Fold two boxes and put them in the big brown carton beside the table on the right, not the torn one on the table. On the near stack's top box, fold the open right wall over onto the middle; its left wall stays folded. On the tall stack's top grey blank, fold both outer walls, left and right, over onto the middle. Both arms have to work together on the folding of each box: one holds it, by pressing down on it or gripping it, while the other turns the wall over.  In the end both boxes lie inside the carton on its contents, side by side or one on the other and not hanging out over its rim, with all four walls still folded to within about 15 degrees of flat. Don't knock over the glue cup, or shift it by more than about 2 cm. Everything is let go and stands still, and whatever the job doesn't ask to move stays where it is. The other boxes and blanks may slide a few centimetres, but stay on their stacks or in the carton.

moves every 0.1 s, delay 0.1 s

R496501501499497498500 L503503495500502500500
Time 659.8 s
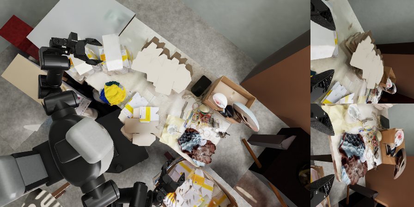C581 R541787202559560554567501425093e430774159 L428750365581558510511502401093e348762308

R491501502497494495500 L506506489500505501500
R483505503495489493500 L512512479501509501500
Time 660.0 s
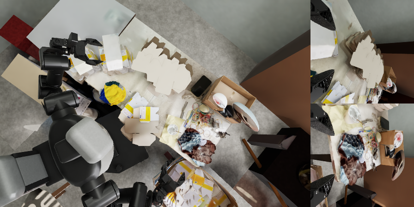C581 R539786203559558556572494431093e425773158 L430752363581558506506503400093e349763307

R478506504494486490500e461478475 L515515473501511501500e490498486
R474509502493484489492e459470467 L519520465500514502495e486495485
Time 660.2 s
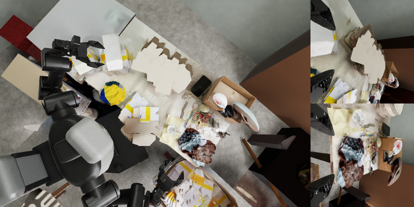C581 R536785205558555560577488437093e419770154 L433754358581558501499503400093e347762305

R473511500491483488492 L518523463501516503495
R474511501491482488490 L521524459501518502493
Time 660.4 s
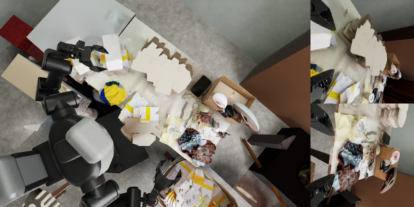C581 R531786206556553564582476449088e412764149 L437758351580560493488504401090e345762302

R474510502491482488494e483465464 L522524458501518502495
R475509501491482488494e491463459 L523525457501519503494e489490501
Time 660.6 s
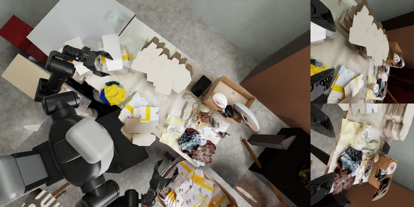C581 R525787207551550570585461465082e408756140 L443764341577561481472505404086e344761301

R474511501490482488500 L523525458501519503500e489488508
R477510501491482487494 L521525458501519503494
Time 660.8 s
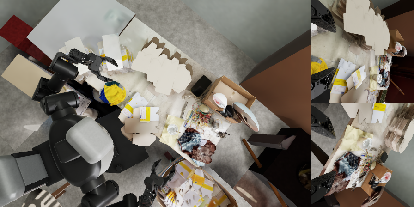C581 R520788208546550573585451480079e407751135 L447768333572563472459506409083e342759303

R478508502492482487500e506478475 L522525457501519503500
R479507501491482487494e509479475 L522525458501519503495
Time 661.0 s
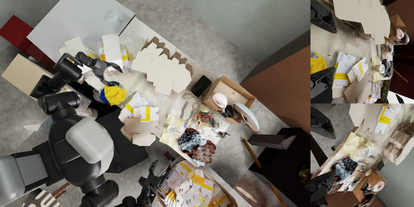C581 R517789209543549576582443490077e408748132 L451772326568564466451506413081e342758305

R477508502491481487500 L522524458501519503500
R479506503491482487494 L522524458502519502495
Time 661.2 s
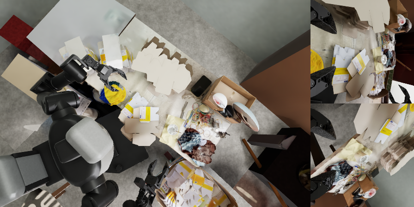C581 R512790210537550579576435505074e410745128 L455777318562566457439506421078e343757311

R480506502491482487500 L522524458502519502500
R480504503492482486494 L521524458501519503494
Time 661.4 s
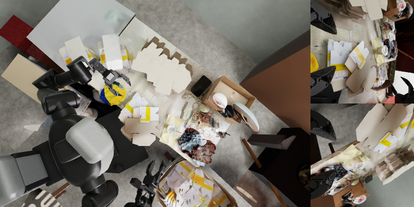C581 R507790211531551580567429519070e412743125 L460781310555567451429506429076e347756317

R480506503492482486500 L522524459501518503500
R479505504492481486494 L521524462501516502494
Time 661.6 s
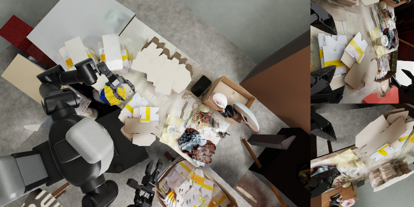C581 R503792212526553581556423532067e414742123 L465786302547569445421505439073e352755324

R479504504492482486500 L520524465501514502500
R479504505492482486493 L517522473501511501500
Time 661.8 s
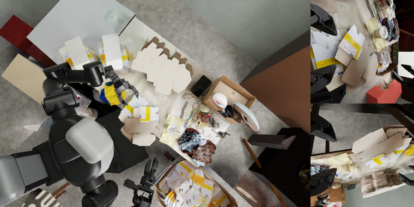C581 R498793212520555581543421543064e416741122 L469791295540570441415504447070e359756329

R478504508492481486494 L515520478501508500500
R478507512493480486493 L514522483501504501500
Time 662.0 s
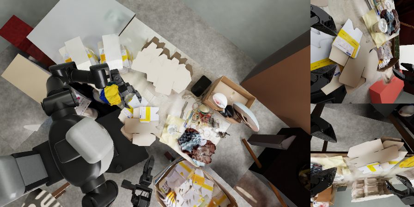C581 R492795214513559580524420555060e418742121 L472796290536570439412504453069e365757331

R476509515494480487495 L514522485500503501500
R479515522496483491500 L514523487
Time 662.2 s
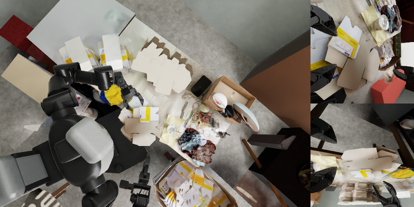C581 R488796216509561579512421560057e420743122 L474799288535571438411504454069e367759331

R483520528497486495500 L514524489
R488518527499490499500 L510520491
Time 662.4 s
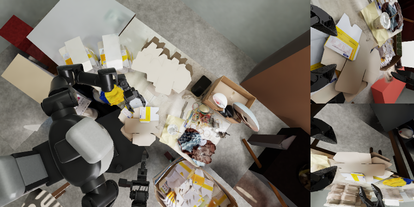C581 R484801221504563578503422563056e424746122 L477804286535571438411504454069e370760330

R491514521500493500500 L508515493
R496508511500496500500 L505507496
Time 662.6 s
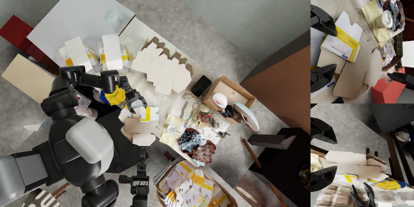C581 R482804226499563578499422563056e428748123 L479807284534571438411503455069e371762329

R498502505 L503502498
hold
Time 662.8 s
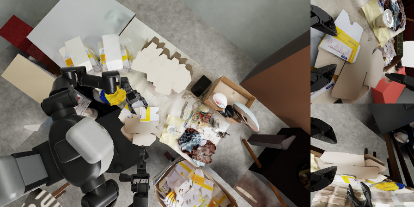C581 R482804227499563578499422563056e428749123 L479807284534571438411503455069e372762329

hold
hold
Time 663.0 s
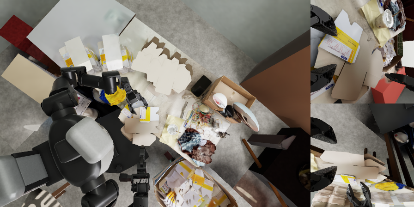C581 R482804227499563578499422563056e428749123 L479807284534570438411503455069e372762329

hold
R500508506502500500500 L500504500
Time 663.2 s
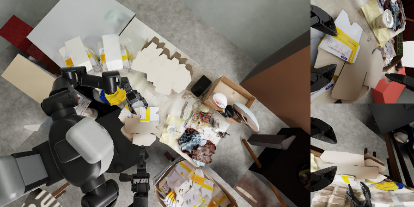C581 R482805227499563578498422563056e428750124 L479808284535571438411504455069e372762329

R501515513504500500500 L500507499
R500516519505500501500 L499509497
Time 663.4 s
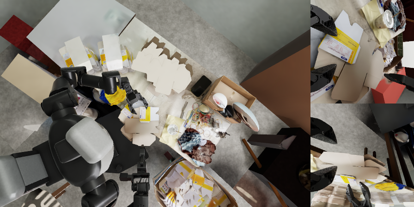C581 R482808229499561579498421561056e429751125 L479809284535571438411504454069e372762328

R500514523505500500500 L499509497
R500511523504500500500 L499505498
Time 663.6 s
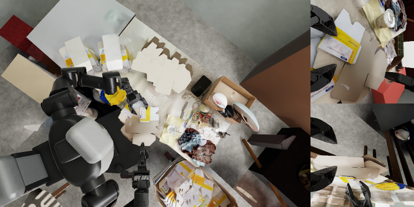C581 R482811233499559581498419559056e429755128 L480810284535570438411504455069e372763328

R499508522504500500500 L498504499
R500503513 L498504500
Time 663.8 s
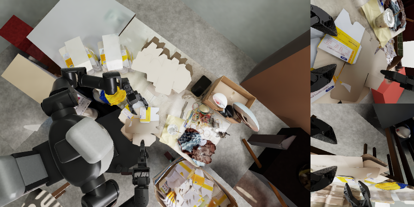C581 R482813238498556583498417556056e429758131 L480810283535570438411505455069e372763328

R500500505 L498504500
L498504500
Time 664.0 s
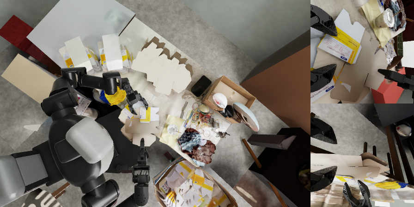C581 R482813238498556583498417556056e429758132 L480810283535570438411505455069e372763328

L498504500
L498504500
L498504500
L498504500
L498504500
R500489501 L498504500
R500478502 L498504500
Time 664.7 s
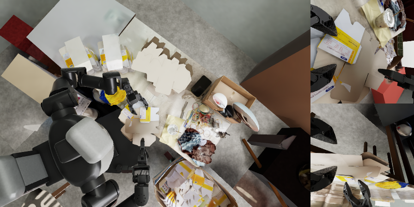C581 R482810239499555583499417555056e429758131 L480810283535570438411504455069e372763328

R500467504 L498504500
R500460507 L498504500
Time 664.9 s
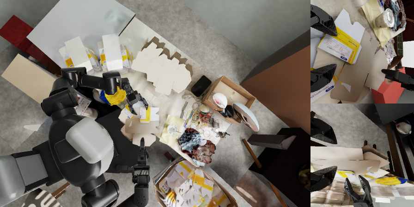C581 R482805240499555583499417555056e430757130 L480810283535570438411504455069e372763328

R500461518 L498504500
R500467526 L498504500
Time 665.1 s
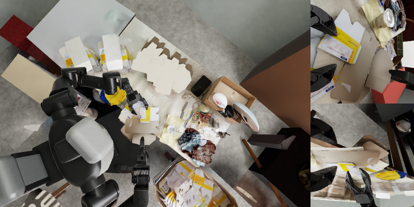C581 R483797243499556583500417556056e432757130 L480810283535570438411504455069e372763328

R498477536499499500500 L498504500
R499486542 L498504500
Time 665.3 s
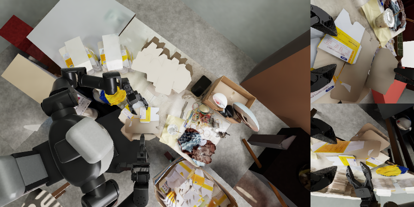C581 R483792249499557582500418557056e435760132 L480810283535570438411504455069e372763328

R498500545498498500500 L498504500
R499511543497499499500 L498504500
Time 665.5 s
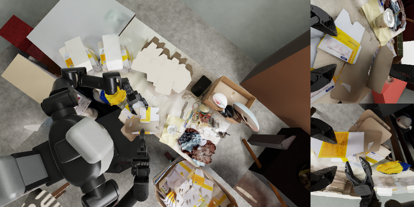C581 R483792258499558581500419558056e439764138 L480810283535570438411504455069e372763328

R499519534497499499500 L498504500
R498522526498499500500 L498504500
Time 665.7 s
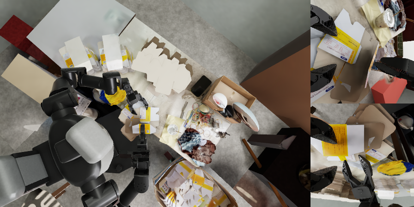C581 R483797266499561580499420561056e442769144 L480810283535570438411504455069e372763328

R499522515 L498504500
R499518509 L498504500
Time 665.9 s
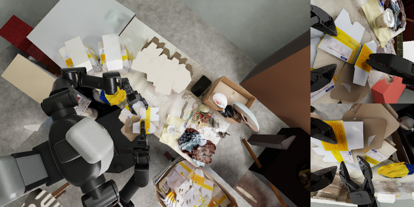C581 R483800269499561579499421561056e442770146 L480810283535570438411504455069e372763328

R500504499 L498504500
R501491492 L498504500
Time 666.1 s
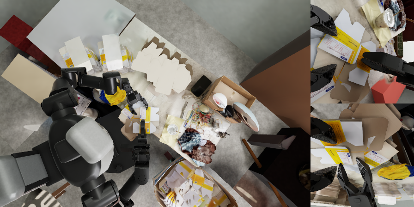C581 R483801269498561579499421561056e442770147 L480810283535570438411504455069e372763328

R506490478501498500492e510487477 L498504500
R509496467501496500492e513480468 L498504500
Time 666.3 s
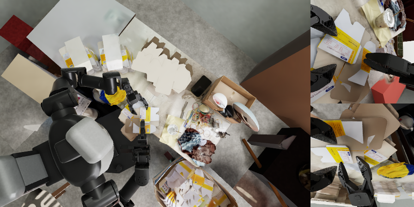C581 R483798266497559581499419559054e444768143 L480810283535570438411504455069e372763328

R512504455502495499482 L498504500
R513506450503494499486 L498504500
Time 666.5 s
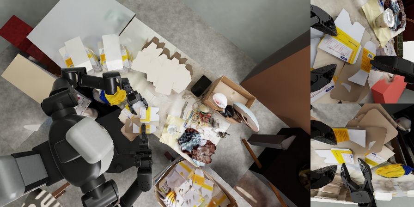C581 R485798256492556582495417556043e447763135 L480810283535570438411504455069e372763328

R512514457503496500487 L498504500
R510517470505498500493 L498504500
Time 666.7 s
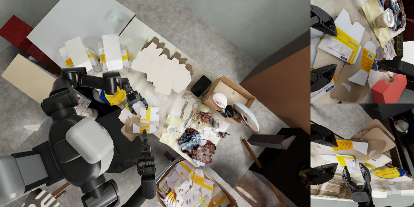C581 R487799250491554584493416554037e447760132 L480810283535570438411505455069e372763328

R504521481506499501500 L498504500
R504521488507500501500 L498504500
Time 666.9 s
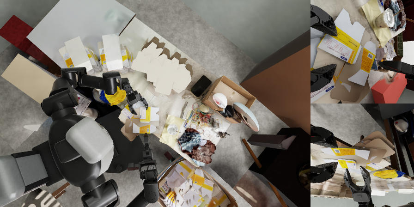C581 R488804246489548587493413548033e446759131 L480810283535570438411505455069e372763328

R502513495504501501500 L498504500
R502505497 L498504500
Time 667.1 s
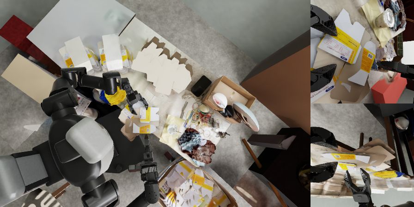C581 R488806245489547588494411546033e446760132 L480810283535570438411505455069e372763328

R500500499 L498504500
L498504500
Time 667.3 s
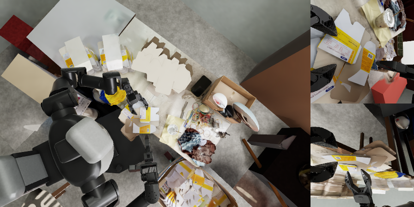C581 R488806245489547588494412546033e445760132 L480810283535570438411505455069e372763328

L498504500
L498504500
L498504500
L498504500
R500502504504500501500 L498504500
R499504508507500501500 L498504500
R499505513509500501500 L498504500
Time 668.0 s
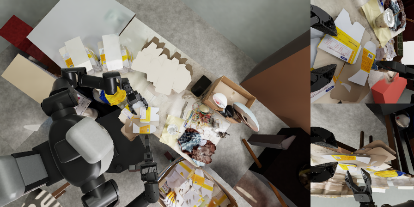C581 R488807247489541591495409540033e444762134 L480810283535570438411505455069e372763328

R498504516510500501500 L498504500
R498503518506500501500 L498504500
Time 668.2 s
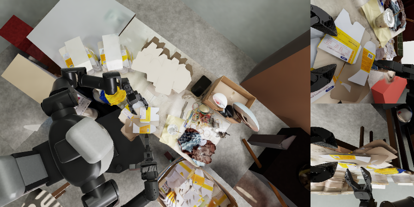C581 R488808249489536593495407535033e444764136 L480810283535570438411505455069e372763328

R497501518 L498504500
R497499518 L495495503
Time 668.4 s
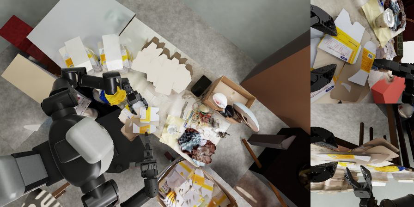C581 R488809252489534593496406534033e444765138 L480810283535570438411505455069e372763328

R497499518 L492485506
R498497510504499501491 L488470512502500498500
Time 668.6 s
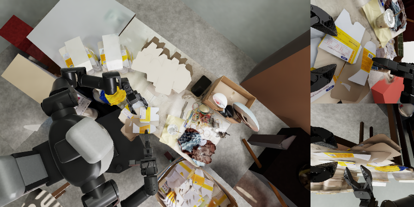C581 R487809256489534593496406534033e444767140 L479808285535571438411504454069e370762329

R499495503508499501491 L487461517504500496500
R501496497511500501478 L491467522510500490493
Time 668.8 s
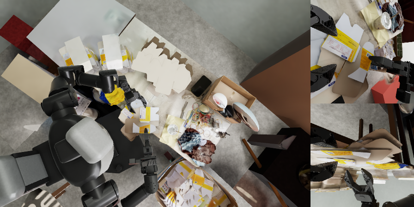C581 R487807257488526596496404526024e444767141 L476798289539571442412511454069e366758331

R502494496515500502483 L496475526515500484493
R501497495512500502480 L497483526516499482490
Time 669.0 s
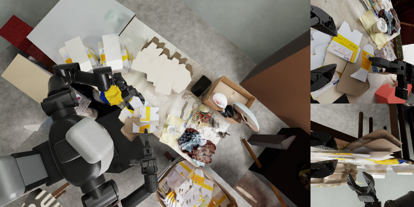C581 R487806255488516598498401516009e444767141 L476794294548572450414527456064e359754331

R501499497508500501488 L498486525517499482493
R499498500505500501495 L497488524517499483491
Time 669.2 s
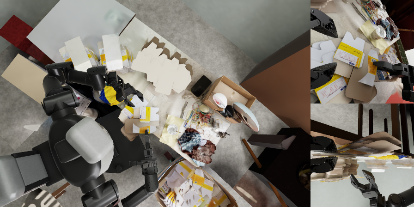C581 R487805255488511599498401511003e444768142 L476791298556571458418540459060e354751330

L497488523517500483494
R501491496502501500500 L497488524517499483491
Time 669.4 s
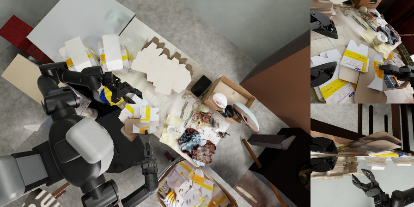C581 R487805255488510599499400510003e444767142 L476788304568567469427559467054e346747326

R502481492503501500500 L498488524516499483494
R504469486505502500498 L498488524516499482491
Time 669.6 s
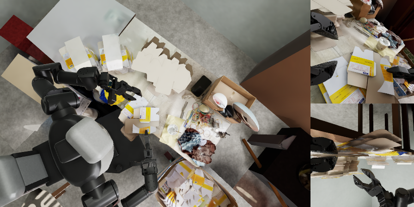C581 R488799253489507599499400507003e443766140 L477784309577560477436572475050e340745322

R505462482506503500498 L498490526517499482494
R503468484505503500498 L498490527516497483490
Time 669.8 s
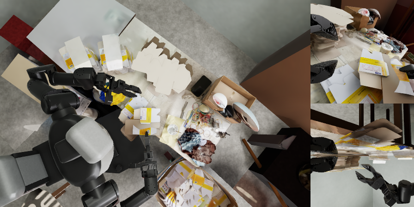C581 R489792250492502600499400502003e441764137 L477781314585551485447583484045e336743318

R502478488503502500498 L499489527516496484493
R501489494e500493491 L504488529515491486492
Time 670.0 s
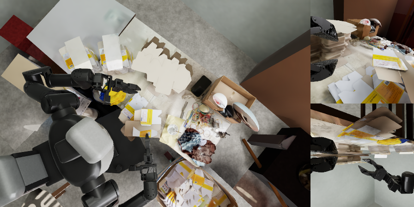C581 R490788248493500600500400500003e440763135 L477779321590543495457590493041e333743314

R500497497e502496494 L509487532513486488495
R498500500 L514488524506482493500
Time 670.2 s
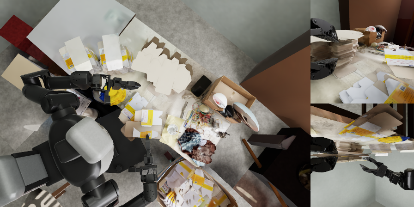C581 R490788247494500600499400500003e440762135 L478777326593537506463593497038e333745310

R498500500 L516491517501480497500
L514493507499486499500
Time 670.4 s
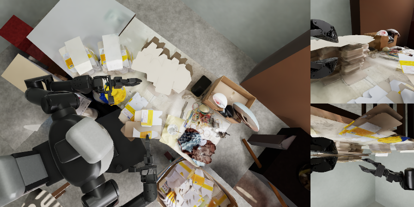C581 R490788247493500600499400500003e440762134 L482775332591535523466594493037e337753304

L511495502498491499500
L506498501499495500500e510514487
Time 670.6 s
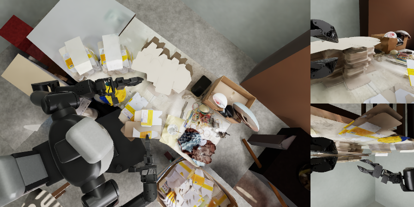C581 R490787248493500600499400500003e440762134 L483774333590534527467594491037e339756302

L502500498e504507492
hold
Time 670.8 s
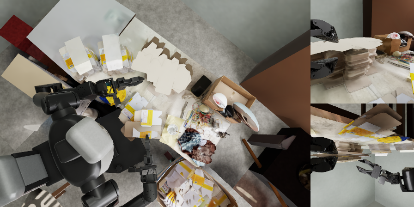C581 R489788247493500600500400500003e440762134 L484774333590534528467594490037e340758300

hold
hold
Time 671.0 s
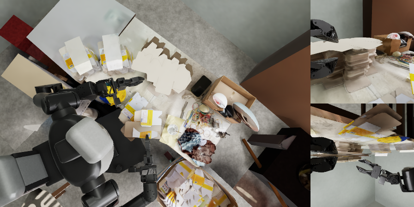C581 R489787247493500600500400500003e440762134 L484774332590534528467594490037e341759300

R504498492501504500498 L506502501501500497500
R508496483501508500498 L512502503502500493500
R515493468501515500498 L519504505503501489500
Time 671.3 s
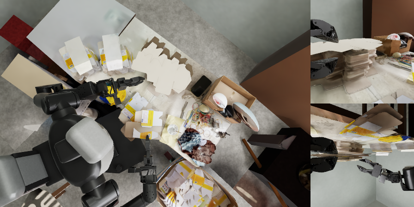C581 R492786243501499600499400499003e435760132 L487774333592527529474596493037e342760300

R521490457502520499498 L522504506503501487500
R523490448503524499498 L520505507503500489500
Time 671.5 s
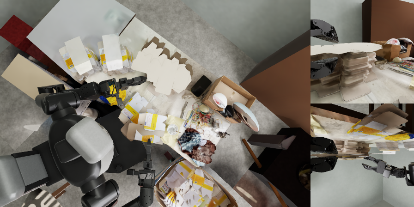C581 R497783234516496599498400496003e425757131 L491775335594518529483598495037e345763299

R524491445503525499498 L519503505502500490500
R525492443502525500498e454476502 L517501504502500491500
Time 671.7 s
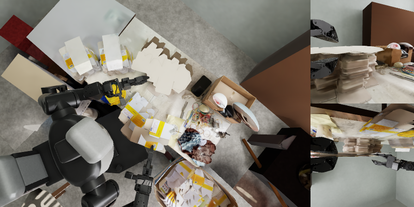C581 R503781223533493594496400494003e416753132 L495775336595511529490599497037e348765299

R526493442501526500498e460476503 L515501503502500493500
R525497442501526501498 L508500501502500495481
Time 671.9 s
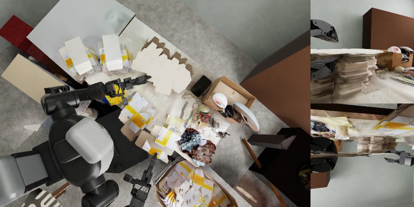C581 R507780214546492588495400494003e410750133 L497775337595507529493600498037e350766299

R525500441501526501498 L503499500501500496481
R528504440500526501498e478485505 L501500500500500497467
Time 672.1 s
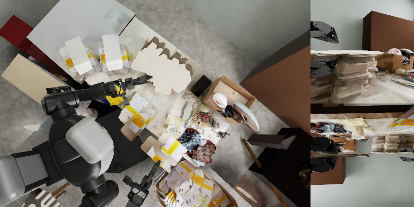C581 R513780203562492578495400494003e403747134 L497775337595504530496600499024e351767299

R529507439500525502498e485485500 L501499499500500498477
R525514442500523504498 L500499499500500499487
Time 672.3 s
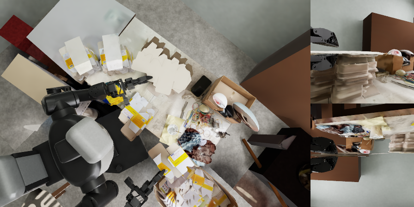C581 R521781187578493562495400495003e399744136 L498775337595503530497600499002e351767299

R527517441499524504498
R528518441499525503498e497500503 L500490499501500499500
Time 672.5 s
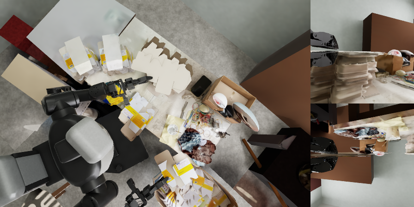C581 R526784178585495552497400496003e398745137 L498775337595503530497600499002e351767299

R529518442499524503498e503501498 L500481499501501498500
R524527450499521505498 L502480495500507498499
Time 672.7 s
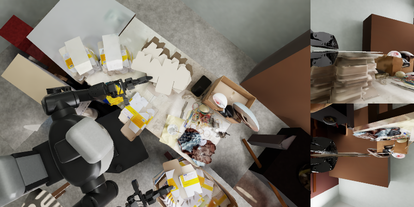C581 R533789163595498532498400498003e398746139 L498770336596501527499600499002e351766301

R526530449499522505498 L502484492500512499499
R525536453500523505498e515520507 L503487490502518500499
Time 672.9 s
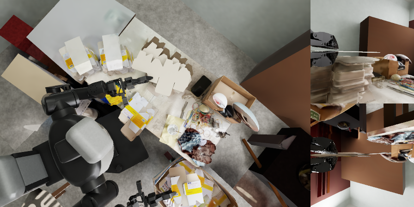C581 R539796151599502515502400500003e400750141 L499768333599501516500600498002e350763307

R524540456500522506498e521520503 L504488487502523500499
R520550469500518507498 L504492489502524500499
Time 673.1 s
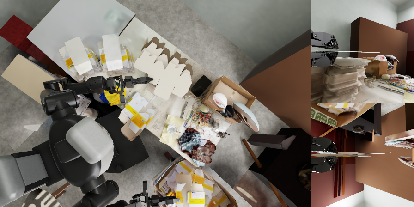C581 R542802145600505503505400500004e403754142 L499766330600501503500600498002e350760314

R518554471501518506498 L505493488502525499499
R513560480502516507498e532527511 L505495490502523500499
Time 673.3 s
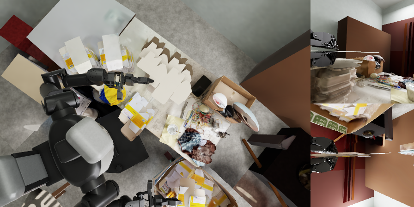C581 R546813138599510490510400499004e408759145 L500765326599500484500600499002e352755324

R511563487502514507498e536523507 L505495492502520500499
R508565497502511507498 L504497493501515500499
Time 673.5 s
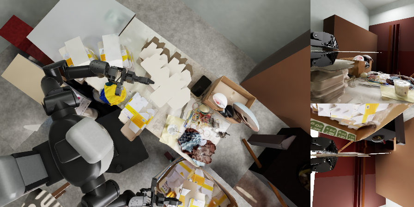C581 R548829134596516478515401496004e417766148 L501764323595500467500600500002e358750334

R506567500502510507498 L504498496501510500499
R505565499502510506498e542521520 L502499498500505500499
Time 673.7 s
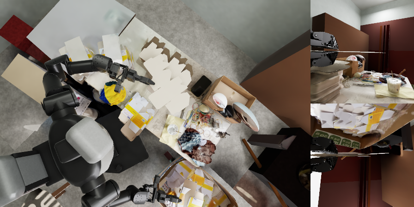C581 R549843133593521471520402493004e424771152 L502763322592500462500600500002e360749337

R505563498502510506498e547518519
R506551500501507505498
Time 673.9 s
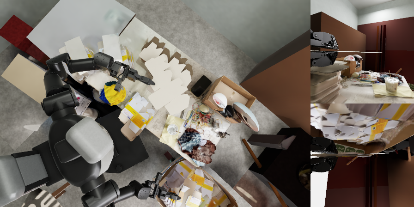C581 R550855132590525465523403491004e433774157 L502764322592500461500600500002e361749337

R504540501501505504498
R502530500501503502498
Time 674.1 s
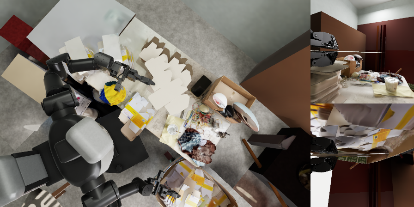C581 R550860132589526463524404490004e438775159 L502763322592500461500600500002e361749337

R500525501
R500516500502500505514e512499496
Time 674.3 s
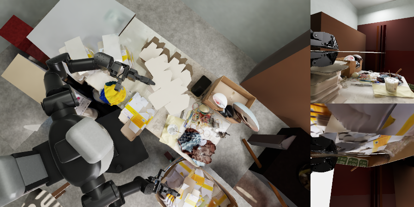C581 R550867132588528462526404489004e443776161 L502763322592500461500600500002e361749337

R502509499503500508506e499496486
R503506500506499513519
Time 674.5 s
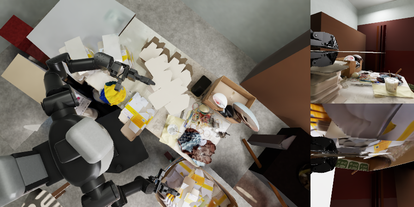C581 R551867132587533463530405487010e443776159 L502763322592500461500600500002e361749337

R502511501508500518515
R502506499507500517528
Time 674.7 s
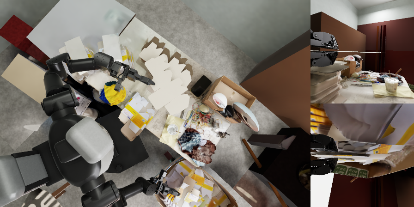C581 R551871132581547465543412482020e442774156 L502763322592500461500600500002e361749337

R501505500507499515520
R491503504505499510516
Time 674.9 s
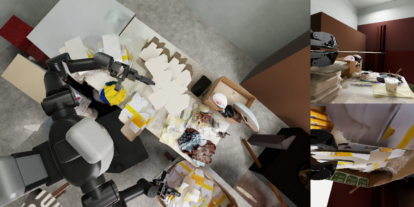C581 R551872132575558468553418478036e442773152 L502763322592500461500600500002e361749337

R483500506502500505507
R476502509501500502506
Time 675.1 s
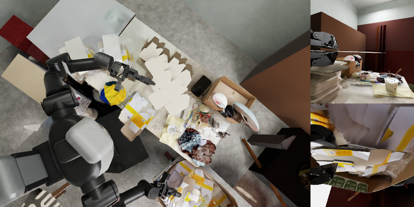C581 R549871133573560469556420477042e440772150 L502763322592500461500600500002e361749337

R476502511
R484502506e491497496
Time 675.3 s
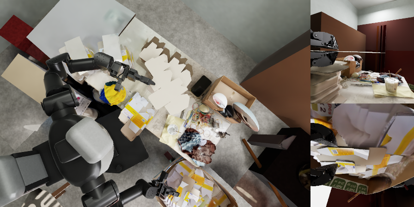C581 R544872135573561469556421476045e436772150 L502763322592500461500600500002e361749337

R493502502e499498495
hold
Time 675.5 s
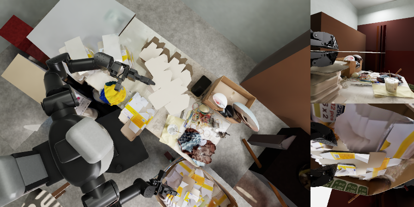C581 R543872136573561469556421477045e435771149 L502763322592500461500600500002e361749337

hold
hold
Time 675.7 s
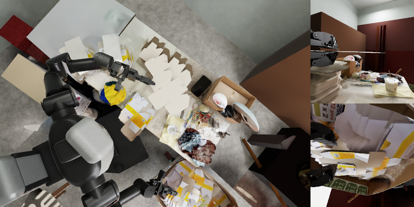C581 R543872136573561469556421477045e436771149 L502763322592500461500600500002e361749337

hold
hold
hold
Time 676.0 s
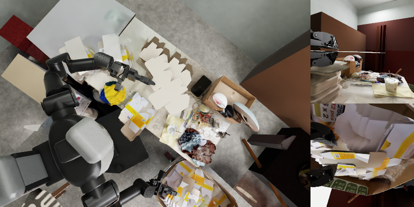C581 R543872136573561469556421477045e435771149 L502763322592500461500600500002e361749337

hold
R499489501
R499478501500498500500
R500459501500495500500
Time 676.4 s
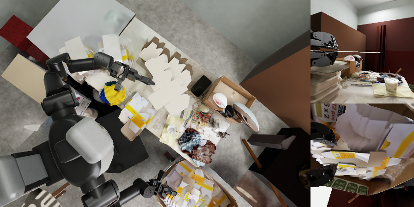C581 R543868137573561470557421477045e433769146 L502763322592500461500600500002e361749337

R498445499500494500500
R498435508500489497500
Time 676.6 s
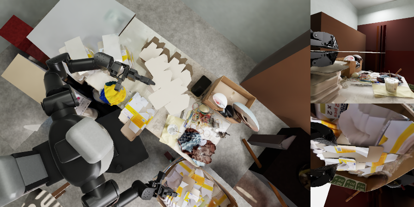C581 R542854137575561475558421480045e427763138 L502763322592500461500600500002e361749337

R496433514500485496500
R494437521499481494500
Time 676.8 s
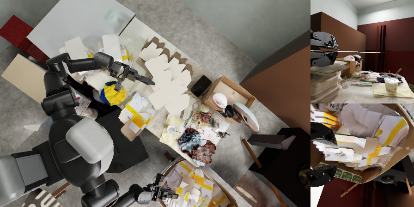C581 R542841142580558485557419487045e422755131 L502763322592500461500600500002e361749337

R495438525499477492500
R494442528499476492500
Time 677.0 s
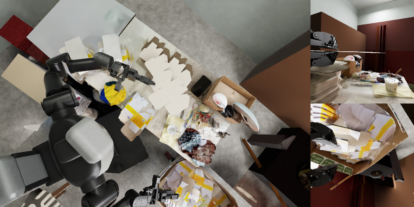C581 R541831147584554496554416494045e420748126 L502763322592500461500600500002e361749337

R495442527499476492500
R496445535500476493500
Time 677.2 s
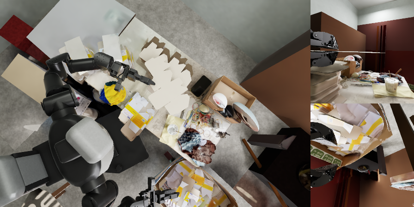C581 R540817156586548515548412505045e418736119 L502763322592500461500600500002e361749337

R497448539499476493500
R499453547499476494500
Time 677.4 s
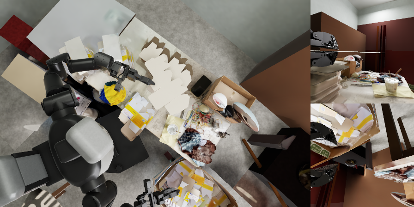C581 R539809163585545527544411511045e419730116 L502763322592500461500600500002e361749337

R499457550499476496500
R501461555500477497500
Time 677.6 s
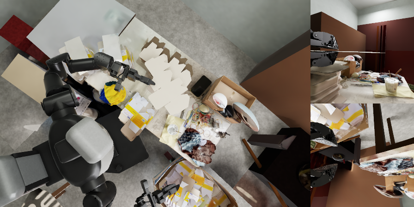C581 R539798176579542545537409519045e423724112 L502763322592500461500600500002e361749337

R502465556500478497500
R502469560500478498500
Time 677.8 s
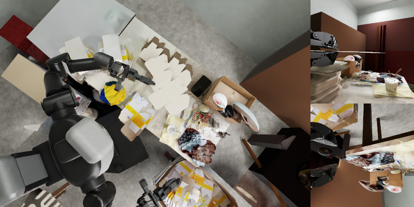C581 R538793185574541554534409523045e427722111 L502763322592500461500600500002e361749337

R503472562499478499500
R504472564500479499505
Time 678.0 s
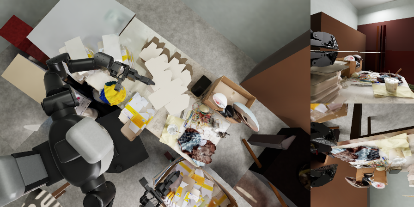C581 R538787201562541567529409530046e438721109 L502763322592500461500600500002e361749337

R504471564500479498505
R504472565500478498505
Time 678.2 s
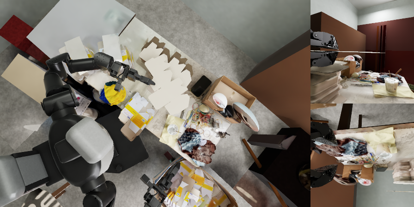C581 R538782215551541576524409533049e449721109 L502763322592500461500600500002e361749337

R505473564500478498500
R504474564500479499500
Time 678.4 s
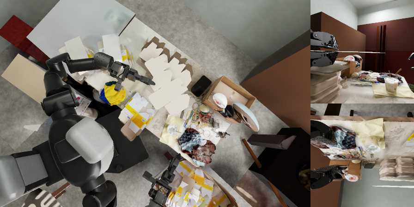C581 R538776228539540583518409536051e464718111 L502763322592500461500600500002e361749337

R503475564499479499500
R503475564499479499500
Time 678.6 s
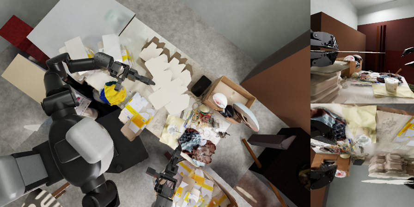C581 R538771241526540588513408538051e480710117 L502763322592500461500600500002e361749337

R503476563499479499500
R503479560499481498505
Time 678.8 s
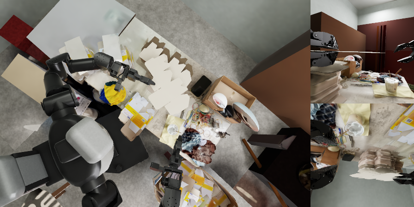C581 R538766254513540591507408540051e495701128 L502763322592500461500600500002e361749337

R503482557499483498500
R501489553500487499500
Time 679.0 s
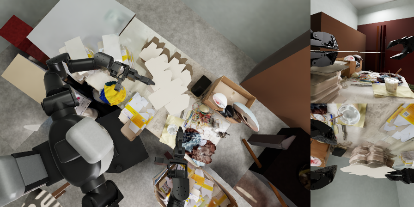C581 R538764263504540591503408540054e502695137 L502763322592500461500600500002e361749337

R501495549500490499500
R498500537499492500500
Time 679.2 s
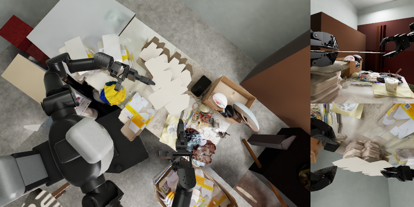C581 R537762275496540591499408540055e510691149 L502763322592500461500600500002e361749337

R499499529499495500500
R501499515
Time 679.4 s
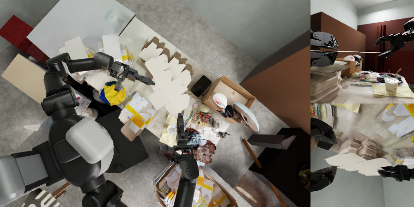C581 R537762280494541591498409541055e512690155 L502763322592500461500600500002e361749337

R500499505
hold
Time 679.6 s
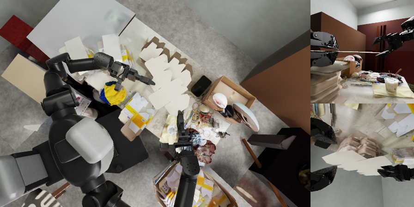C581 R537762280494541591498409541055e512690155 L502763322592500461500600500002e361749337

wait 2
R500498510
R500498520
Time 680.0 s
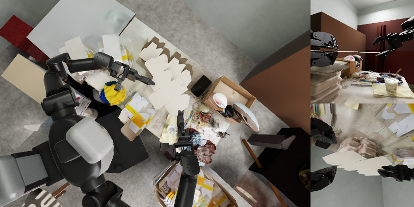C581 R537762281494541591498409541055e513690157 L502763322592500461500600500002e361749337

R498495526
R498493525
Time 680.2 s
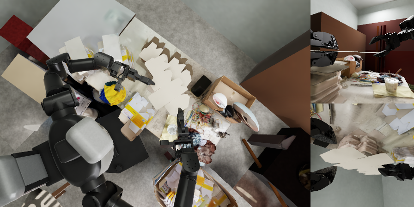C581 R537762286494541591498409541055e514690160 L502763322592500461500600500002e361749337

R498481518
R498471510
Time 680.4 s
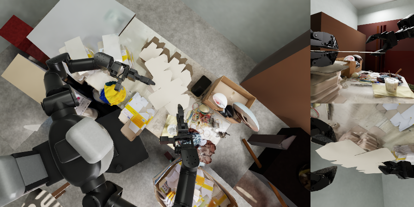C581 R536758291494541591498409541055e514688162 L502763322592500461500600500002e361749337

R494463512
R490461516
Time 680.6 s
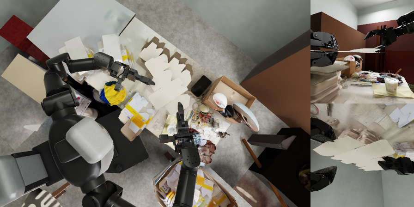C581 R535751293494541591498409541055e514685162 L502763322592500461500600500002e361749337

R484468524
R481475530499499499500
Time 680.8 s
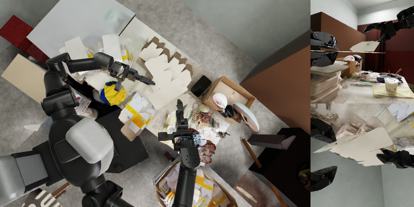C581 R533746297495541591498409541055e513683164 L502763322592500461500600500002e361749337

R476489533494498499500
R477497535490499498500
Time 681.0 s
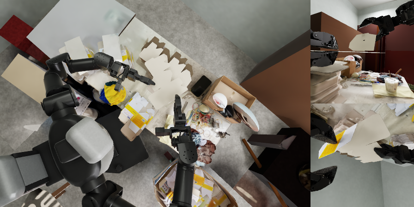C581 R528744305494547588498411546055e513679171 L502763322592500461500600500002e361749337

R477509534488499498500
R478516532488499499500
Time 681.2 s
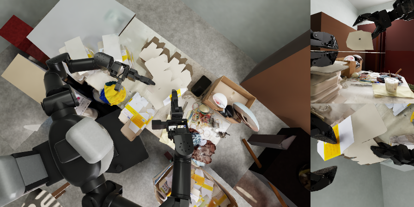C581 R524745310495552585497415552055e513677177 L502763322592500461500600500002e361749337

R485521523491499499500e502502532
R489522517493499499500e502506525
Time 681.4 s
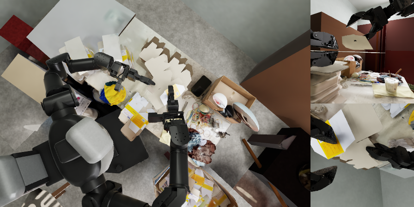C581 R521749315495558581496419558055e513676183 L502763322592500461500600500002e361749337

R494521510496500500500
R495516507
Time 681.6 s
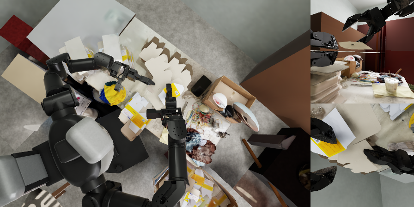C581 R519754317495561579495421561055e514678188 L502763322592500461500600500002e361749337

R500504493503500500500
R501493482506500500500
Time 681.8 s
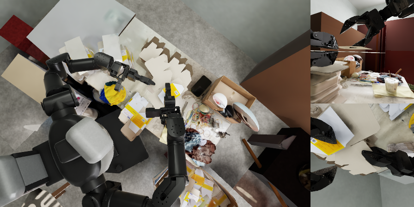C581 R519755317494559580495420559055e514678186 L502763322592500461500600500002e361749337

R509492465510501501494
R514497455513500501494
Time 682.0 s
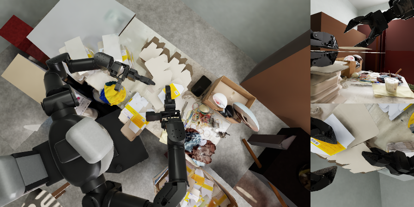C581 R521752309494551586495414550053e515681176 L502763322592500461500600500002e361749337

R516506455512501501491
R513510462511501502494
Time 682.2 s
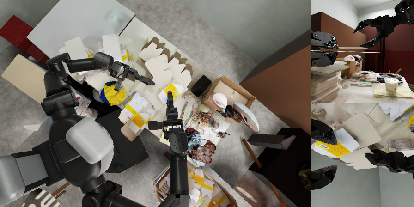C581 R524753300494543590496410542048e514684167 L502763322592500461500600500002e361749337

R506518475514500502493
R505526485516501501495
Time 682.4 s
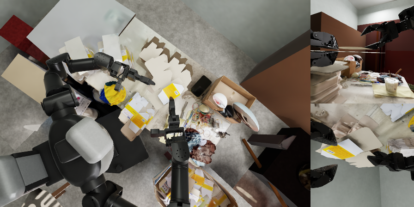C581 R525754297493534594496406534046e515688164 L502763322592500461500600500002e361749337

R501529496514501502494
R500523505513500502500
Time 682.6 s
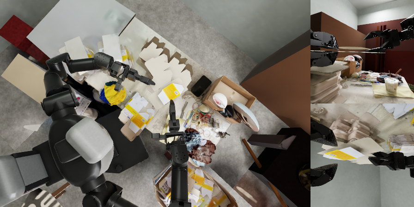C581 R526760296493521598498402521041e516696164 L502763322592500461500600500002e361749337

R498514516512500501495
R498508522510500501500e506525521
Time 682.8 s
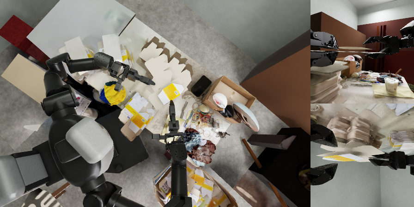C581 R525762300493513599499401512039e517701168 L502763322592500461500600500002e361749337

R497502524509500501495
R499501522509500501500
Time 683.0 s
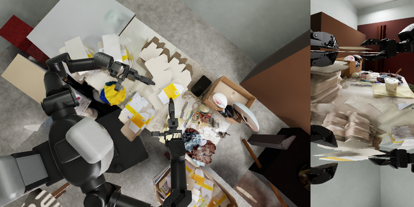C581 R525763303494507600499400507037e518704171 L502763322592500461500600500002e361749337

R498502513506500501480
R500502504503500500482
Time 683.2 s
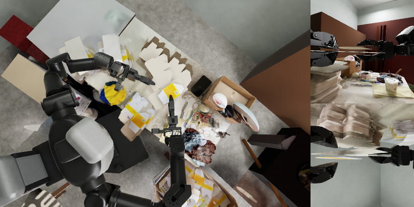C581 R525763306493502600500400503031e518707174 L502763322592500461500600500002e361749337

R501500500502500500470
R500499501502500500478
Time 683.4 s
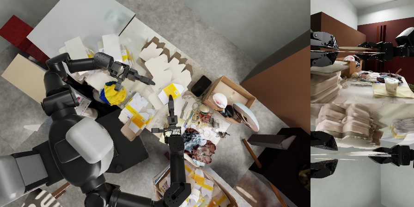C581 R525763306494501600500400501008e518708175 L502763322592500461500600500002e361749337

R499500501501500500488
hold
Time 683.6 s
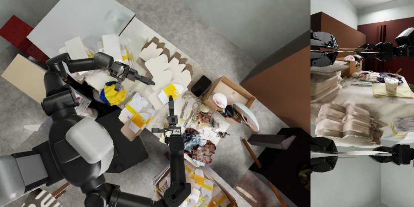C581 R525763306494500600500400500003e518708175 L502763322592500461500600500002e361749337

hold
hold
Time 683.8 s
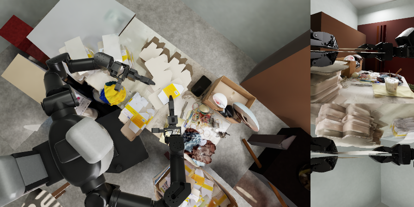C581 R525763306494500600500400500003e518708175 L502763323592500461500600500002e361749337

L500499500500500500519
L500499500500500500519
L500500500500500500516
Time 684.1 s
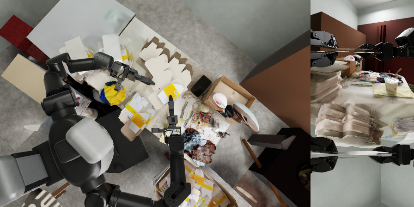C581 R525763306493500600500400500003e518708175 L502763322592500461500600500014e361749337

L500501500500500500506
hold
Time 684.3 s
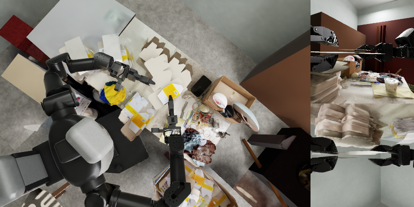C581 R525763306493500600500400500003e518708175 L502763322592500461500600500019e361749337

hold
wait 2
L491500504501500502511
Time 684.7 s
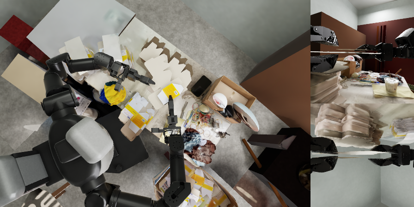C581 R525763306493500600500400500003e518708175 L502763322592500461500600500019e361748337

L482500508502500505511
L476500519504497509522
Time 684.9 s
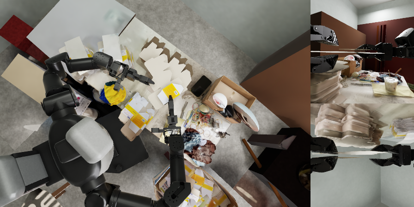C581 R525763306493500600500400500003e518708175 L498763324592503461497600501027e358745338

L473500527505494512517
L477497540505488514522
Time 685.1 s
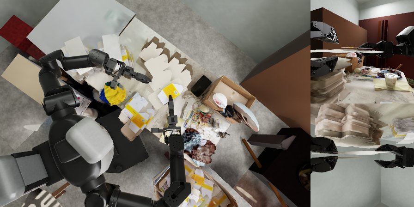C581 R525763306493500600500400500003e518708175 L493763329593512465489599503039e352741338

L482495548505484516515
L486493547504483515518
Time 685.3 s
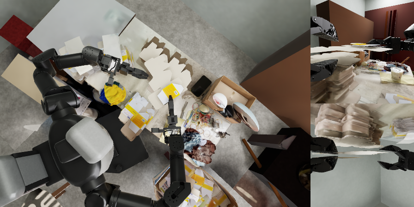C581 R525763306493500600500400500003e518708175 L489763339594524476476597504050e347738336

L488492543504485514512
L497493531503489510512
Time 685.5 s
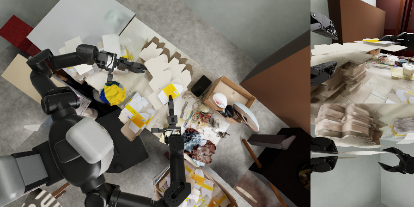C581 R525763306493500600500400500004e518708175 L487762348593535488465594503059e345736335

L505493521502492507507
L519497508501496504500
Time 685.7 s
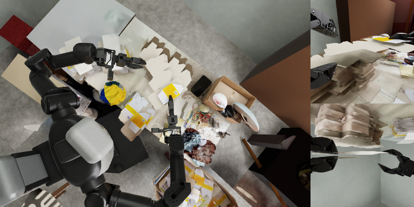C581 R525763306493500600500400500004e518708175 L489761353591540495460592502065e346735337

L530497501
L527494495
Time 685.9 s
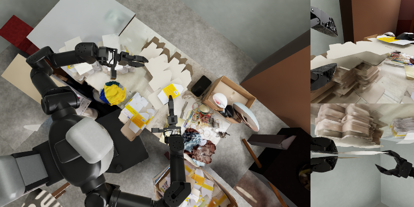C581 R525763306493500600500400500004e518708175 L493760354591540496460591502066e349733340

L520489496
L512476495
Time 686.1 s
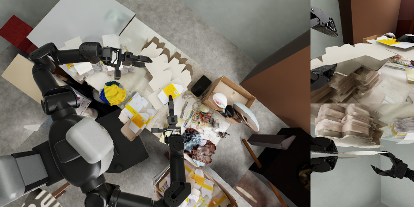C581 R525763306494500600500400500004e518708175 L498757353591541496459591502066e353731344

L507465493
L508460488
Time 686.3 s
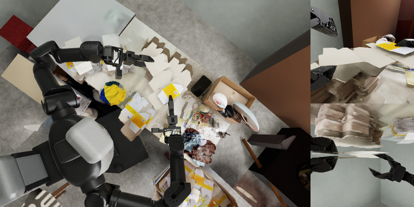C581 R525763306494500600500400500004e518708175 L499750352591541496459591501066e354729345

L512460483
L516468474
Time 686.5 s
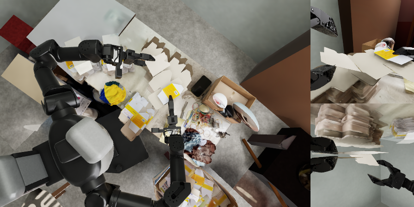C581 R525763306494500600500400500004e518708175 L502742348591540496460592501066e357727347

L519476468501501501500
L521489463501501506500
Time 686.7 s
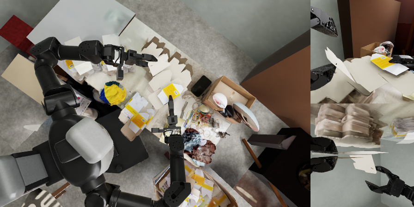C581 R525763306494500600500400500004e518708175 L506738342591542496458591500066e361718352

L523496461501502508500
L523509463503502511500
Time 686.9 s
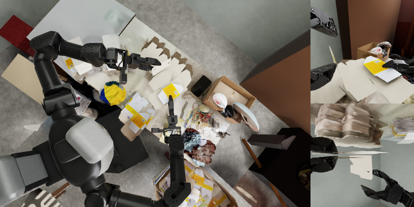C581 R525763306494500600500400500004e518708175 L510737336589545495455589499066e368704355

L521519468505501512500
L519527470504502512500e559449494
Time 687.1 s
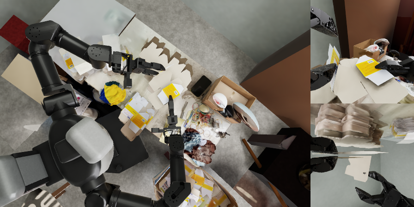C581 R525763306494500600500400500004e518708175 L516742329584554496446584502066e382683355

L517530473502502511500
L513526482501501507500
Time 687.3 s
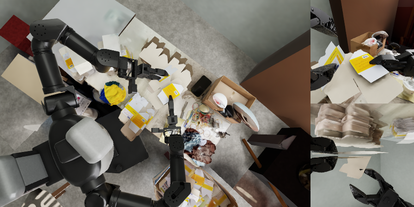C581 R525763306494500600500400500004e518708175 L518747326581559496441581503066e390678355

L508522488501501504500
L504520494
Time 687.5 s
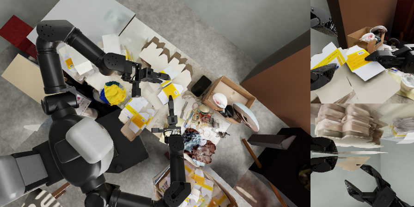C581 R525763306494500600500400500004e518708175 L520752323579561496439579504066e397676354

L503518495
L496501498
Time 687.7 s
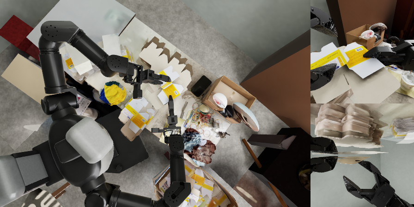C581 R525763306494500600500400500004e518708175 L520754322579562496438579504066e398676354

L490484499
L487475501
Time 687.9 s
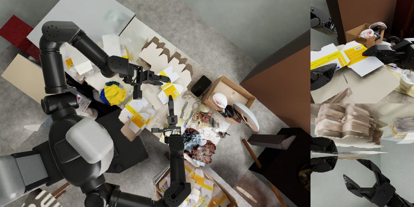C581 R525763306494500600500400500004e518708175 L519752322579562496438579504066e396676354

L487476501
L492486500
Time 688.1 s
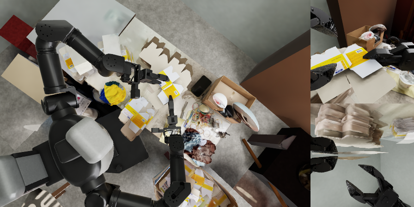C581 R525763306494500600500400500004e518708175 L516747322579562496438579504066e392676354

L497495499e495505502
L498502500e499505502
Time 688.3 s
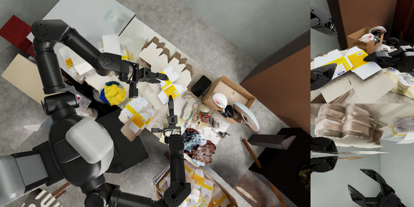C581 R525763306494500600500400500004e518708175 L516745322579561496439579504066e390676354

L499502499
hold
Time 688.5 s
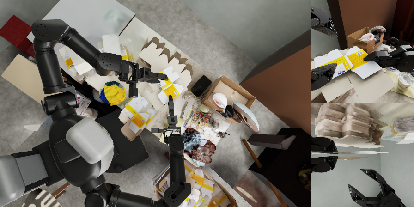C581 R525763306494500600500400500004e518708175 L516745322579561496439579504066e390677354

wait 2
R500501489501502500498 L491501500500500498505
R500502478501505500498 L483501501499500496505
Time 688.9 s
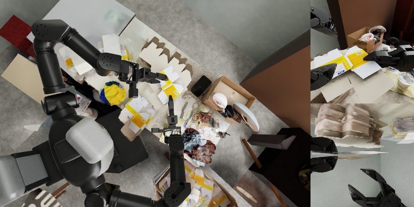C581 R525763305495499600500400499004e518709173 L515745322579561496439579504066e388678355

R498505459501509500498 L470501502498499492513
R496506447501512500498 L461500503499499489511
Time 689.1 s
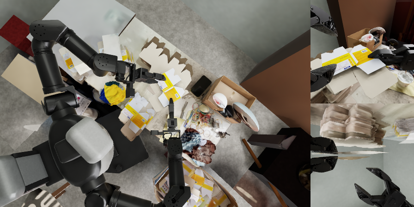C581 R526764295504498600498400499004e516709163 L508744324584554497446584505074e375690356

R495508437502514501498 L456503500497500489517
R494507434502515501498 L458503495495500489512e422653449
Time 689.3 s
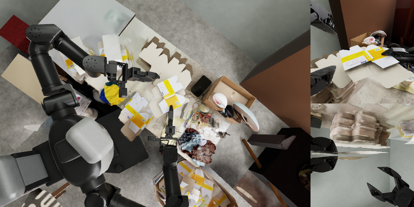C581 R527764282515497599497400497004e512710152 L501744321587548493452587506083e363715352

R494509431502516501498 L462502508496496490512e434606440
R493508432502516501498 L467504515497495493507e448556446
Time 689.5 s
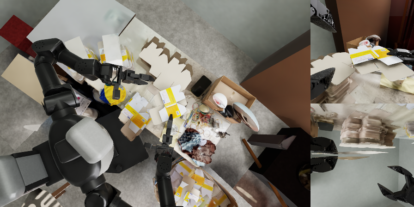C581 R527765271523495597496400496004e507711143 L495745321590543494457590504088e354729345

R494510432502516501498 L484502508498497497500
R495510432502516501498 L496500504
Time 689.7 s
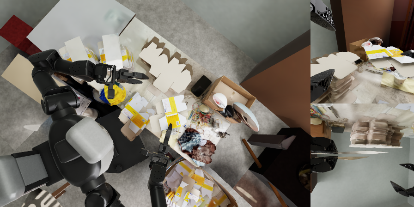C581 R526767254537493593495400494004e498712131 L491745323591541495459591502092e348736337

R496511431501516501498 L500498501
R498511432501516501498
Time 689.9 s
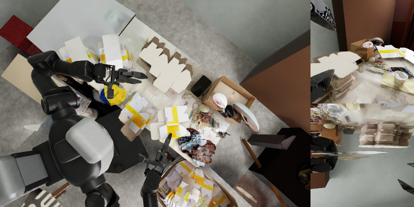C581 R526768240547492588494400494004e489713123 L491745323591541495459591502092e347736337

R500512431501517501498
R502514432501518502498
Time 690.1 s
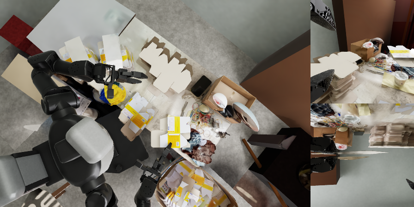C581 R527770226558491581494400493004e480712117 L491745323591541495459591502092e347736337

R504516432501518502498
R505516433500518502498
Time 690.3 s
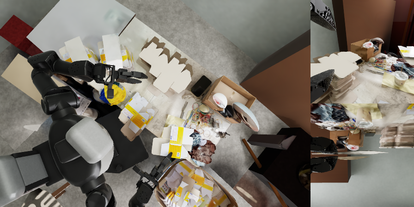C581 R529773212568491573494400493004e473712113 L491745323591541495459591502092e347736337

R508518432499518502498 Le501507496
R509519433499518503498 Le501507496
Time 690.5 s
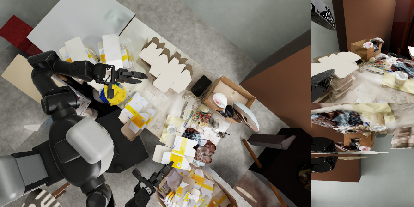C581 R531776198577492563494400494004e467711111 L491745323591541496459591502092e347737336

R512521435499519503498
R513521436499520503498
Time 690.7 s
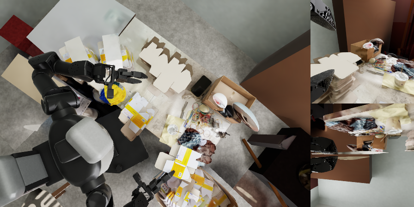C581 R533780188584494555496400495004e465711110 L491745323591540496460591502092e347738336

R515521438499519503498e478507495
R517521438498519503498e475509495
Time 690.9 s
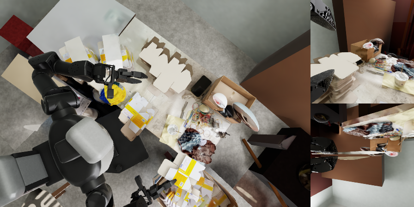C581 R536784175590496543497400497004e461712109 L491745323591541496459591502092e348738336

R518524437498521504498
R518524440499520504498
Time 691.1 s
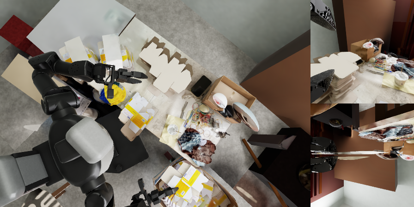C581 R541790159597501525501400499004e456715109 L491745323591541495459591502092e348738336

R517530443499520503498
R517535445499520504498 Le501506496
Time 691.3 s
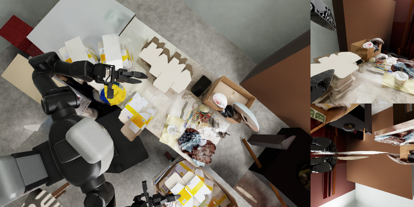C581 R544795149599503514503400499004e455718109 L491745323591541496459591502092e348738336

R516543454500519505498e487538508 Le501507496
R515549459500518505498e483547513
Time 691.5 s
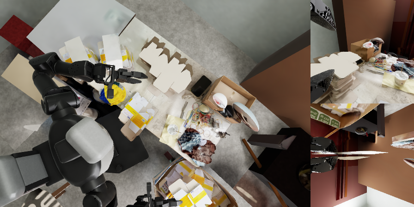C581 R547804139600507500507400500004e453725110 L491745323591541496459591502092e348739335

R512557470501517505498
R512560478501516505498
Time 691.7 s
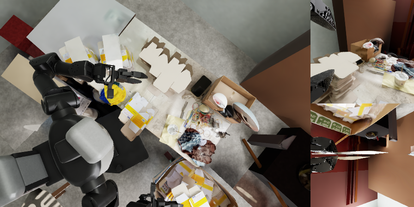C581 R550819130598512485512401498004e450738115 L491745323591541496459591502092e348739335

R509564490502513506498
R507566496502512506498
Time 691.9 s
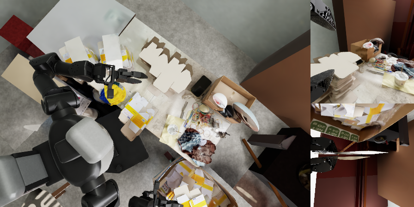C581 R551829128596516478515401496004e449746120 L491745323591541496459591502092e348739335

R506566498502511506498
R507564499502511506498
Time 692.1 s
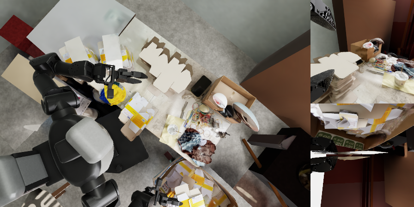C581 R552843127593521470520402493004e450756129 L491745323591541496459591502092e348740335

R506552499501508504498e510537545 Le501507496
R505541501501506503498e510528541 Le501507496
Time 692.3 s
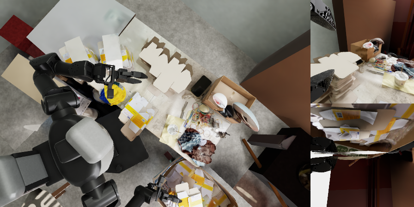C581 R553856127590525464523403491004e453765140 L491745323591541496459591502092e348741334

R502531498501504502498
R503523500
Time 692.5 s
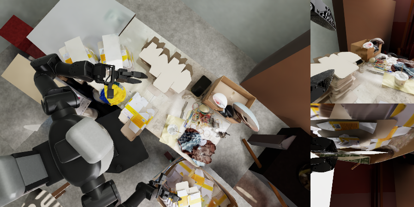C581 R553861127589526462524403489004e454768144 L491745323591541496459591502092e348741334

R501515499501500504514
R501508500502500508506
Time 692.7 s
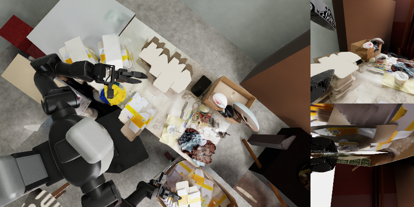C581 R553865127588529462526404489005e456769147 L491745323591541496459591502092e348741334

R504506499506499513519
R504509499509499518515
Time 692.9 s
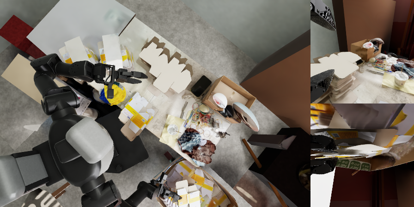C581 R553867127585539464536408485012e456767143 L491745323591541496459591502092e348741334

R504506498508499518528
R503506500507499516521 Le501507496
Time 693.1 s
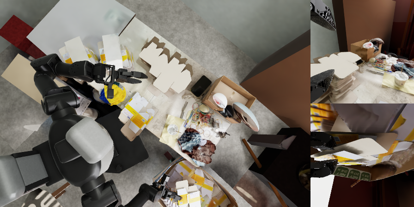C581 R554870126577555467551416479031e458762137 L491745323591541496459591502092e348742334

R493504504504500510516 Le501508495
R485500507502500505507
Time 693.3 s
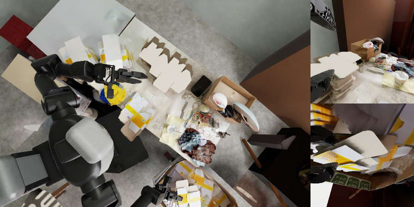C581 R554870126574559468555419477040e458761135 L491745323591541496459591502092e348743333

R477502511502499503505
R478499508
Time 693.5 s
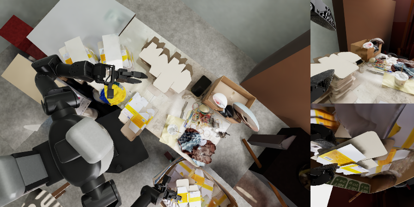C581 R548870129573562469557421476043e456759133 L491745323591541496459591502092e349743333

R486499505e488501498
R495500501e493502501
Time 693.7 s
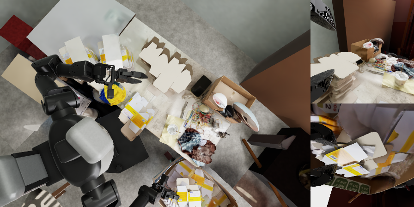C581 R546870130573562470557421477044e455759132 L491745323591541496459591502092e349743333

hold
hold
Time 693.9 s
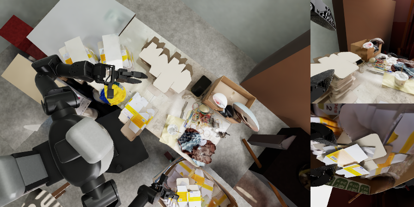C581 R546870130573562470557421476044e454759132 L491745323591541496459591502092e349743333

R498491500500500500509
R498481501500500500509
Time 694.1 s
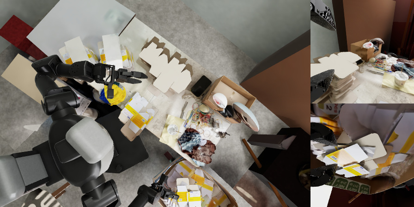C581 R545868130572562469557421476049e453758130 L491745323591541496459591502092e349743333

R498463501500500499523
R498451502500500499519
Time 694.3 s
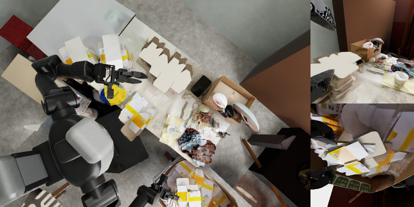C581 R545860130572562469557421476061e452753126 L491745323591541496459591502092e349743333

R497448503500499500530
R497449503500499500521
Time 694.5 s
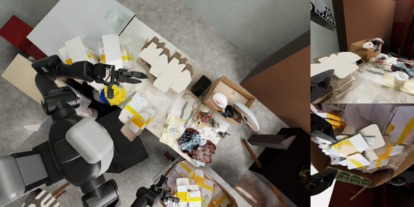C581 R544852130572562469557421476072e452749122 L491745323591541496459591502092e349743333

R498460502500499499521e491479485
R499471502500499499512e491487491
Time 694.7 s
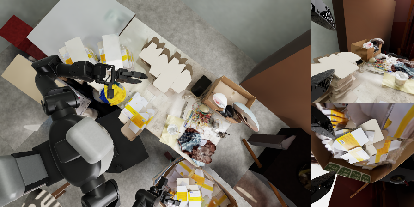C581 R544843131573561469556421476086e450744119 L491745323591541496459591502092e349743333

R497488500500500500506
R499496500
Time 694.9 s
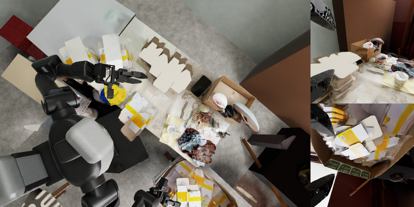C581 R544840131573561469556421476092e449743118 L491745323591541496459591502092e349743333

hold
hold
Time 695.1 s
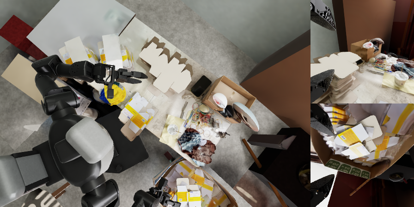C581 R543840131573561469556421476093e449742117 L491745323591541496459591502092e349743333

hold
hold
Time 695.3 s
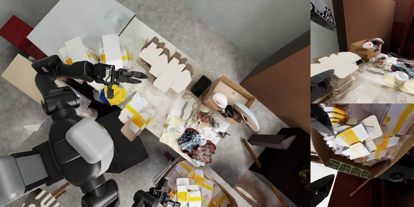C581 R543840131573561469556421476093e449742117 L491745323591541496459591502092e349743333

hold
hold
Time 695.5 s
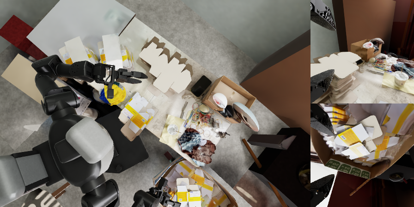C581 R543840131573561469556421476093e449742117 L491745323591541496459591502092e349743333

hold
hold
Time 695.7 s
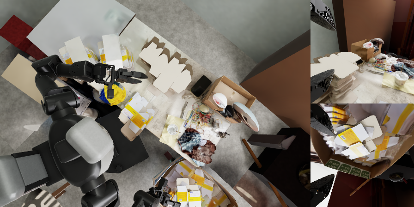C581 R543840131573561469556421476093e449742117 L491745323591541496459591502092e349743333

hold
hold
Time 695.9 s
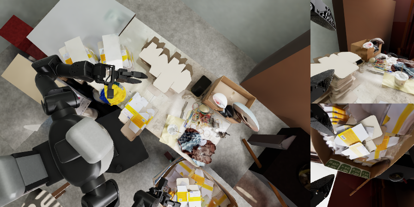C581 R543840131573561469556421476093e449742117 L491745323591541496459591502092e349743333

hold
hold
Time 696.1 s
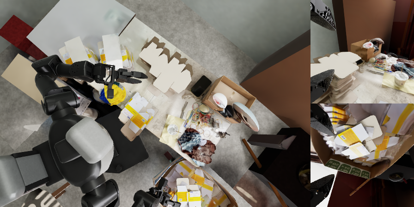C581 R543840131573561469556421476093e449742117 L491745323591541496459591502092e349743333

hold
hold
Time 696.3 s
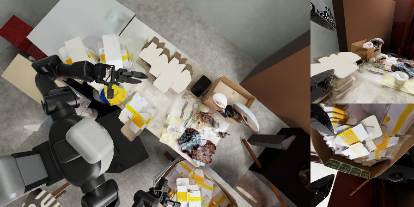C581 R543840131573561469556421476093e449742117 L491745323591541496459591502092e349743333

done
